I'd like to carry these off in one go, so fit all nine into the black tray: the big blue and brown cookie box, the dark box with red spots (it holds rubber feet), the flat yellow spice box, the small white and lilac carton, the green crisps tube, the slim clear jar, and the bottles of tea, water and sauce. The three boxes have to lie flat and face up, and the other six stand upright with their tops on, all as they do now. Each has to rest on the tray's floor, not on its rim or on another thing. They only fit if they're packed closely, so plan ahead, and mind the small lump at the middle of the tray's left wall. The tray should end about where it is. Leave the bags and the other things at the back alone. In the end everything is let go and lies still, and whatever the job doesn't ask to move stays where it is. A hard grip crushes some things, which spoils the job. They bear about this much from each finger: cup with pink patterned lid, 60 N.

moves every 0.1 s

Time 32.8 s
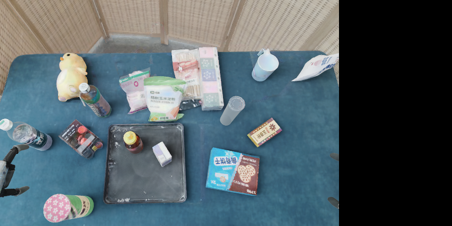C570 R600654265454578542492449586105e604585191 L395664273547582534505459591102e372584201

L505498503496507499500
L510496506492513499500
L517498511491516502494
L525501513491516501494
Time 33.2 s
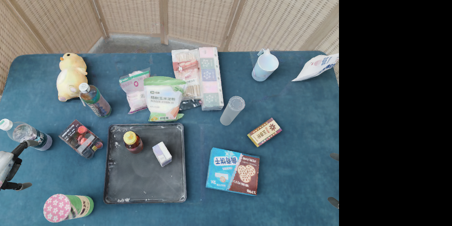C570 R600654265454578542492449586105e604585191 L401663277553583517520468593100e374576207

L536502516491517501492
L541503519491517502494
L547502520491516502492
L550500521492515503494
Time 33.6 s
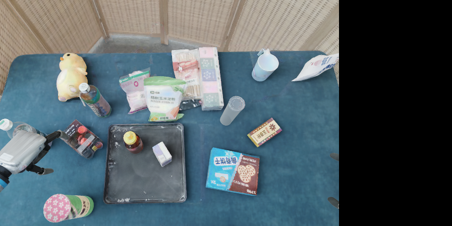C570 R600654265454578542492449586105e604585191 L418664284553585493541481589087e379570219

L552499520493513502493
L552499519494512502495
L552499517495511502493
L553498517495511503495
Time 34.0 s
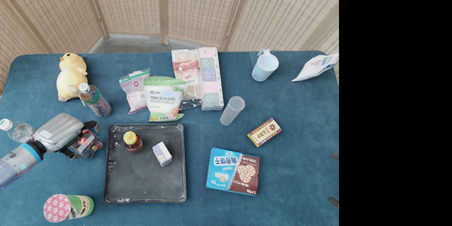C570 R600654265454578542492449586105e604585191 L439663292548585478556490582077e386567230

L554498516495511503494
L554498516496511503500
L547503513496512503500
L540507510496513504500
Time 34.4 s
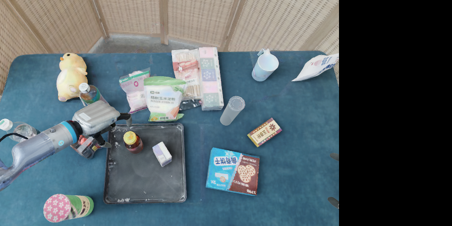C570 R600654265454578542492449586105e604585191 L460663298541584464568498573071e395567241

L520506505499509504500
L505503501501504502500
L497503501
hold
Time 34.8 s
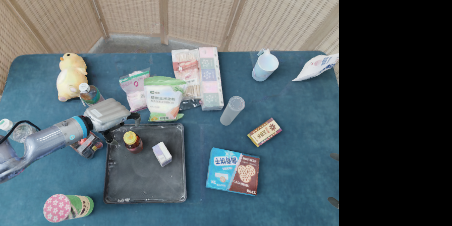C570 R600654265454578542492449586105e604585191 L463664299537585462572499569071e399569244

hold
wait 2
L500510501
L501521501
L502526500
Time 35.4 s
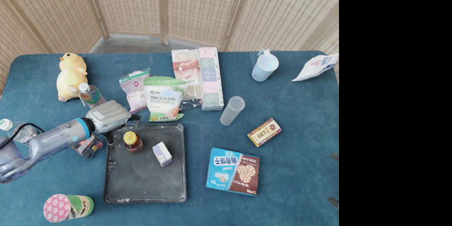C570 R600654265454578542492449586105e604585191 L463669299536585462573500569071e399572245

L502525501
L502524501
L501524500
L500515499499499500460
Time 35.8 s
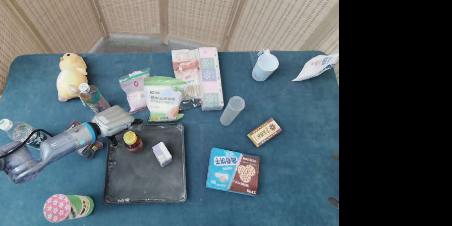C570 R600654265454578542492449586105e604585191 L464680300536585462573500569057e399581248

L500505500499499500460
L500499501500500500460
L500499500500500500466
L500499500500500500466
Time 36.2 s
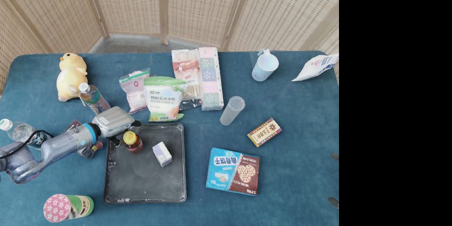C570 R600654265454578542492449586105e604585191 L463680300536585462572500569039e399582248

L500499501500500500466
L500492501
L500485501
L501485492501507500490
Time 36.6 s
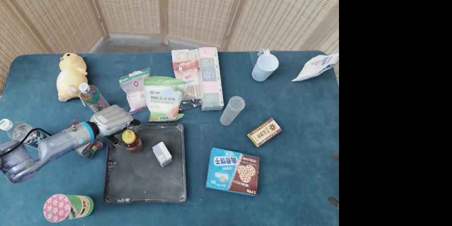C570 R600654265454578542492449586105e604585191 L463678300536585462572501569039e399579248

L501489483501514500490
L495495475501518501490
L490496472502519501490
L485496464501519500490
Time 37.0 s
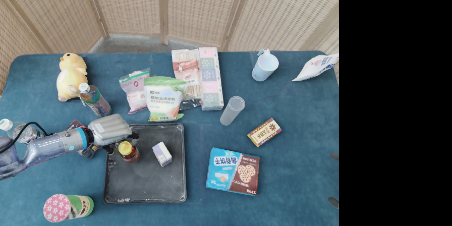C570 R600654265454578542492449586105e604585191 L462675290527585455585500552039e401575248

L483493459500518500490
L481498456500515500490
L482503454500513499490
L484510453499510499490
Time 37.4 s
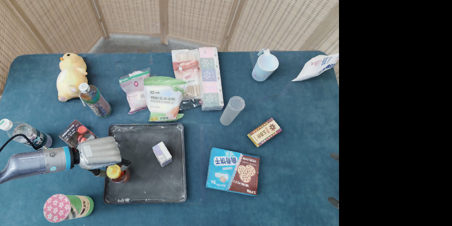C570 R600654265454578542492449586105e604585191 L454675271515586451596500529039e397573244

L486513455499508500490
L492508473499504500490
L498501491
L501498500
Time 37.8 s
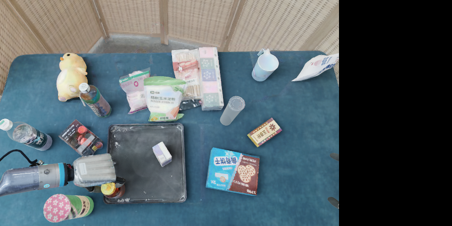C570 R600654265454578542492449586105e604585191 L451678261512585449597501524039e394574242

L501498500
L502498500
L502499500
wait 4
L498500497
L496501494
L494502492
L494503491
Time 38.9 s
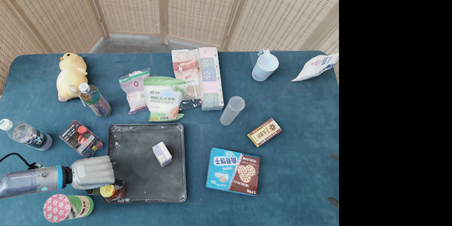C570 R600654265454578542492449586105e604585191 L450678259513585449597500524039e393574242

L496505494
L497507497
L498506499
L498503499
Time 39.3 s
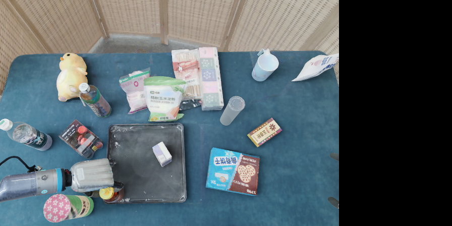C570 R600654265454578542492449586105e604585191 L449680258513585449597500524039e392576241

hold
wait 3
L499501500500501500520
L499501500500500500520
L500500500500500500514
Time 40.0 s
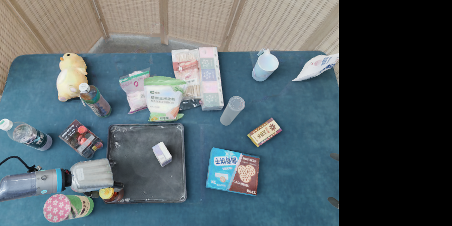C570 R600654265454578542492449586105e604585191 L449680258513585449597500524045e392576241

L500500500499500500505
hold
hold
hold
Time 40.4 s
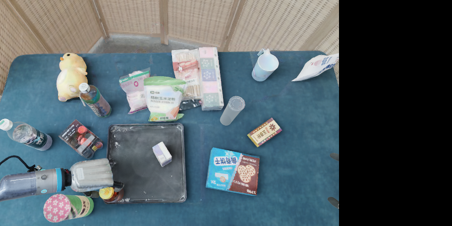C570 R600654265454578542492449586105e604585192 L449680258513585449597500524046e393575241

R497509512495498497495 L500485500
R493519523490496494495 L500469500
R490529532489495493495 L498463506502499500500
R489537536491495493500 L495466509502498501500
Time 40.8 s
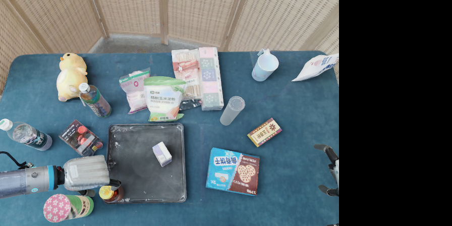C570 R597664275460587530483461591099e603585200 L448669260513585449597500525046e393567239

R486540539492494493500 L478480519503495502500
R486540539492494493500 L463493527504493502500
R485539540493494492495 L450501523503492503500
R485539540493494491495 L448501514503494502500
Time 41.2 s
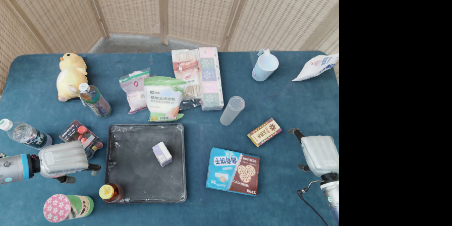C570 R592680291470594517471474592094e601594213 L433665269515588455594501533046e391564235

R484538539493493490500 L446501505503494501500
R484537539493492488500 L446501501503493501500
R484533534494490488495 L446501497503493501500
R486529530495490488495 L447501495503493501500
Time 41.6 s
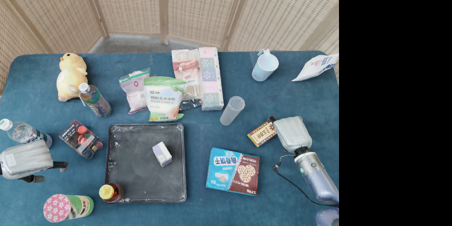C570 R587694306486599506457488589089e595602226 L410666269517591461591501542046e385569230

R490524521495489486500 L447501492503493501500
R490519515495488486500 L447502490504492501500
R495510507497493492500 L454507489505491502500
R497503502 L461510490505490502500
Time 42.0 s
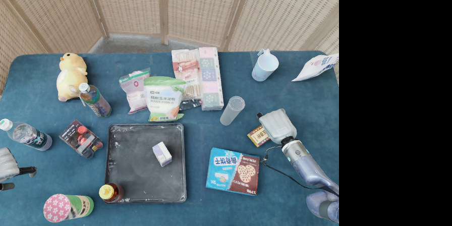C570 R584700312500600500446500584088e590605232 L390668265518593469585501552046e379576224

L480506495503493500500
L494502499
L502499502
hold
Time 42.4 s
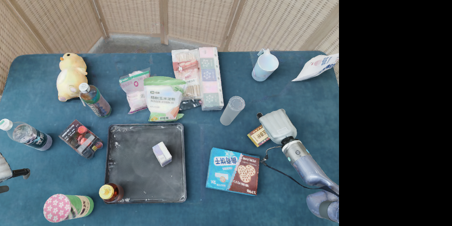C570 R584700312500600500446500584088e590605232 L387669264519594472583500555046e378578221

hold
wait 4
R501508500
R502516499
R501520498
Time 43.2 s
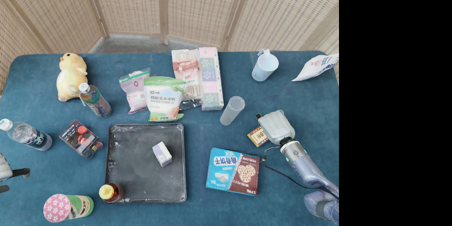C570 R585705312500600500445500584087e589609232 L387669264519594472583500556046e378578221

R501519498
R500510499500500500460
R500503498500500500460
R501500500501501500460
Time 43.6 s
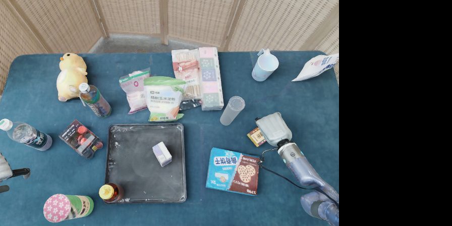C570 R585708311501600500445500584050e587613232 L387669264519594472583500556046e378578221

R501500500501501500460
R500500500500501501460
R500499499500500501460
R501492500
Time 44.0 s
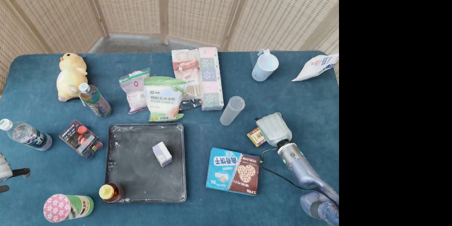C570 R584708311500600500445500584050e588612232 L387669264519594472583500556046e378578221

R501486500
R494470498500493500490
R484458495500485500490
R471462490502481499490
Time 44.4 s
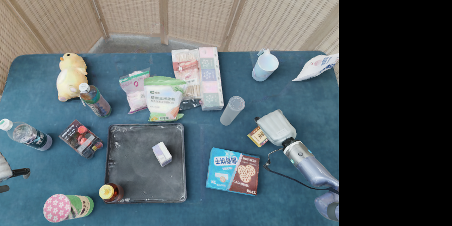C570 R580696309499600500434500575046e590601233 L387669264519594472583500556046e378578221

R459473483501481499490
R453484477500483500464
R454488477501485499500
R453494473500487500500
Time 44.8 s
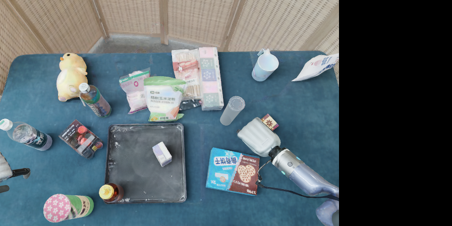C570 R560690299500600500418500558000e591593233 L387669264519594472583500556046e378578221

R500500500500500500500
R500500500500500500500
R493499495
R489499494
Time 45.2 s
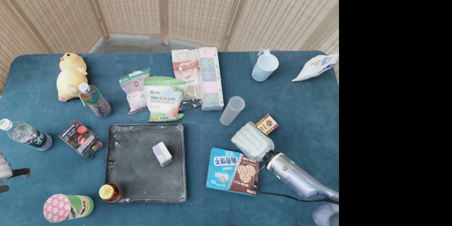C570 R557690297500600500417500556000e591592233 L387669264519594472583500556047e378578221

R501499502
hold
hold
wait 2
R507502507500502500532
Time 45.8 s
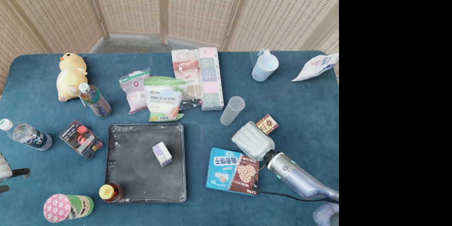C570 R558690298500600500417500556005e591593233 L387669264519594472583500556047e378578221

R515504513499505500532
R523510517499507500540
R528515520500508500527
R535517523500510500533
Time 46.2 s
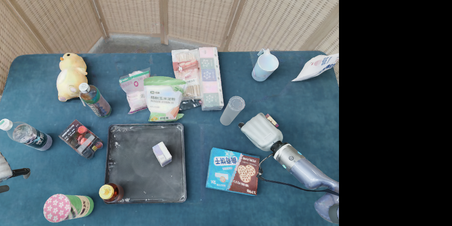C570 R569694306499600500424500565052e590598234 L387669264519594472583500556047e378578221

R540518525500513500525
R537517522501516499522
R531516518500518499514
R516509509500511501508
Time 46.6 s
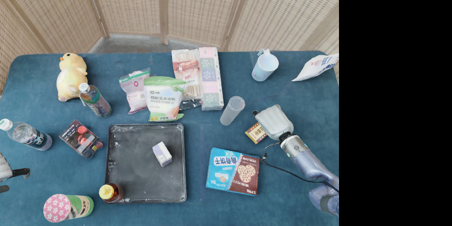C570 R582700315500600501439500579076e588606234 L387669264519594472583500556047e378578221

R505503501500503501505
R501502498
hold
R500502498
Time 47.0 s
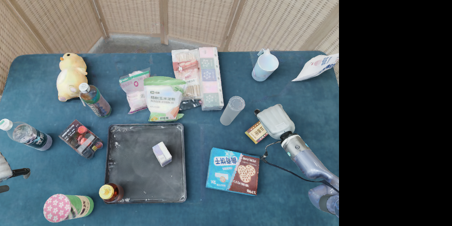C570 R583700316500600501440499580077e588607234 L387669264519594472583500556047e378578221

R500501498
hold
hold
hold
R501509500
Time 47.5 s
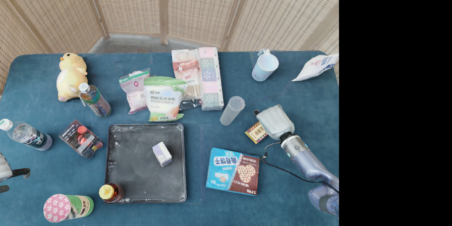C570 R583701315500600501440499580077e588608234 L387669264519594472583500556047e378578221

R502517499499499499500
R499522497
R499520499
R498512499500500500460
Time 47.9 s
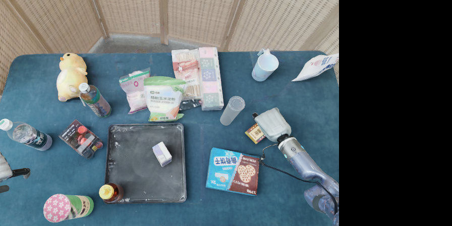C570 R584707315501600500440500580077e585615234 L387669264519594472583500556047e378578221

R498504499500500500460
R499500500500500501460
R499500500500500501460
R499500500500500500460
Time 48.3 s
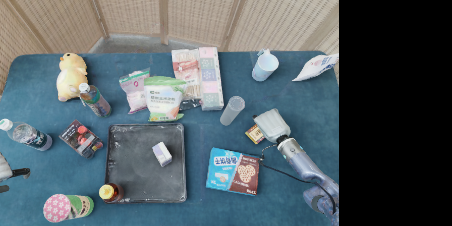C570 R583709315501600500440501580050e585615234 L387669264519594472583500556047e378578221

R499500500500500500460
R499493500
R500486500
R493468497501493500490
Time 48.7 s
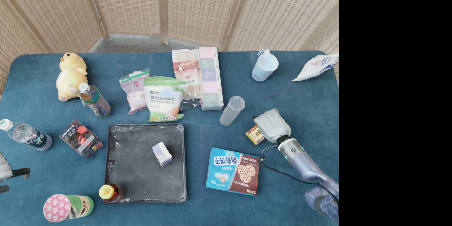C570 R582705313500600499438501579050e586611234 L387669264519594472583500556047e378578221

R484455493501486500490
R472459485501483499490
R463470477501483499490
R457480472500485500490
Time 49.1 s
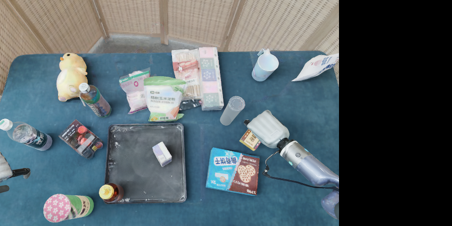C570 R569691305500600499422501563050e590596234 L387669264519594472583500556047e378578221

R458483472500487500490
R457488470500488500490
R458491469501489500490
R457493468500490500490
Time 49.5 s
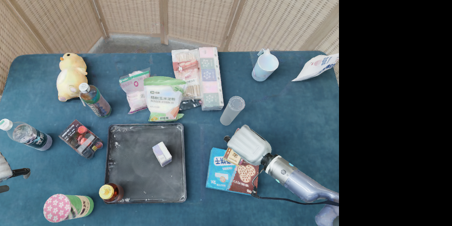C570 R551687292501600500412501548050e591589233 L387669264519594472583500556047e378578221

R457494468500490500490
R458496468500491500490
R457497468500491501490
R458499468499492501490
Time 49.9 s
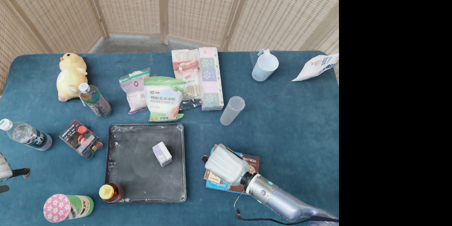C570 R533685278501600500406501535050e591588233 L387669264519594472583500556047e378578221

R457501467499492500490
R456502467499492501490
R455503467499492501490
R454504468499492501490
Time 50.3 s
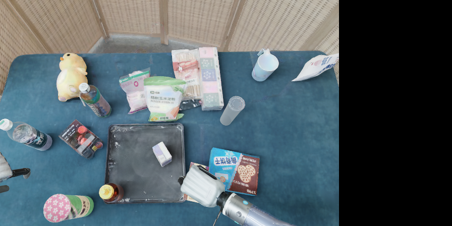C570 R515686264501600501403501523050e589595235 L387669264519594472583500556047e378578221

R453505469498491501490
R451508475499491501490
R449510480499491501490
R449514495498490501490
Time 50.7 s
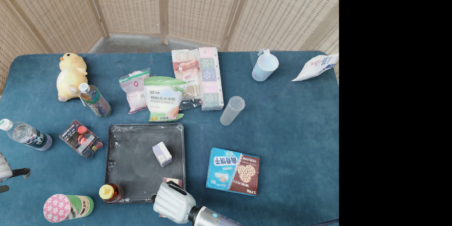C570 R497689255501600500401500511050e583605240 L387669264519594472583500556047e378578221

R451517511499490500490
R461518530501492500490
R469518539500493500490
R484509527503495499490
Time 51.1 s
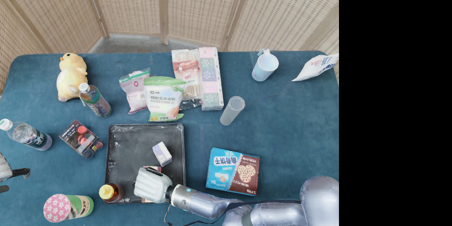C570 R481698266500600498400500500050e569609249 L387669264519594472583500556047e378578221

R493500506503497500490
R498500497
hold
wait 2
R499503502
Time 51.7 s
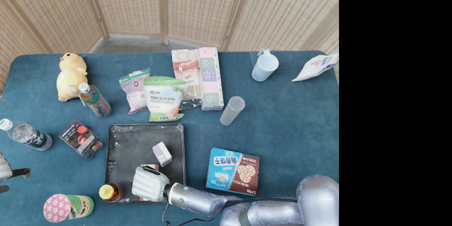C570 R479698267500600500400500499050e568610249 L387669264519594472583500556047e378578221

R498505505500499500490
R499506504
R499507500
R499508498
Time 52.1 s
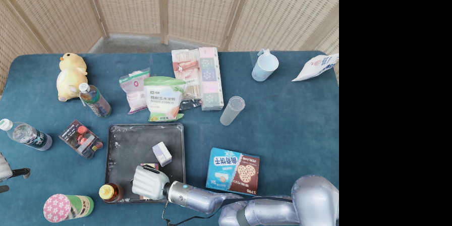C570 R479701268500600500400500498050e566611249 L387669264519594472583500556047e378578221

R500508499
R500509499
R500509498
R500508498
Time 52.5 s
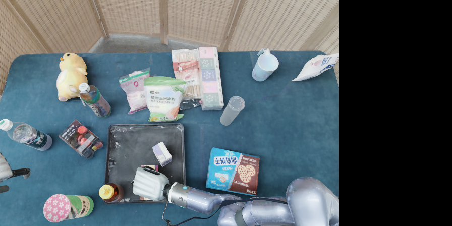C570 R479704267500600500400500498050e565614249 L387669264519594472583500556047e378578221

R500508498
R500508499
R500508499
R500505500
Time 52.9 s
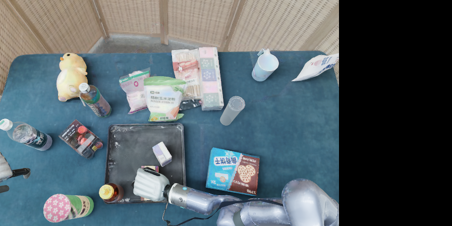C570 R479707267500600500400500498050e565617248 L387669264519594472583500556047e378578221

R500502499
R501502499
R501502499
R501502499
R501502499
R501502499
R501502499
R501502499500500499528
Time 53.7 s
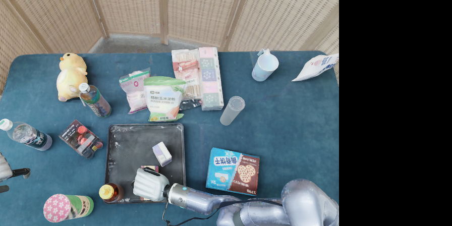C570 R479707267500600500400500498050e564617248 L387669264519594472583500556047e378578221

R501502499500500499528
R501502499499500499520
R500500500500500500507
hold
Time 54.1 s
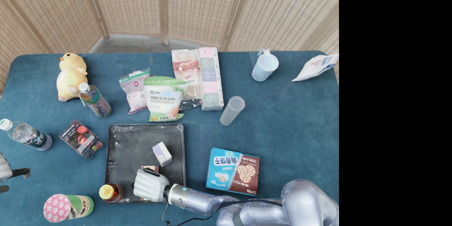C570 R479708267500600500400500497066e565617248 L387669264519594472583500556047e378578221

hold
hold
R501488501498503500500 L516497505503497497500
R502475501497505500500 L532495510507494495500
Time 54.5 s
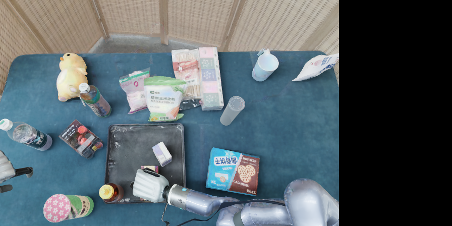C570 R479704266500600499400500499066e566615248 L391668265522595476582496557047e378576221

R515476504495511501500 L545497513506495495507
R527483505492516501500 L550501514504496496507
R537488506491518502495 L553503516503498497506
R541488506492518502495 L553505515502498498505
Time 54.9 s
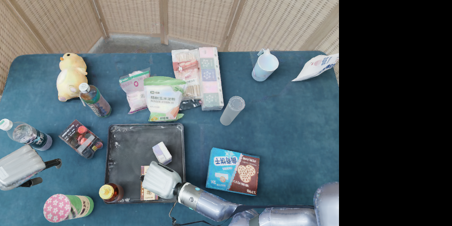C570 R490697268497599488402499520066e576609244 L411669271527595483579488561051e380572222

R547491505492518502493 L553506515501499499506
R548493505492517503495 L553506513500499499505
R549494505494517502493 L554507513500500499506
R548494504495516502495 L555508512500500499505
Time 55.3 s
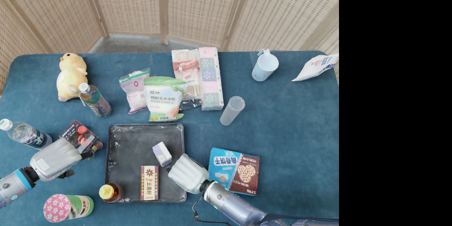C570 R509694269488597479410499544057e587602236 L433672277526595486579487560054e382573227

R548496503494517504494 L555508512499500500506
R548496503494517503500 L555508511498500500505
R546497502495516503494 L555508511499501500505
R545497502495517504500 L556509510498502500505
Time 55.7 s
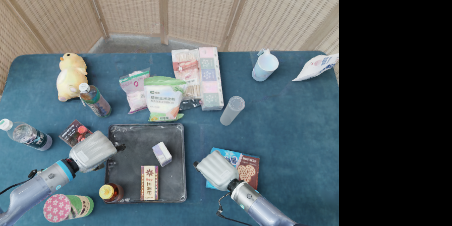C570 R528692270476594474424499565047e595597227 L454676283523596486580489559057e386580235

R544498501495517504495 L557509509497502500506
R543498501496516504500 L556510509497502500505
R541499501497516504500 L556511508497503501505
R539500500497517504500 L554512510498503503500
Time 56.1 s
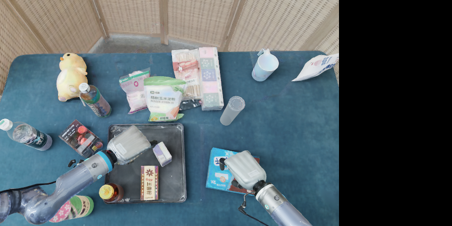C570 R545692271463590476443499582042e599593219 L476680287520596482582493556060e400586248

R536500500496517505493 L549512508497505504505
R536500500496517506493 L543514507496506506500
R534500500498517505500 L523509504498504504500
R532501500498517505500 L508503500
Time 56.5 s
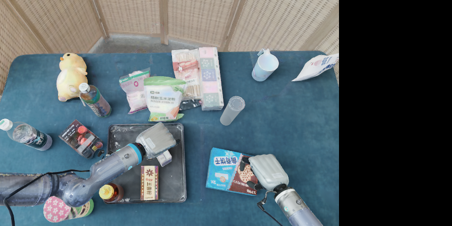C570 R559692270450585482465499594034e601592213 L490684290514597478586500551061e414587256

R528501500498517507496
R528501500498517506495
R524501499499517506500
R522501500499518506500
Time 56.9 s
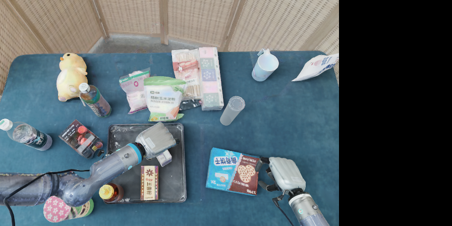C570 R568693270441580492486499599029e603592208 L490684290514597478586500551061e414587256

R517502499499518507500
R514502499500518507500
R510503499501517507500
R506503500501517507500
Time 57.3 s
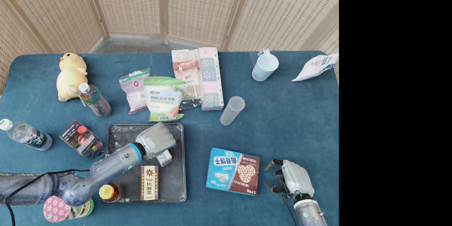C570 R575694270433573510514500599029e603596205 L490684290514597478586500551061e414587256

R502502500500510505500
R501500500500504502500
hold
hold
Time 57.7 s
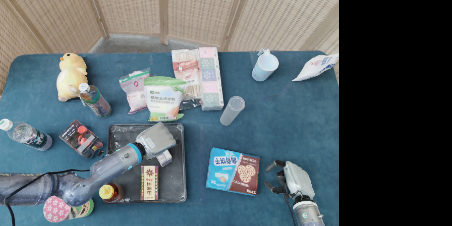C570 R575694270431571514520500598029e603598204 L490684290514597478586500551061e414587256

hold
hold
L499509500
L498519501
L498523500
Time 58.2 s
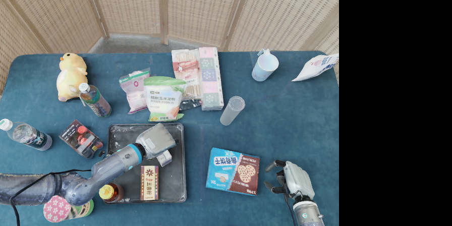C570 R575694270431571514520500598029e603598204 L489689291514597478586499551062e414591256

L499522499
L500512499500500500460
L500504499500500500460
L500500501500500500461
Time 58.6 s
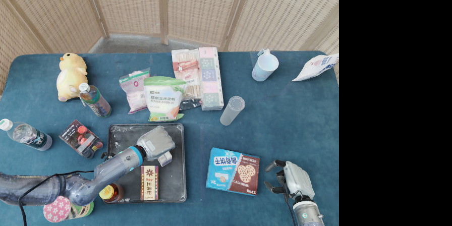C570 R575694270431571514520500598029e603598204 L489693290514597478586500551037e414596256

L500500501500500500468
L500500501500500500468
L500500501500500500468
L500493500
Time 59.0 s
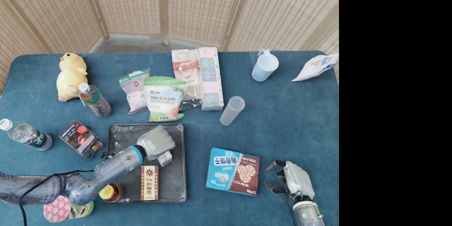C570 R575694270431571514520500598029e603598204 L489693290514596478586500551037e414596256

L500486500
L490474496501503500490
L480467493501506500490
L469475485501507500490
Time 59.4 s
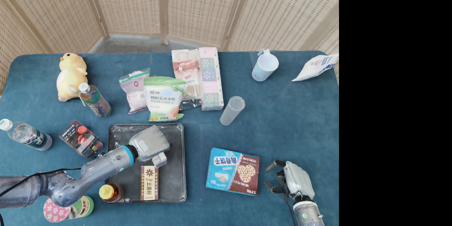C570 R575694270431571514520500598029e603598204 L483684287513596476588500547037e407587253

L464484477501508500490
L466491466500509501490
L472491464502510501490
L484488458501512500490
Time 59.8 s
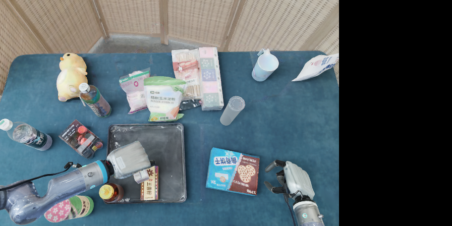C570 R575694270431571514520500598029e603598204 L471680272509596474594501535037e392582243

L491485457501514500490
L501487469502516500490
L506492482502517500490
L500504510502516500490
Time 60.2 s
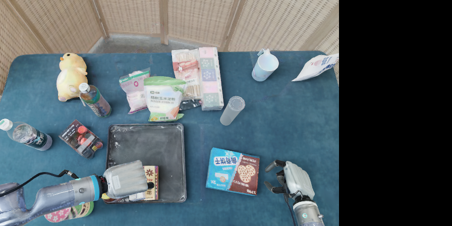C570 R575694270431571514520500598029e603598204 L471677262505596472599500515036e392577241

L491516531503514500490
L483523538504511501490
L484523534502508500490
L491513520501505499490
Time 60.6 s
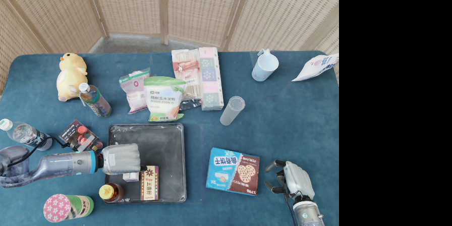C570 R575694270431571514520500598029e603598204 L464685276500597474600501504036e402581250

L499503504501503499490
L505498497
L503498499
L502498499
L502498499
L502498500
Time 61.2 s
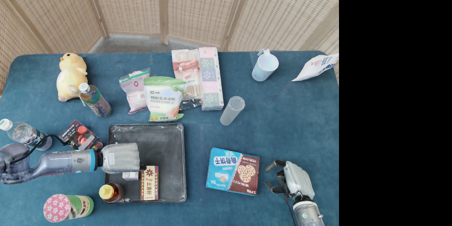C570 R575694270431571514520500598029e603598204 L464686276500597474600500502036e402583250

L501499500
L501499500
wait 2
L499501497
L498502493
L498503494
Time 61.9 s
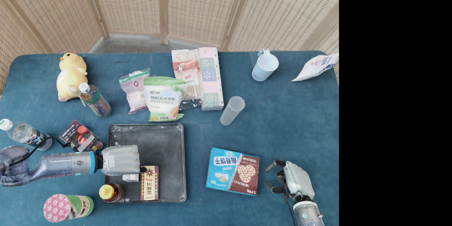C570 R575694270431571514520500598029e603598204 L464686274501597474600500501036e402583250

L499505498
L500507499
L500510499
L500511500
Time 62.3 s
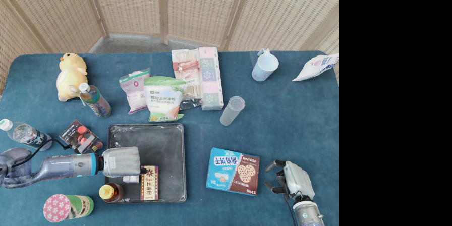C570 R575694270431571514520500598029e603598204 L464688274501597474600500502036e402585250

L501510500
L502510500
L501510501
L500511501
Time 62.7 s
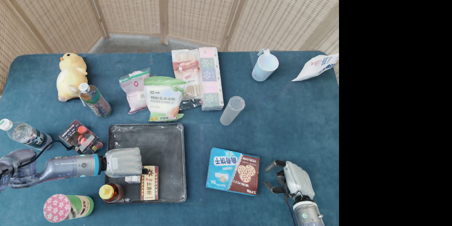C570 R575694270431571514520500598029e603598204 L465692274501597474600500502036e402588251

L500507500
L500503498
hold
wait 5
L499501499499499501525
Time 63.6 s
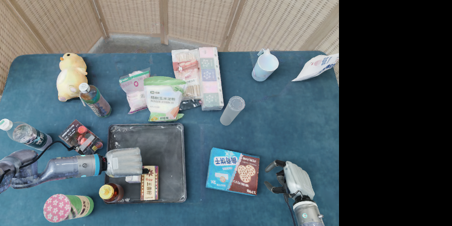C570 R575694270431571514520500598029e603598204 L465693274501597474600500502036e402590251

L499501499499499501525
L499501499500500500520
L500500501500501500506
hold
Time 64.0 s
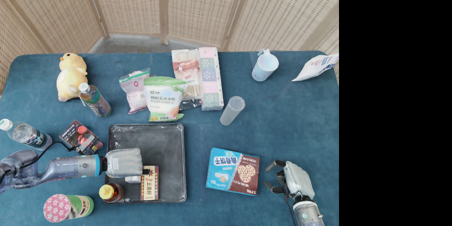C570 R575694270431571514520500598029e603598204 L465693274501596473600500502049e402590251

hold
hold
L499485500499498500500
L500471500498497500500
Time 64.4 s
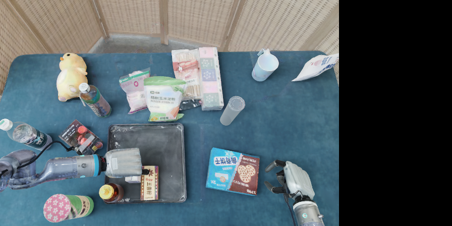C570 R575694270431571514520500598028e603598204 L465690273501596472600500504049e402586250

L502468503495491499500
L503472503491486499500
L504478502489484498500
L506481503490484497500
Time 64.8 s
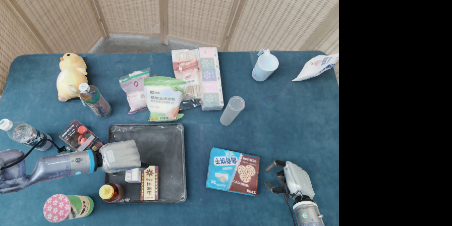C570 R575694270431571514520500598028e603598204 L466680274508592462598500520049e401577248

L507485503490484497500
L509488503490484497500
L510491503490484496496
L511493503490484495500
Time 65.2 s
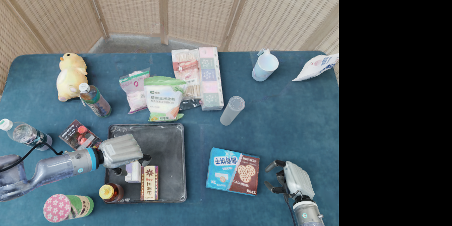C570 R575694270431571514521500598028e603598204 L469675275522586453591500542049e399574247

L513496503490483495500
L515497502491483495500
L519499501490483493500
L520501502490482492500
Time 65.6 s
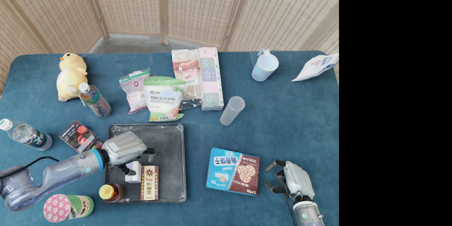C570 R575694270431571514521500598028e603598204 L476675277541577451577500564049e397578246

L522503502491482493494
L525503502490482492494
L529506502491482492495
L531509502493482493500
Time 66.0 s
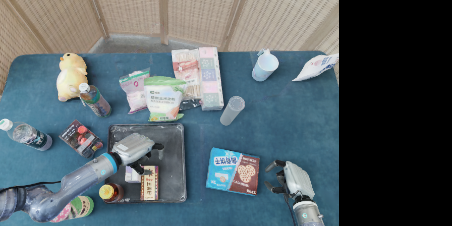C570 R575694270431571514521500598028e603598204 L486677278560566456559501581044e404585251

L536511502493482494494
L539513503494482495495
L547515502494482497493
L553517503495482498495
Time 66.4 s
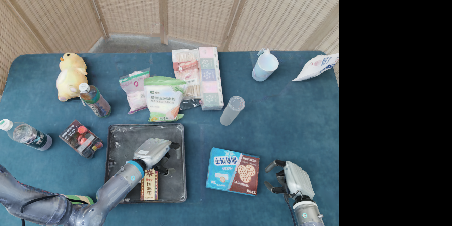C570 R575694270431571514521500598028e603598204 L503683280573560468536505593033e422596257

L555518502496486502494
L555520501495488505495
L547521501495492510500
L538525499495496514500
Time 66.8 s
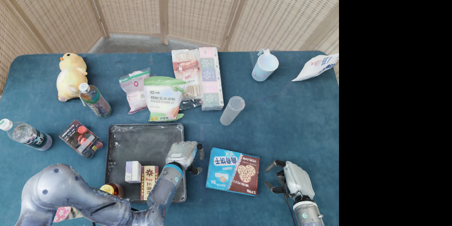C570 R575694270431571514521500598028e603598204 L522692281569568475522514597028e448603257

L522514499496498508500
L509504497
hold
hold
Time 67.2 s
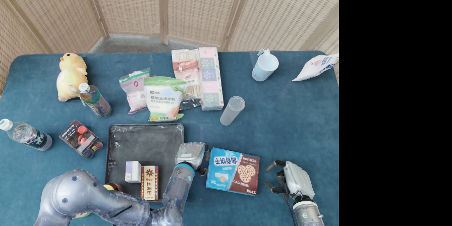C570 R575694270431571514521500598028e603598204 L526694281567570473520518596028e455603255

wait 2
R500505501 L500504500
R500510501 L499509499
R499511500 L499512499
R499512500 L499513500
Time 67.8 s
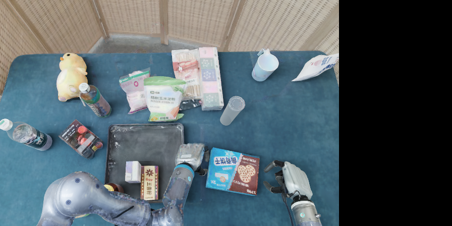C570 R575698270431571515521500598028e603602204 L526698280567569473520518596027e456606254

R499512500 L500512500
R497512500 L500512500
R494509501 L503510499
R491506502 L506508498
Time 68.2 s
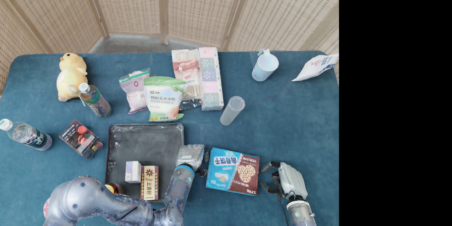C570 R574702270431571514521500598028e602606204 L527702280567570474520518596027e457609253

R492503502 L508504498
R494501502 L507501498e511496497
R495500502 L505500499e510495498
R494500502 L505500499
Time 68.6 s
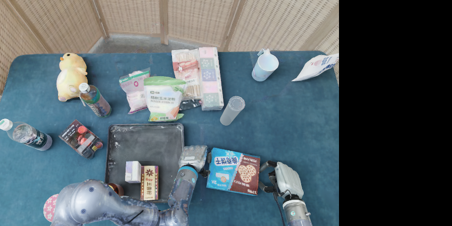C570 R572703271432572515521500598028e601607205 L529703280567570474519518597027e460608252

R495500501 L504500499
R496500501 L503499498
R496500501 L502499498
R496499501 L502499498
R497499501 L502499498
R497500501 L502499498
R497500501 L502499498
R497499500 L502500499
R497499500 L502500499
R498499500 L502500499
R498500500 L502500499
R498500500 L502500499
R497493500 L503493498
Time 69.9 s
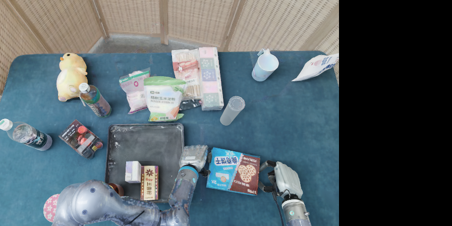C570 R572702271432572515521500598028e601606205 L529702280566570474519518597027e460607252

R496485500 L503486498
R494473503501498501500 L500472500500499499500
R490464505501497501500 L496463500
R478469510501496500500 L483468504501498499500
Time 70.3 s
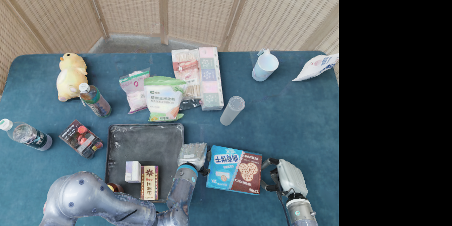C570 R569692272432572513519500598028e602599207 L526692280567570475517518597027e457600255

R467478514500496501500 L472476507501497499500
R459485516500496502500 L464486510500497499500
R458489518501497501500 L464490512500497499500
R457494518500497502500 L463494513
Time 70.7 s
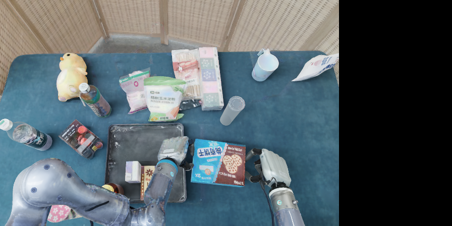C570 R556687277432572510514500599028e600599215 L513687284568570478513518598027e447595259

R457496518500497502500 L463496514500498500500
R457497519500496502500 L463497514500498499500
R458498520500497502500 L464498515500497499500
R459498522500497501500 L465499517
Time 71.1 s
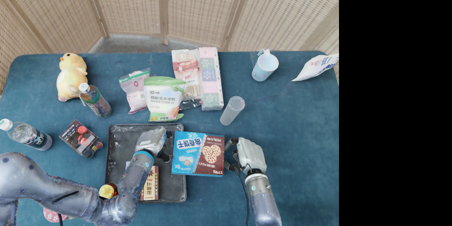C570 R540686285431572507510500599028e593605227 L497685290569570482508518598027e434591260

R459498523500496501500 L466499517500498499500
R460498525500496501500 L467499518500497499500
R461498525500496501500 L468499519500497500500
R462499526500495502500 L468500520500497500500
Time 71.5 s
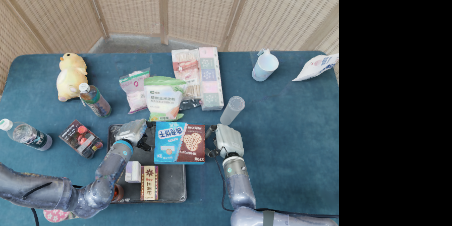C570 R524686297430572504505500600028e582609240 L481685299570570486503517598027e421588258

R462500528500494502500 L469501521500496499500
R461508517500494501500 L468508511500496499500
R459514506500495501500 L467515501500497500500
R474511498499497501500 L481512496
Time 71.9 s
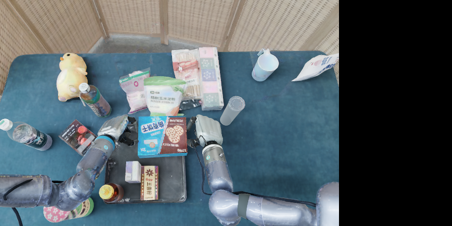C570 R510689303430571500499499600028e573612246 L467689303571570490497517598027e413589256

R489502498 L496503498
R498500500 L505499499
R497500499 L504499499
R497499499 L504499499
R497499499 L504500499
R497499499 L504500499
R497500499 L504499499
R494500498 L501500497
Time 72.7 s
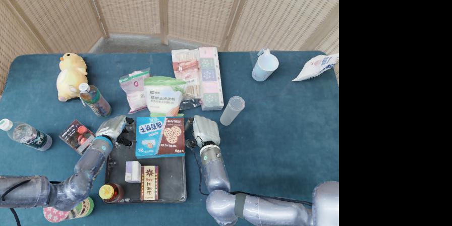C570 R510689303430571500499500600028e571613246 L466689303570570490497517598027e411590255

R490501497 L497501496
R488501495 L495501494
R489501494 L496501494
R489501494 L496502494
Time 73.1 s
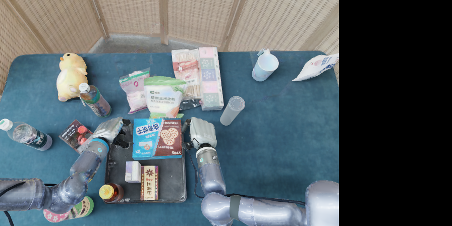C570 R507690302430571500499500600028e569614247 L463690301571570490497517598027e409590254

R489501495 L496502494
R492504496 L499505495
R495507497 L502507497
R497508499 L504509498
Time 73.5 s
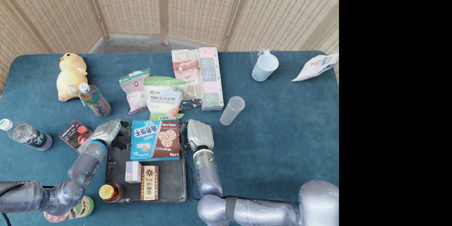C570 R505692301430571500499500600028e567616247 L462692300571570490497517599027e408592254

R496508499 L503509498
R496508499 L503509498
R497509499 L504510498
R498509500 L505510499
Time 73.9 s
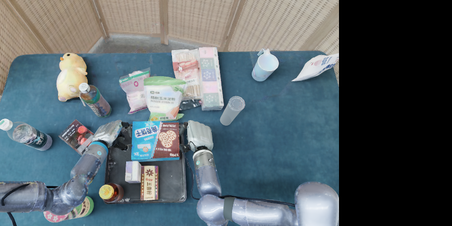C570 R505696301430571500499500600028e567618246 L462695301571570490497517599027e408595253

R498508499 L505509499
R497508499 L504509499
R497509500 L504510498
R497509500 L504510498
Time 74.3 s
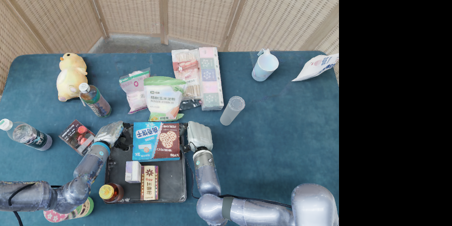C570 R506699302430571500499500600028e566620245 L462699301571570490497517599027e409598253

R498508500 L505509499
R498505499 L505506499
R497501499 L504502498
R496500499 L503500498
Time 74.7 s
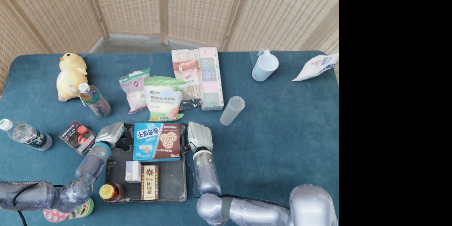C570 R506701302430571500499500600028e566621245 L463700301571570490497517599027e410600253

R496500499 L503500498
R496500499 L503500498
R496500499 L503500498
R496500499 L503500498
R496499499 L503500498
R503499499 L496499499
R510499500 L490498500
R510484501503498500500 L490489500500502502500
R508469501506498500500 L492480500501504505500
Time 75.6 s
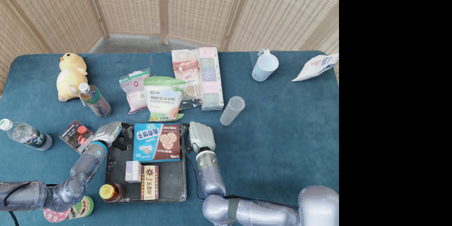C570 R507696301429570499496497600028e570619244 L461697301570571488500517599027e407596253

R513465501511495500500 L488481502503507510505
R521468500515493500500 L480487504504510513505
R531472500516491500512 L473490504505511514511
R536473501515490500512 L470491504506511514510
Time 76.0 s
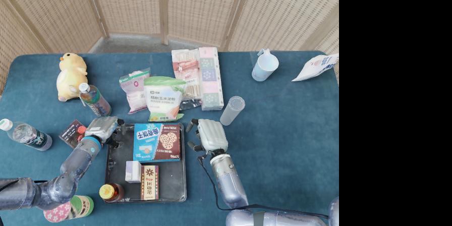C570 R514682301426567504484477596030e581612238 L454691302554582483513512598030e407587253

R544475506512489497517 L467492503506511514518
R547476511510487495515 L464492504506511514515
R548479518506487492519 L462493503506511514521
R546483521503487489514 L461494502506511514517
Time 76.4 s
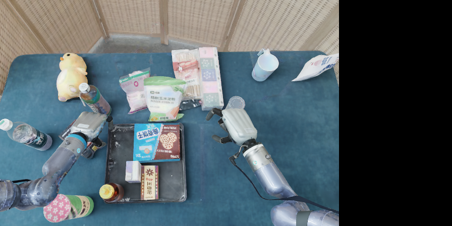C570 R531672307428570498467468589050e591598232 L441687303534593483528507596052e403581251

R540484525500488488515 L462495501507511513522
R535486526498489486511 L463496501508511513517
R528488525498489485511 L465498500508511513521
R525490523497489485509 L467499501508512513516
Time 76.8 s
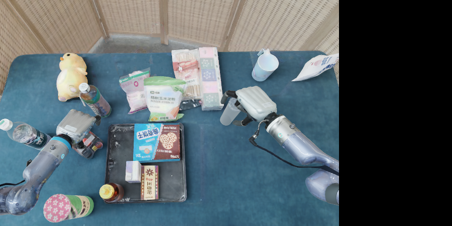C570 R542667316440579487451476584061e589586235 L429686304516598488541504591075e398580247

R520492520497489484509 L469501501509512512518
R518493519497489483507 L472502500509511512513
R512497514497489484506 L480505498509511511511
R509499510498488483505 L486506499510512510507
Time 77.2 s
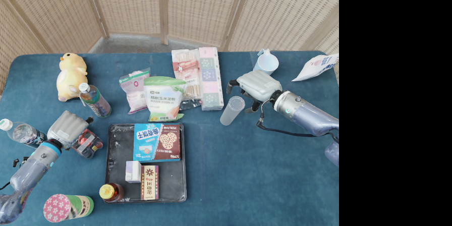C570 R550665324463589473434496575067e580579243 L419687304497600502558500581094e394583244

R503501504498493490500 L492505499506507506505
R501500502500498497500 L495503499
R502501500 L497500500
R503500500 L497500500
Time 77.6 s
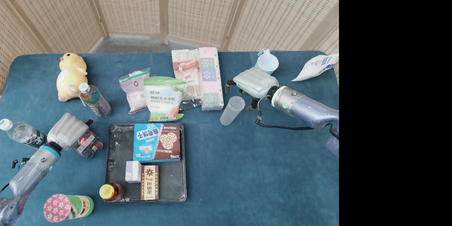C570 R549665324469590470431500572068e577578245 L419687304494600505562500579096e393586244

R503499500 L497500500
R503499500 L497500499
R502499501 L497501499
L498501500
hold
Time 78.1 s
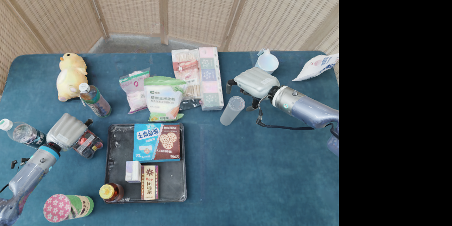C570 R550665325469591471431500572068e577579245 L418687304493600505561500579096e393587244

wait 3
L499509500
L498519500
L499523498
L500522499
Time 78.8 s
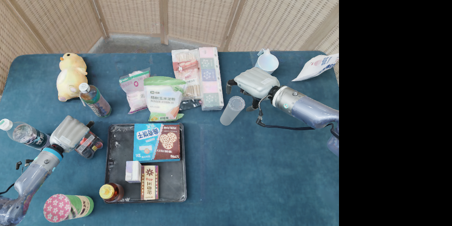C570 R550665325469591471431500572068e577579245 L417695304493600505561500579096e393592244

L500512500500500500460
L500504499500500500460
L500500500500500500460
L500499500500500500460
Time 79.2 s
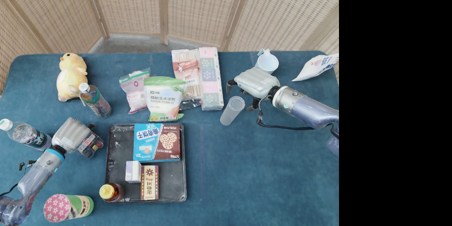C570 R550665325469591471431500572068e577579245 L417697303494600505561500579074e394595244

L500499501500500500460
L500499500500500500460
L500492500
L500486500
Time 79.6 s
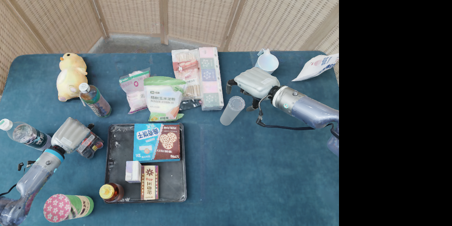C570 R550665325469591471431500572068e577579245 L417695303494600505561500579074e393592244

L505466500501506500490
L510451498501511500490
L522449495501514501490
L533458489500516501490
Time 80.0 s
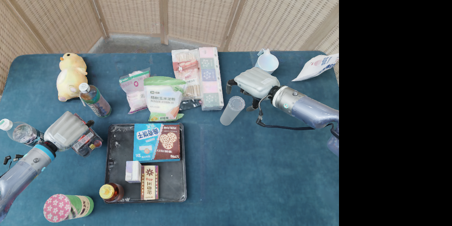C570 R550665325469591471431500572068e577579245 L424678301495600506572500569074e393577242

L545469483500517500490
L547477483501516501490
L552485480500515500490
L553489481500515500490
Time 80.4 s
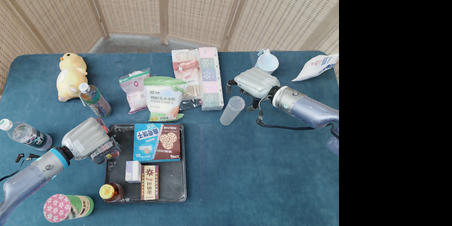C570 R550665325469591471431500572068e577579245 L443669294495600507586501551074e398568243

L554493480500514499490e510498507
L555495480500514499490e512502509
L555499479499513499490
L555500479500513499490
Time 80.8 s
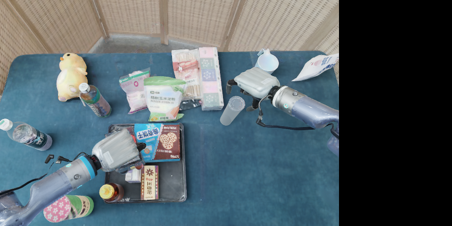C570 R550665325469591471431500572068e577579245 L465668286496600509594501533074e404569248

L555504477499513499490
L554507476499514499490
L552512475499514499490
L549517474500513500490
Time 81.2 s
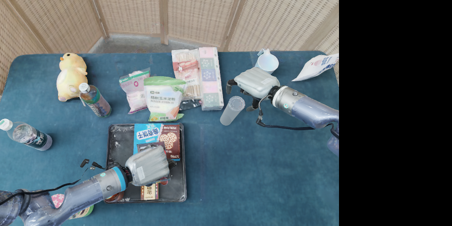C570 R550665325469591471431500572068e577579245 L486672276498600509599501514074e414575255

L541524474500512500490
L535530473499511499490
L519519485500506499490
L507505494
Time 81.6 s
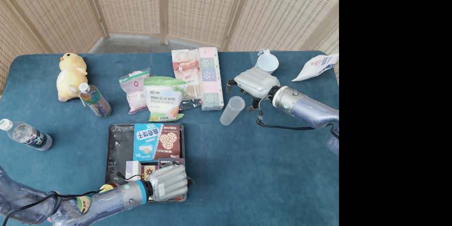C570 R550665325469591471431500572068e577579245 L497681268500600508600500502074e422585258

L501499502
hold
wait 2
L498501498500499500490
L496503496500498500490
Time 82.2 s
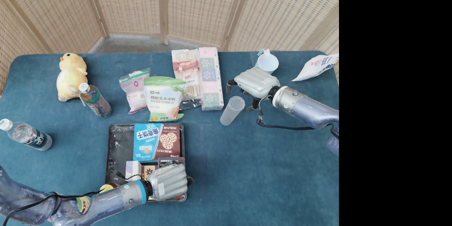C570 R550665325469591471431500572068e577579245 L497681268500600510600500503074e422586258

L497507496
L499509499
L500509502
L500508502
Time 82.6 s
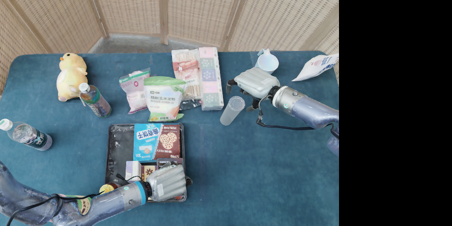C570 R550665325469591471431500572068e577579245 L496684268500600509600500504074e422589258

L501508501
L501509501
L502509500
L502509500
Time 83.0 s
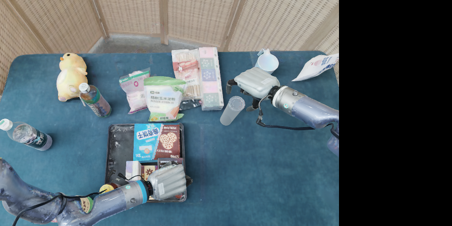C570 R550665325469591471431500572068e577579245 L497688269500600509600500504074e422592258

L502509499
L501509498
L501509498
L501509498
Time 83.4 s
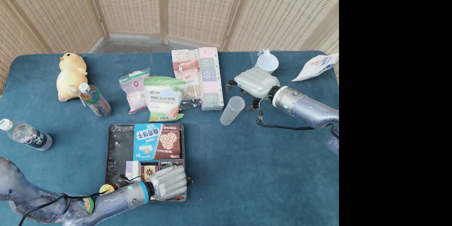C570 R550665325469591471431500572068e577579245 L497691269500600509600500504074e423596258

L500509499
L499509499
L499509500
L500509499
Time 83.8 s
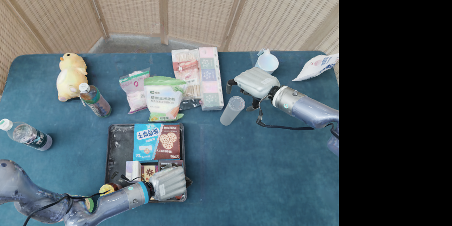C570 R550665325469591471431500572068e577579245 L497695269500600509600500504074e423599258

L501505499
L500502499
L500502499
L500502499
L499502498
L499502498
L499502498
L499502498
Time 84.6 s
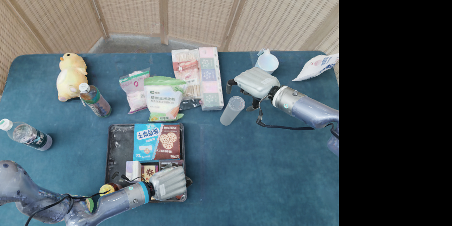C570 R550665325469591471431500572068e577579245 L497695269500600509600499504074e423600258

L499502498499500501526
L499502498499500501526
L499502498499500501517
L501500499500500500505
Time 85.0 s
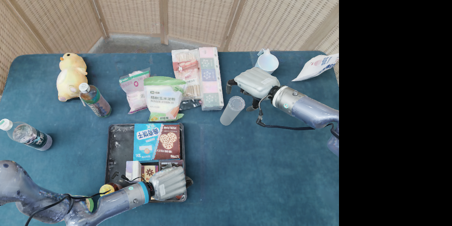C570 R550665325469591471431500572068e577579245 L497696269499600509600500504088e423600258

hold
hold
hold
R501510500 L500485501499499499500
R502520501 L499471501498498498500
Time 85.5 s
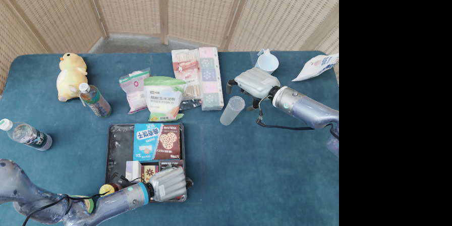C570 R551667325470591471431500572068e577580245 L497692268500600507600500505089e422597258

R500525499 L486466513495493495496
R499523499 L473469521491489493500
R498513499500500500460 L462471531493489495500
R498505499500500500460 L460471533495491496500
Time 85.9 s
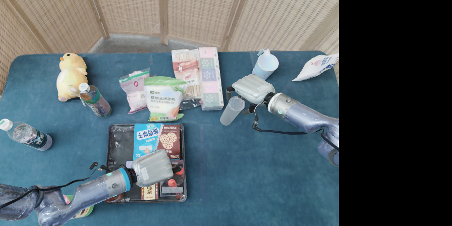C570 R551674325470591471431500572045e577586246 L486680276510599495598492520089e411584255

R499500501500500501460 L458473536497491497492
R500500501500500500465 L457475538498492498492
R499501499500499500465 L457477538497493498492
R499501499500499500465 L456478541498493500495
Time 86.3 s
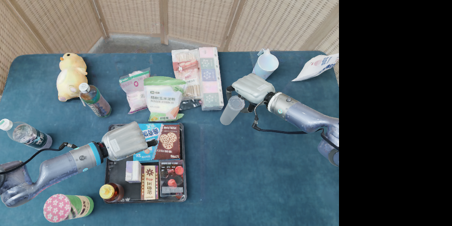C570 R551674325470591471431500572041e577587246 L470669290516598488594488533079e404573249

L457479541498493500494
L459479541499493500500
R500494500 L460480542499493501495
R500486500 L461481542498493501500
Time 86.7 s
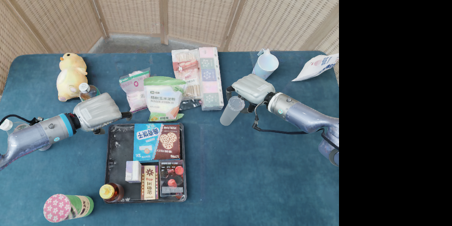C570 R551673325469590470431500572041e577585246 L453661307520597485588489545071e404568247

R490477492500493500490 L461482543498493502494
R480472483500485500490 L461484543497492502500
R470473474501483500490 L462487544497491502495
R466475469501485499490 L463490544496491503500
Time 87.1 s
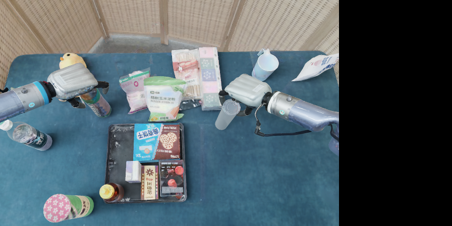C570 R542663316476590465419500558041e576576244 L438654325523595481581492558062e406570250

R463476467500487500490 L468499539494489504500
R464476468501488500490 L473507534493487504500
R465479467501489500490 L485508518496492503500
R465480467501489500490 L494504505500499503500
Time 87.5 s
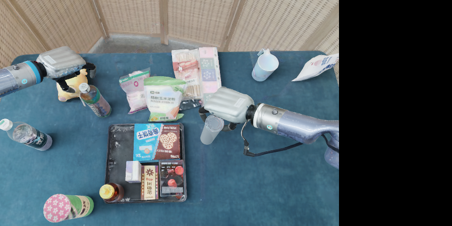C570 R527655301482590461410500543041e575564240 L429655336523595477572499569062e410578254

R464482466501489500490
R463483466501489500490
R463485466500489500490
R463487466501489500490
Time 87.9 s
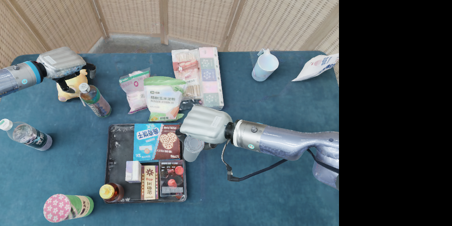C570 R511649285488590459404500528041e572557237 L429655336522595477572500569062e410578254

R463490465501488500490
R462491465500488500490
R461494465501488500490
R460497465501487500490
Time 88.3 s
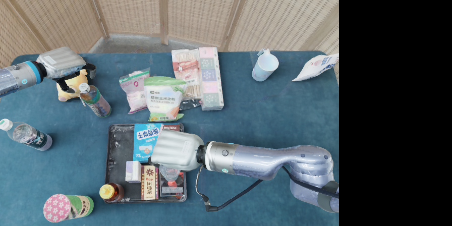C570 R496647270496591458401500510041e568554237 L429655336522595477572500569061e410578254

R459502468500487500490
R457507469500486500490
R456516475500485500490
R455522481500484500490
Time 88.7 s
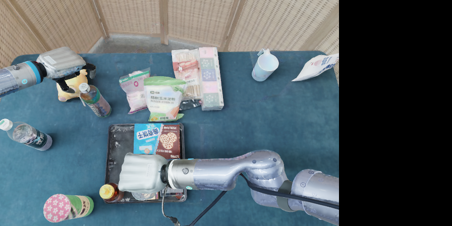C570 R480650259503591458400500492041e562557243 L429655336522595477572500569061e410578254

R458528492500486500490
R459531499500487501490
R477519500500493500490
R493505497
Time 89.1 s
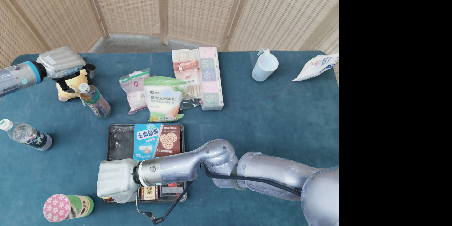C570 R466661258510591459403500476041e548568253 L429655336522595477572500569061e410578254

hold
hold
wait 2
R498501503
R495502505
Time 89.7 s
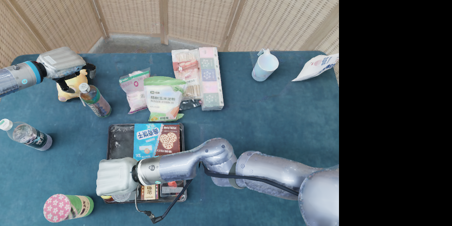C570 R465661259510591459403500477041e548568253 L429655336522595477572500569061e410578254

R495504504
R496504503
R498507501
R499508500
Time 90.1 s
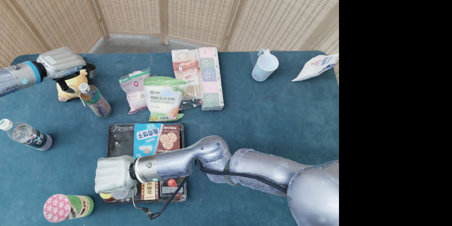C570 R464663260510591459403500476041e546570254 L429655336522595477572500569061e410578254

R500509499
R500509500
R499509499
R499509500
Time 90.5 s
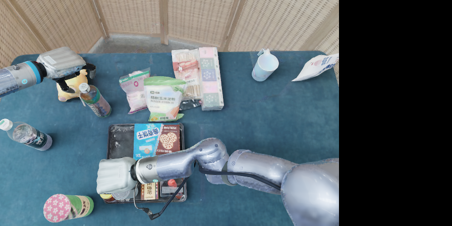C570 R464667260511591459403501476041e546573255 L429655336522595477572500569061e410578254

R500509499
R500509499
R500509499
R501508500
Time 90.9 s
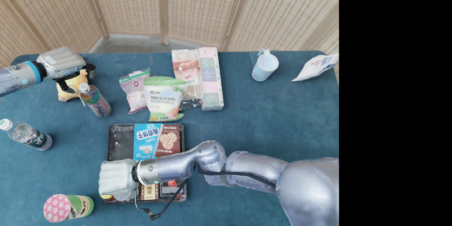C570 R464671259511591459403501476041e546576256 L429655336522595477572500569061e410578254

R501508500
R500509500
R500506500
hold
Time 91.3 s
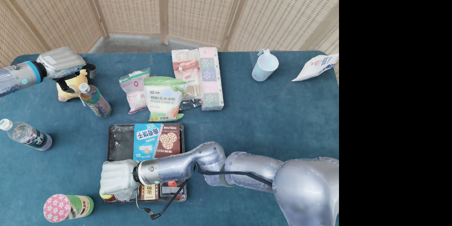C570 R464673259510591459403500476041e546579256 L429655336522595477572500569061e410578254

hold
hold
R500501500500500500529
R500501500500500500529
R500501500500500500518
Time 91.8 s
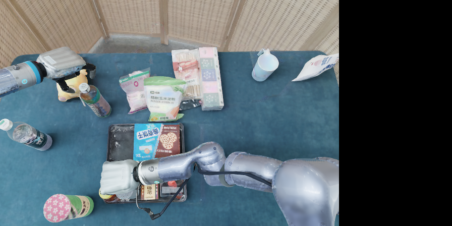C570 R464673259510591459403500476055e546579256 L429655336522595477572500569061e410578254

R500500500500500500506
hold
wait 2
R501483500 L499508501
R503466500500501500500 L498517501
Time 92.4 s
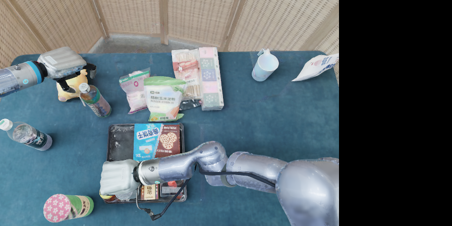C570 R465672259510590458403500477057e546577256 L429656336522595477572500569061e410579254

R523468502501504501500 L497522499
R544478502500506500500 L499520500
R556491504499507500500 L500511501501500499460
R557497503501506500500 L500503500501500500460
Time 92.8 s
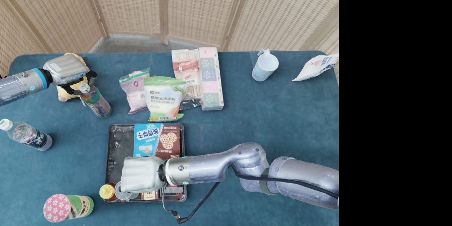C570 R482662260507591458401500484057e560566249 L428664336521595477573500569031e410586254

R559503501500506500500 L499499501500499500470
R558503501500505500500 L500498501500499499477
R558505500500504500500 L500498501501500500477
R558504501501504500500 L500498501500500500477
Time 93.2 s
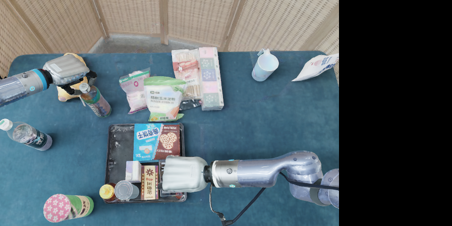C570 R507664260504591458400500490057e572565242 L428664335522595477572500569028e410585254

R558505500501505500500 L500498501
R558504500501505500500
R558504499501505500500 L501492501
R558504499502505501500 L501485501
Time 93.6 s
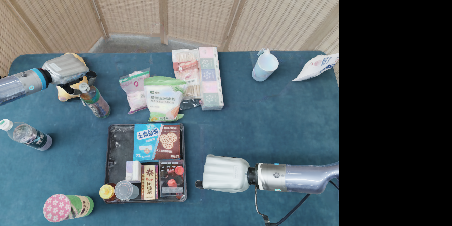C570 R531666261501592461400500498057e582567236 L428662335521595476572501569028e409583254

R558503498502505501500 L502469490501507499490
R557503497502506500500 L503458477501513500490
R549505496503508500500 L506460464500516500490
R542508496504509500500 L509467456500515500490
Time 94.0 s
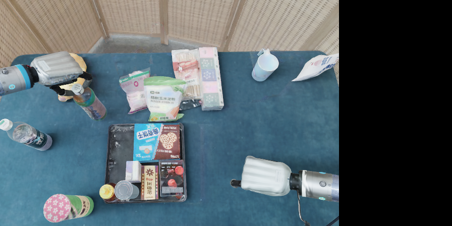C570 R553668261498594465400501507057e589571230 L430648325516595474584500555028e408572251

R522505498502506501500 L514474451499515499490
R505501499 L518475452499515499490
R498499501 L529483460499516499490
L539490467499517499490
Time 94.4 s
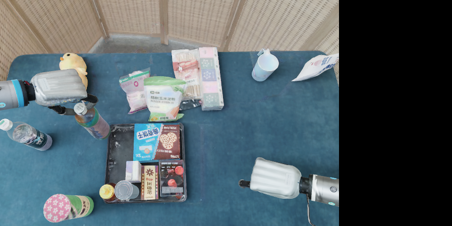C570 R557669260497594466401500511057e591573228 L437641309511595471593500537028e408559246

L539513474499513499490
L533532478500507499490
L522544474498502500490
L517543468498501499490
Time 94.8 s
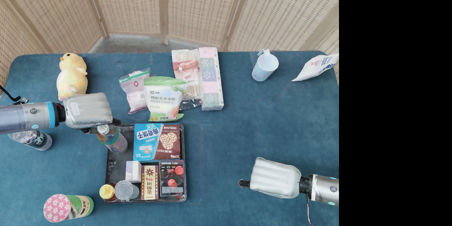C570 R557669260496594466401500511057e591573228 L451654297506596471597501523028e411560248

L509525480
L503507493497499499490
L502498502
L502498501
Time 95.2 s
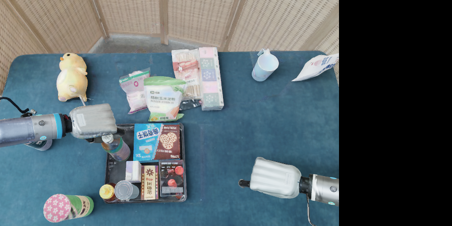C570 R557669261496594466401500511057e591573228 L452658293507595469597501524028e410561248

L502499499
hold
hold
hold
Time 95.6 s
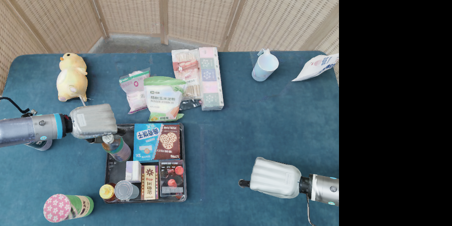C570 R557669261496594466401500511057e591573228 L453658293507595469597500523028e410561248

hold
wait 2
L502501499
L504502497
L504504496
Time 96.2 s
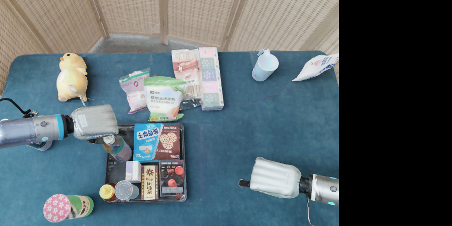C570 R557669261496594466401500511057e591573228 L453659293507595469597500523028e410562248

L504505497
L503506499
L502508499
L501509499
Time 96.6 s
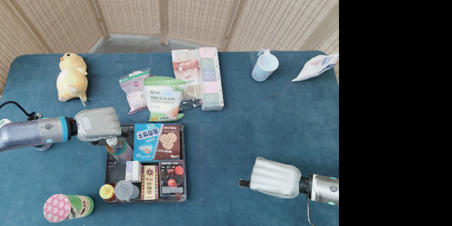C570 R557669261496594466401500511057e591573228 L455661292507595469597500523028e410563249

L500509500
L500505501
L499502501
hold
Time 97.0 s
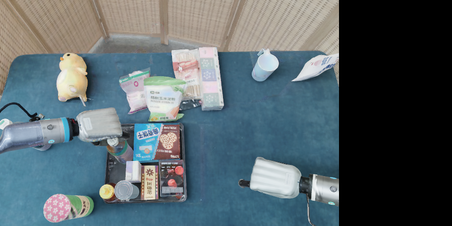C570 R557669261496594466401500511057e591573228 L455662292508595469597500523028e410564250

hold
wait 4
L499501499500500500521
L499501499500500500521
L500501499500500501516
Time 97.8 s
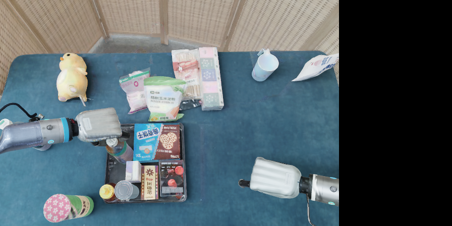C570 R557669261496594466401500511057e591573228 L455662292508595469597500523035e410564250

L500501500500500501505
hold
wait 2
L497485497500501499506
L494471494500503497506
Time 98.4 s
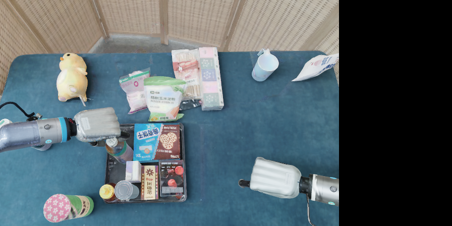C570 R557669261496594466401500511058e591573228 L454659291509595469597499523039e409562248

L481474478500507496515
L467484463500511496514
L460493454499511498519
L462495454500510499515
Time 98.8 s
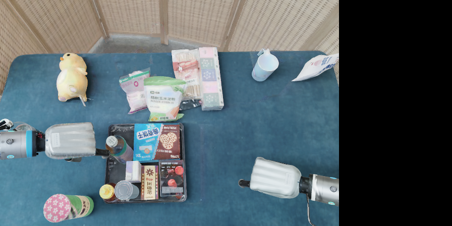C570 R557669261496594466401500511058e591573228 L442652277508595468600494508058e403560243

L465498453501511499519
L466501451502511500515
L467504451504513502518
L469505451504515502513
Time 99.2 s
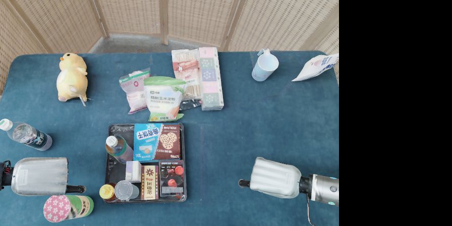C570 R557669261496594466401500511058e591573228 L428653258501596474599496489080e397560238

L478507461505516502511
L484509472507516503507
L493505486504509502505
L498501494
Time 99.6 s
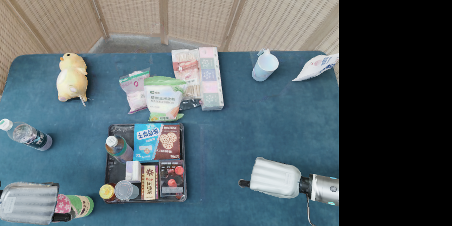C570 R557669261496594466401500511058e591573228 L423655248494598481596500472087e395560236

hold
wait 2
L499510500
L498520500
L498524500
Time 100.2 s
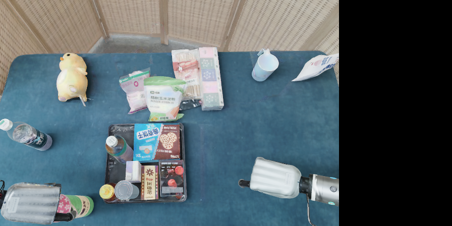C570 R557669261496594466401500511058e591573228 L423660248494598481596500472087e394563238

L500522500
L500513501500499500460
L500504501500500500460
L500500502500500500460
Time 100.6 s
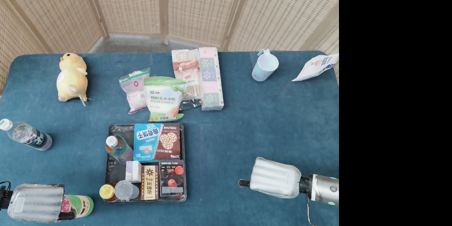C570 R557669261496594466401500511058e591573228 L422665248494598480596500472065e393567239

L500500501500500500460
L501500501500500500460
L501500501500500500460
L501493501
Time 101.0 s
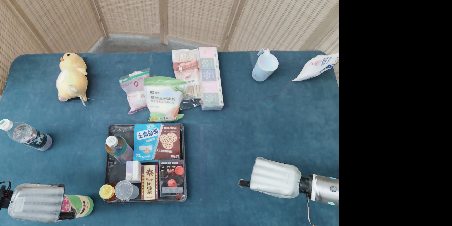C570 R557669261496594466401500511058e591573228 L422664248494598480596500472065e394567239

L500487500
L500482516500498499490
L500481532500495499490
L503484548502494500490
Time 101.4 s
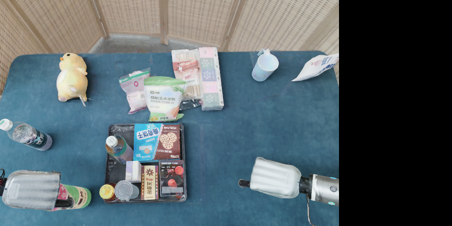C570 R557669261496594466401500511058e591573228 L422658257495598479597500478065e395565240

L506488551501494500490
L508489552502494499490
L510489551502493499490
L513488550501492499490
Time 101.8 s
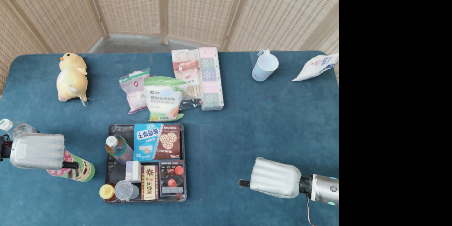C570 R557669261496594466401500511058e591573228 L424654278497598479599500489065e398569244

L515487550501492499490
L518488548501491500490
L522489547502489500490
L529492544502487500490
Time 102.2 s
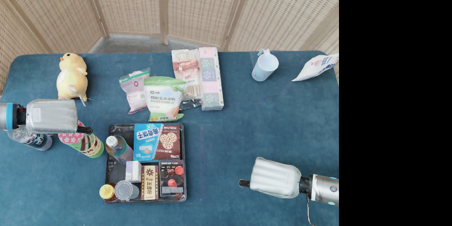C570 R557669261496594466401500511058e591573228 L432649298500598479600500504065e403570248

L534496540501485500490
L537507528500486499490
L537517519501487499490
L522513507500492500490
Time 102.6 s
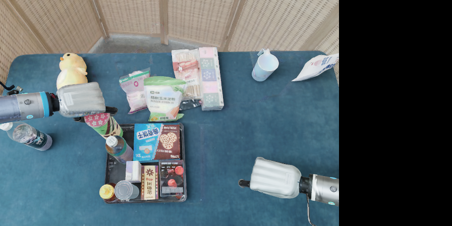C570 R557669261496594466401500511058e591573228 L446653308505598480597500522065e410566250

L507502502
L499498502
L500498501
L500498501
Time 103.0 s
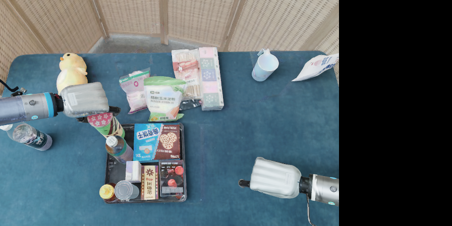C570 R557669261496594466401500511058e591573228 L447654308505598480597500524065e410565250

hold
hold
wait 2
L503501499
L506501499
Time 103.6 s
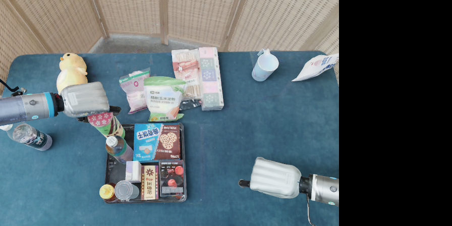C570 R557669261496594466401500511058e591573228 L447654308505598480597500524065e411565250

L508501499
L509501499
L507504499
L504506500
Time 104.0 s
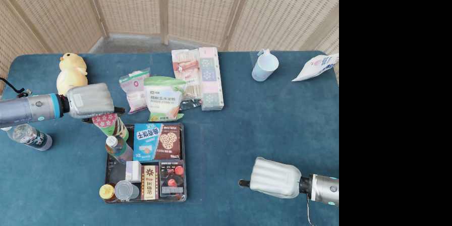C570 R557669261496594466401500511058e591573228 L450654308505598481597500524065e411564250

L502508500
L500509500
L499509501
L499509502
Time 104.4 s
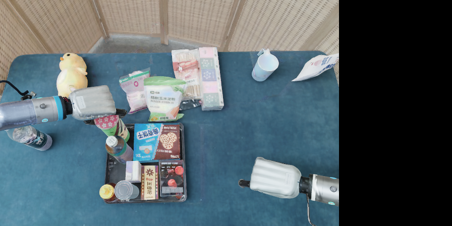C570 R557669261496594466401500511058e591573228 L450658308505598480597500524065e411567251

L499509502
L499509501
L499509501
L499509501
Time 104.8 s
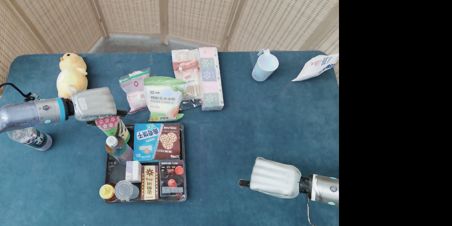C570 R557669261496594466401500511058e591573228 L450661308505598480597500524065e411570252

L500509501
L500509500
L500505500
L500502500
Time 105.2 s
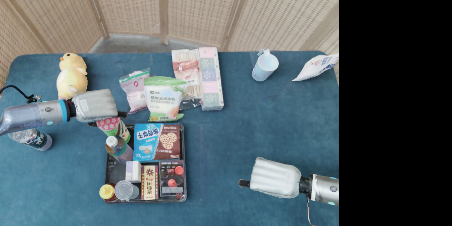C570 R557669261496594466401500511058e591573228 L450664308505598480597500524065e411572253

hold
hold
L500501500500500500521
L500501500500500500521
L500501500500500500515
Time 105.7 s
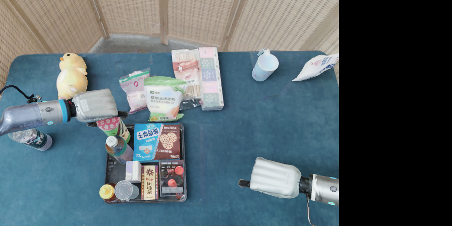C570 R557669261496594466401500511058e591573228 L450664308505598480597500524072e411572253

L499501500500500500505
hold
hold
hold
L499485500
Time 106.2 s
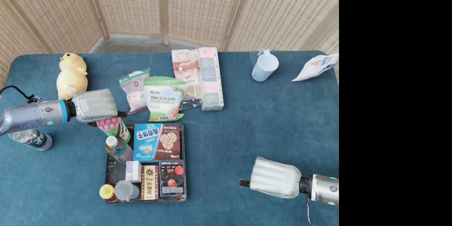C570 R557669261496594466401500511058e591573228 L450663308505598480597500524073e411571252

L499469500
L480466502504501502500
L460474501506502503500
L445485499506500503496
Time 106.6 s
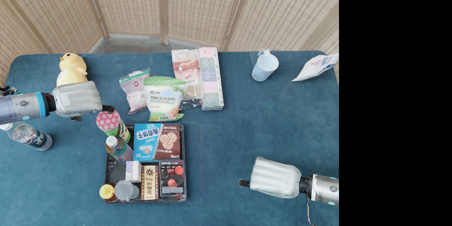C570 R557669261496594466401500511058e591573228 L443652309504599485597500523073e409565249

L443490499506499502500
L443495497505498502500
L444496497506497502500
L444497496506496502493
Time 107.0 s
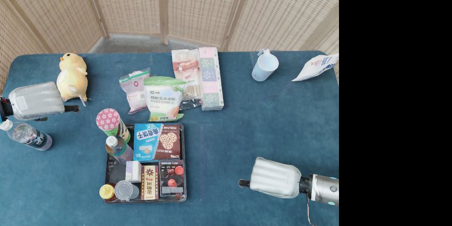C570 R557669261496594466401500511058e591573228 L417649308501600495597501526073e398569244

L444497496507496502493
L445499495508495502494
L446500493508494502500
L447500492509492503500
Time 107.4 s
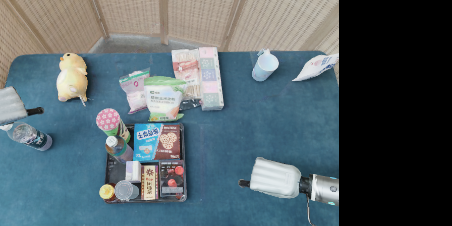C570 R557669261496594466401500511058e591573228 L394648306496600507594501533066e389575238

L448501492511490504500
L460502492512488504495
L472504493512487504495
L488502496506492501500
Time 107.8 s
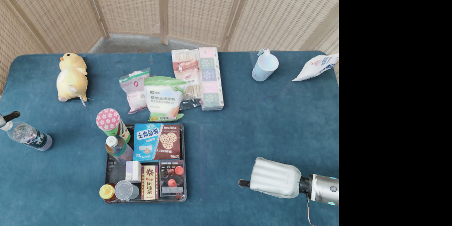C570 R557669261496594466401500511058e591573228 L380649304488597522589501545061e384574231

L496501499501497499500
hold
hold
hold
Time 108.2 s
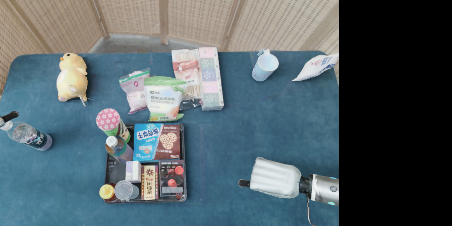C570 R557669261496594466401500511058e591573228 L379650303488597523588500548061e383574230

hold
L499507500
L498516500
L499520499
L500519500
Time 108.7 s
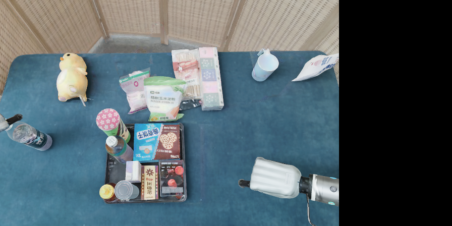C570 R557669261496594466401500511058e591573228 L378655303488597523588499548061e383578230

L499511501500499500460
L499504500499499500460
L499500500500500501471
L500499501500500501476
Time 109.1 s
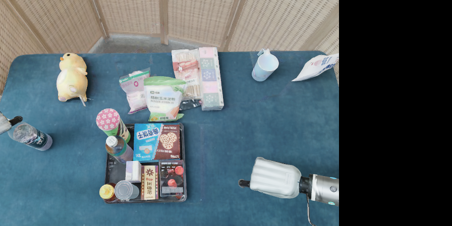C570 R557669261496594466401500511058e591573228 L378657303488597523588500548029e383580231

L500499500500500500476
L500500500500500500476
L500493500
L500486500
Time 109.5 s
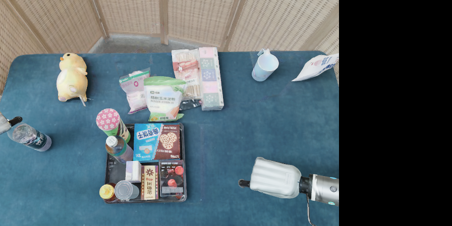C570 R557669261496594466401500511058e591573228 L378656303488597522587500549029e383578230

L516481493501503500490
L532481485501505500490
L544486479500506499490
L545490478500507499490
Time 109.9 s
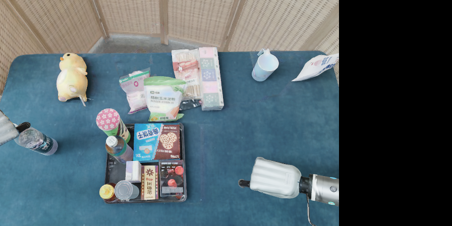C570 R557669261496594466401500511058e591573228 L391651296489596524591501542029e386566229

L548491478499508499490
L548489480500509500490
L548485482500511499490
L548484482500513499490
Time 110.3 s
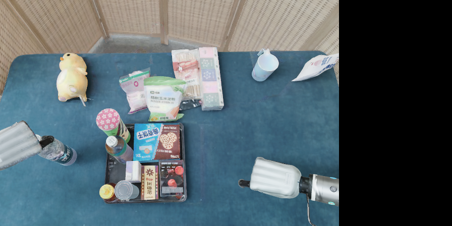C570 R557669261496594466401500511058e591573228 L411647288493597524596500528029e390556228

L548485484501515500490
L549487485500515500490
L551493484500514500490
L552498484501513499490
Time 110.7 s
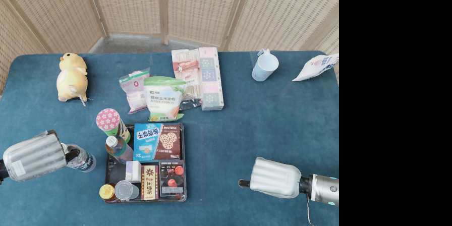C570 R557669261496594466401500511058e591573228 L430643281497597526600501508029e395551228

L551506483500511499490
L550511482500509499490
L530507489499505499490e499503503
L511500496
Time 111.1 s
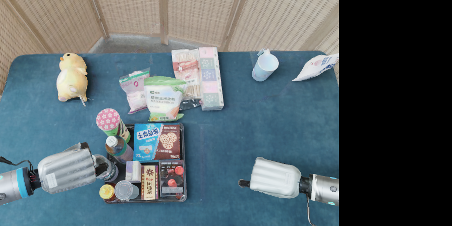C570 R557669261496594466401500511058e591573228 L445646276500597525600500498029e396551230

hold
L501498501
L502498500
L502498500
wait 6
L503501500
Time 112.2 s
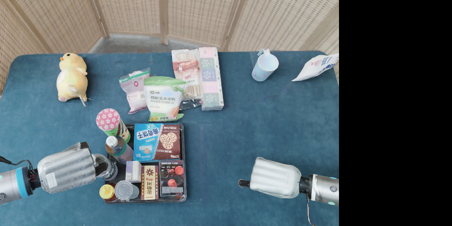C570 R557669261496594466401500511058e591573228 L446646276500597525600500498029e396551229

L506501499
L508502499
L509501499
L509502499
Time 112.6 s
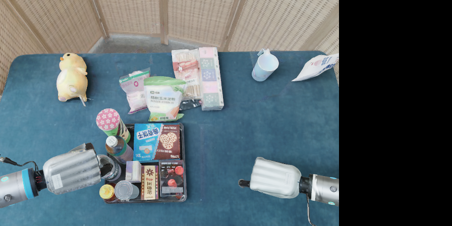C570 R557669261496594466401500511059e591573228 L449646275501597526600500498029e396551229

L509502499
L508503499
L507503499
L504506499
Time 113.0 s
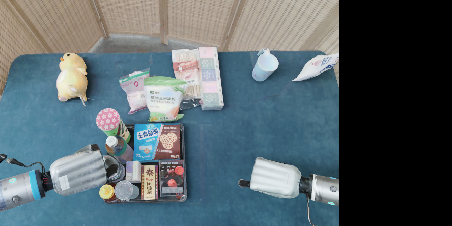C570 R557669261496594466401500511059e591573228 L452647275501597526600500498029e396552230

L502509500
L499511500
L497511500
L497510501
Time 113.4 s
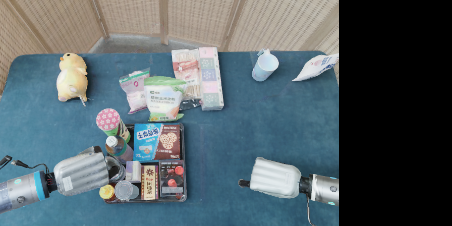C570 R557669261496594466401500511059e591573228 L452651275500597526600500497029e395555232

L498510501
L498510502
L498510501
L499509501
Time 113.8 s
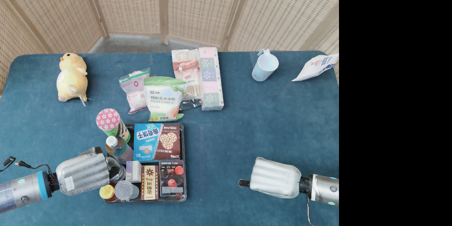C570 R557669261496594466401500511059e591573228 L451655275500597525600500498029e395558234

L500509501
L500506501
L499503500
L498502500
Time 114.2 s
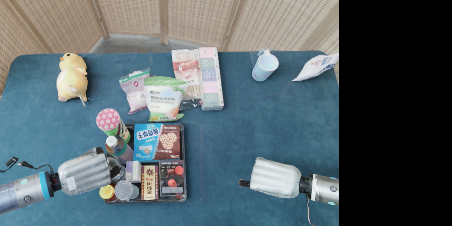C570 R557669261496594466401500511059e591573228 L451656275501597526600500498029e394559235

L498502500
L499502500
L499502500
L499502500
L499502500
L499502499
L499502499
L499502499
L499502499500500500522
L499502499500500500522
L499501500500500501517
L500499500500500500505
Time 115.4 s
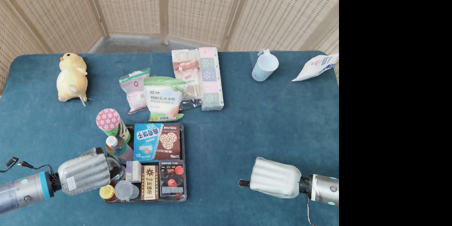C570 R557669261496594466401500511059e591573228 L451657275500597525600500498038e394560235

hold
hold
hold
L496486499
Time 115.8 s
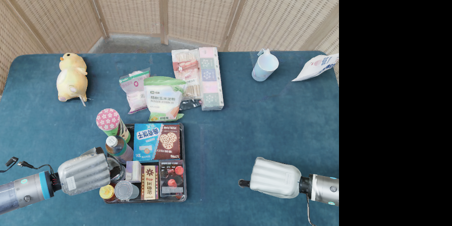C570 R557669261496594466401500511059e591573228 L451656275501597525600500498038e394559234

L493471499498499501500
L474473500495499501500
L456482499493499501500
L446494503489499503500
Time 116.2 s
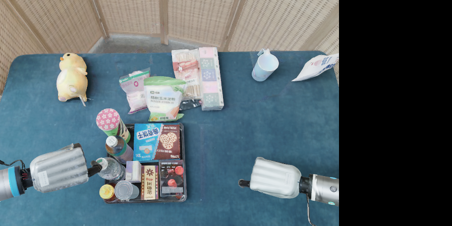C570 R557669261496594466401500511059e591573228 L438647274500599513600500501038e396552230

L450498505486499502500
L462502509486499501500
L474504510484499500500
L485505511484499499500
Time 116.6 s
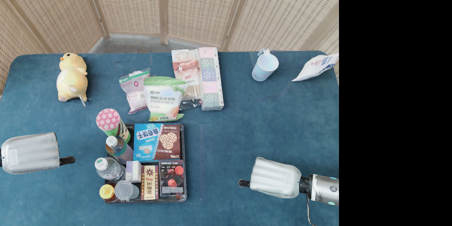C570 R557669261496594466401500511059e591573228 L423648277500599489600501505039e396557235

L492505512484499499500
L498507509484499499500
L501508508484500499500
L502505504491501499500
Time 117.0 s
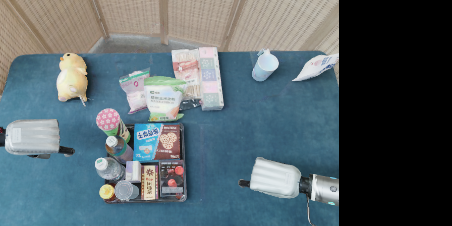C570 R557669261496594466401500511059e591573228 L422651281502594466600500507039e397567243

L501502502
hold
hold
hold
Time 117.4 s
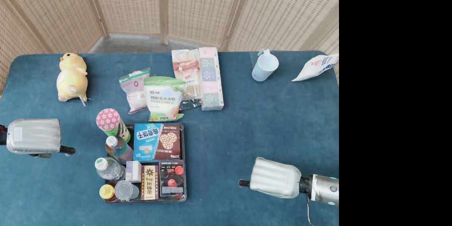C570 R557669261496594466401500511059e591573228 L422651281502594466600500506039e397569244

hold
hold
hold
hold
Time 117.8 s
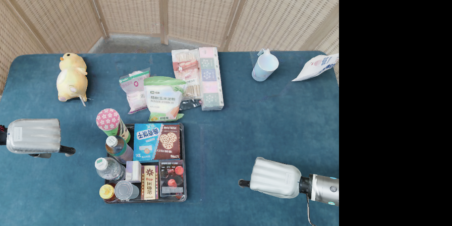C570 R557669261496594466401500511059e591573228 L422651281502594466600500506039e397569244

hold
hold
hold
hold
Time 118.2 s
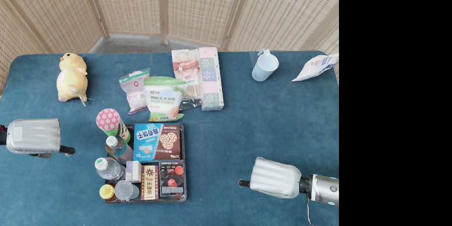C570 R557669261496594466401500511059e591573228 L422651281502594466600500506039e397569244

hold
hold
hold
hold
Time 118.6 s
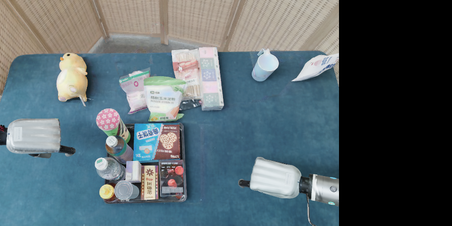C570 R557669261496594466401500511059e591573228 L422651281502594466600500506039e397569244

done
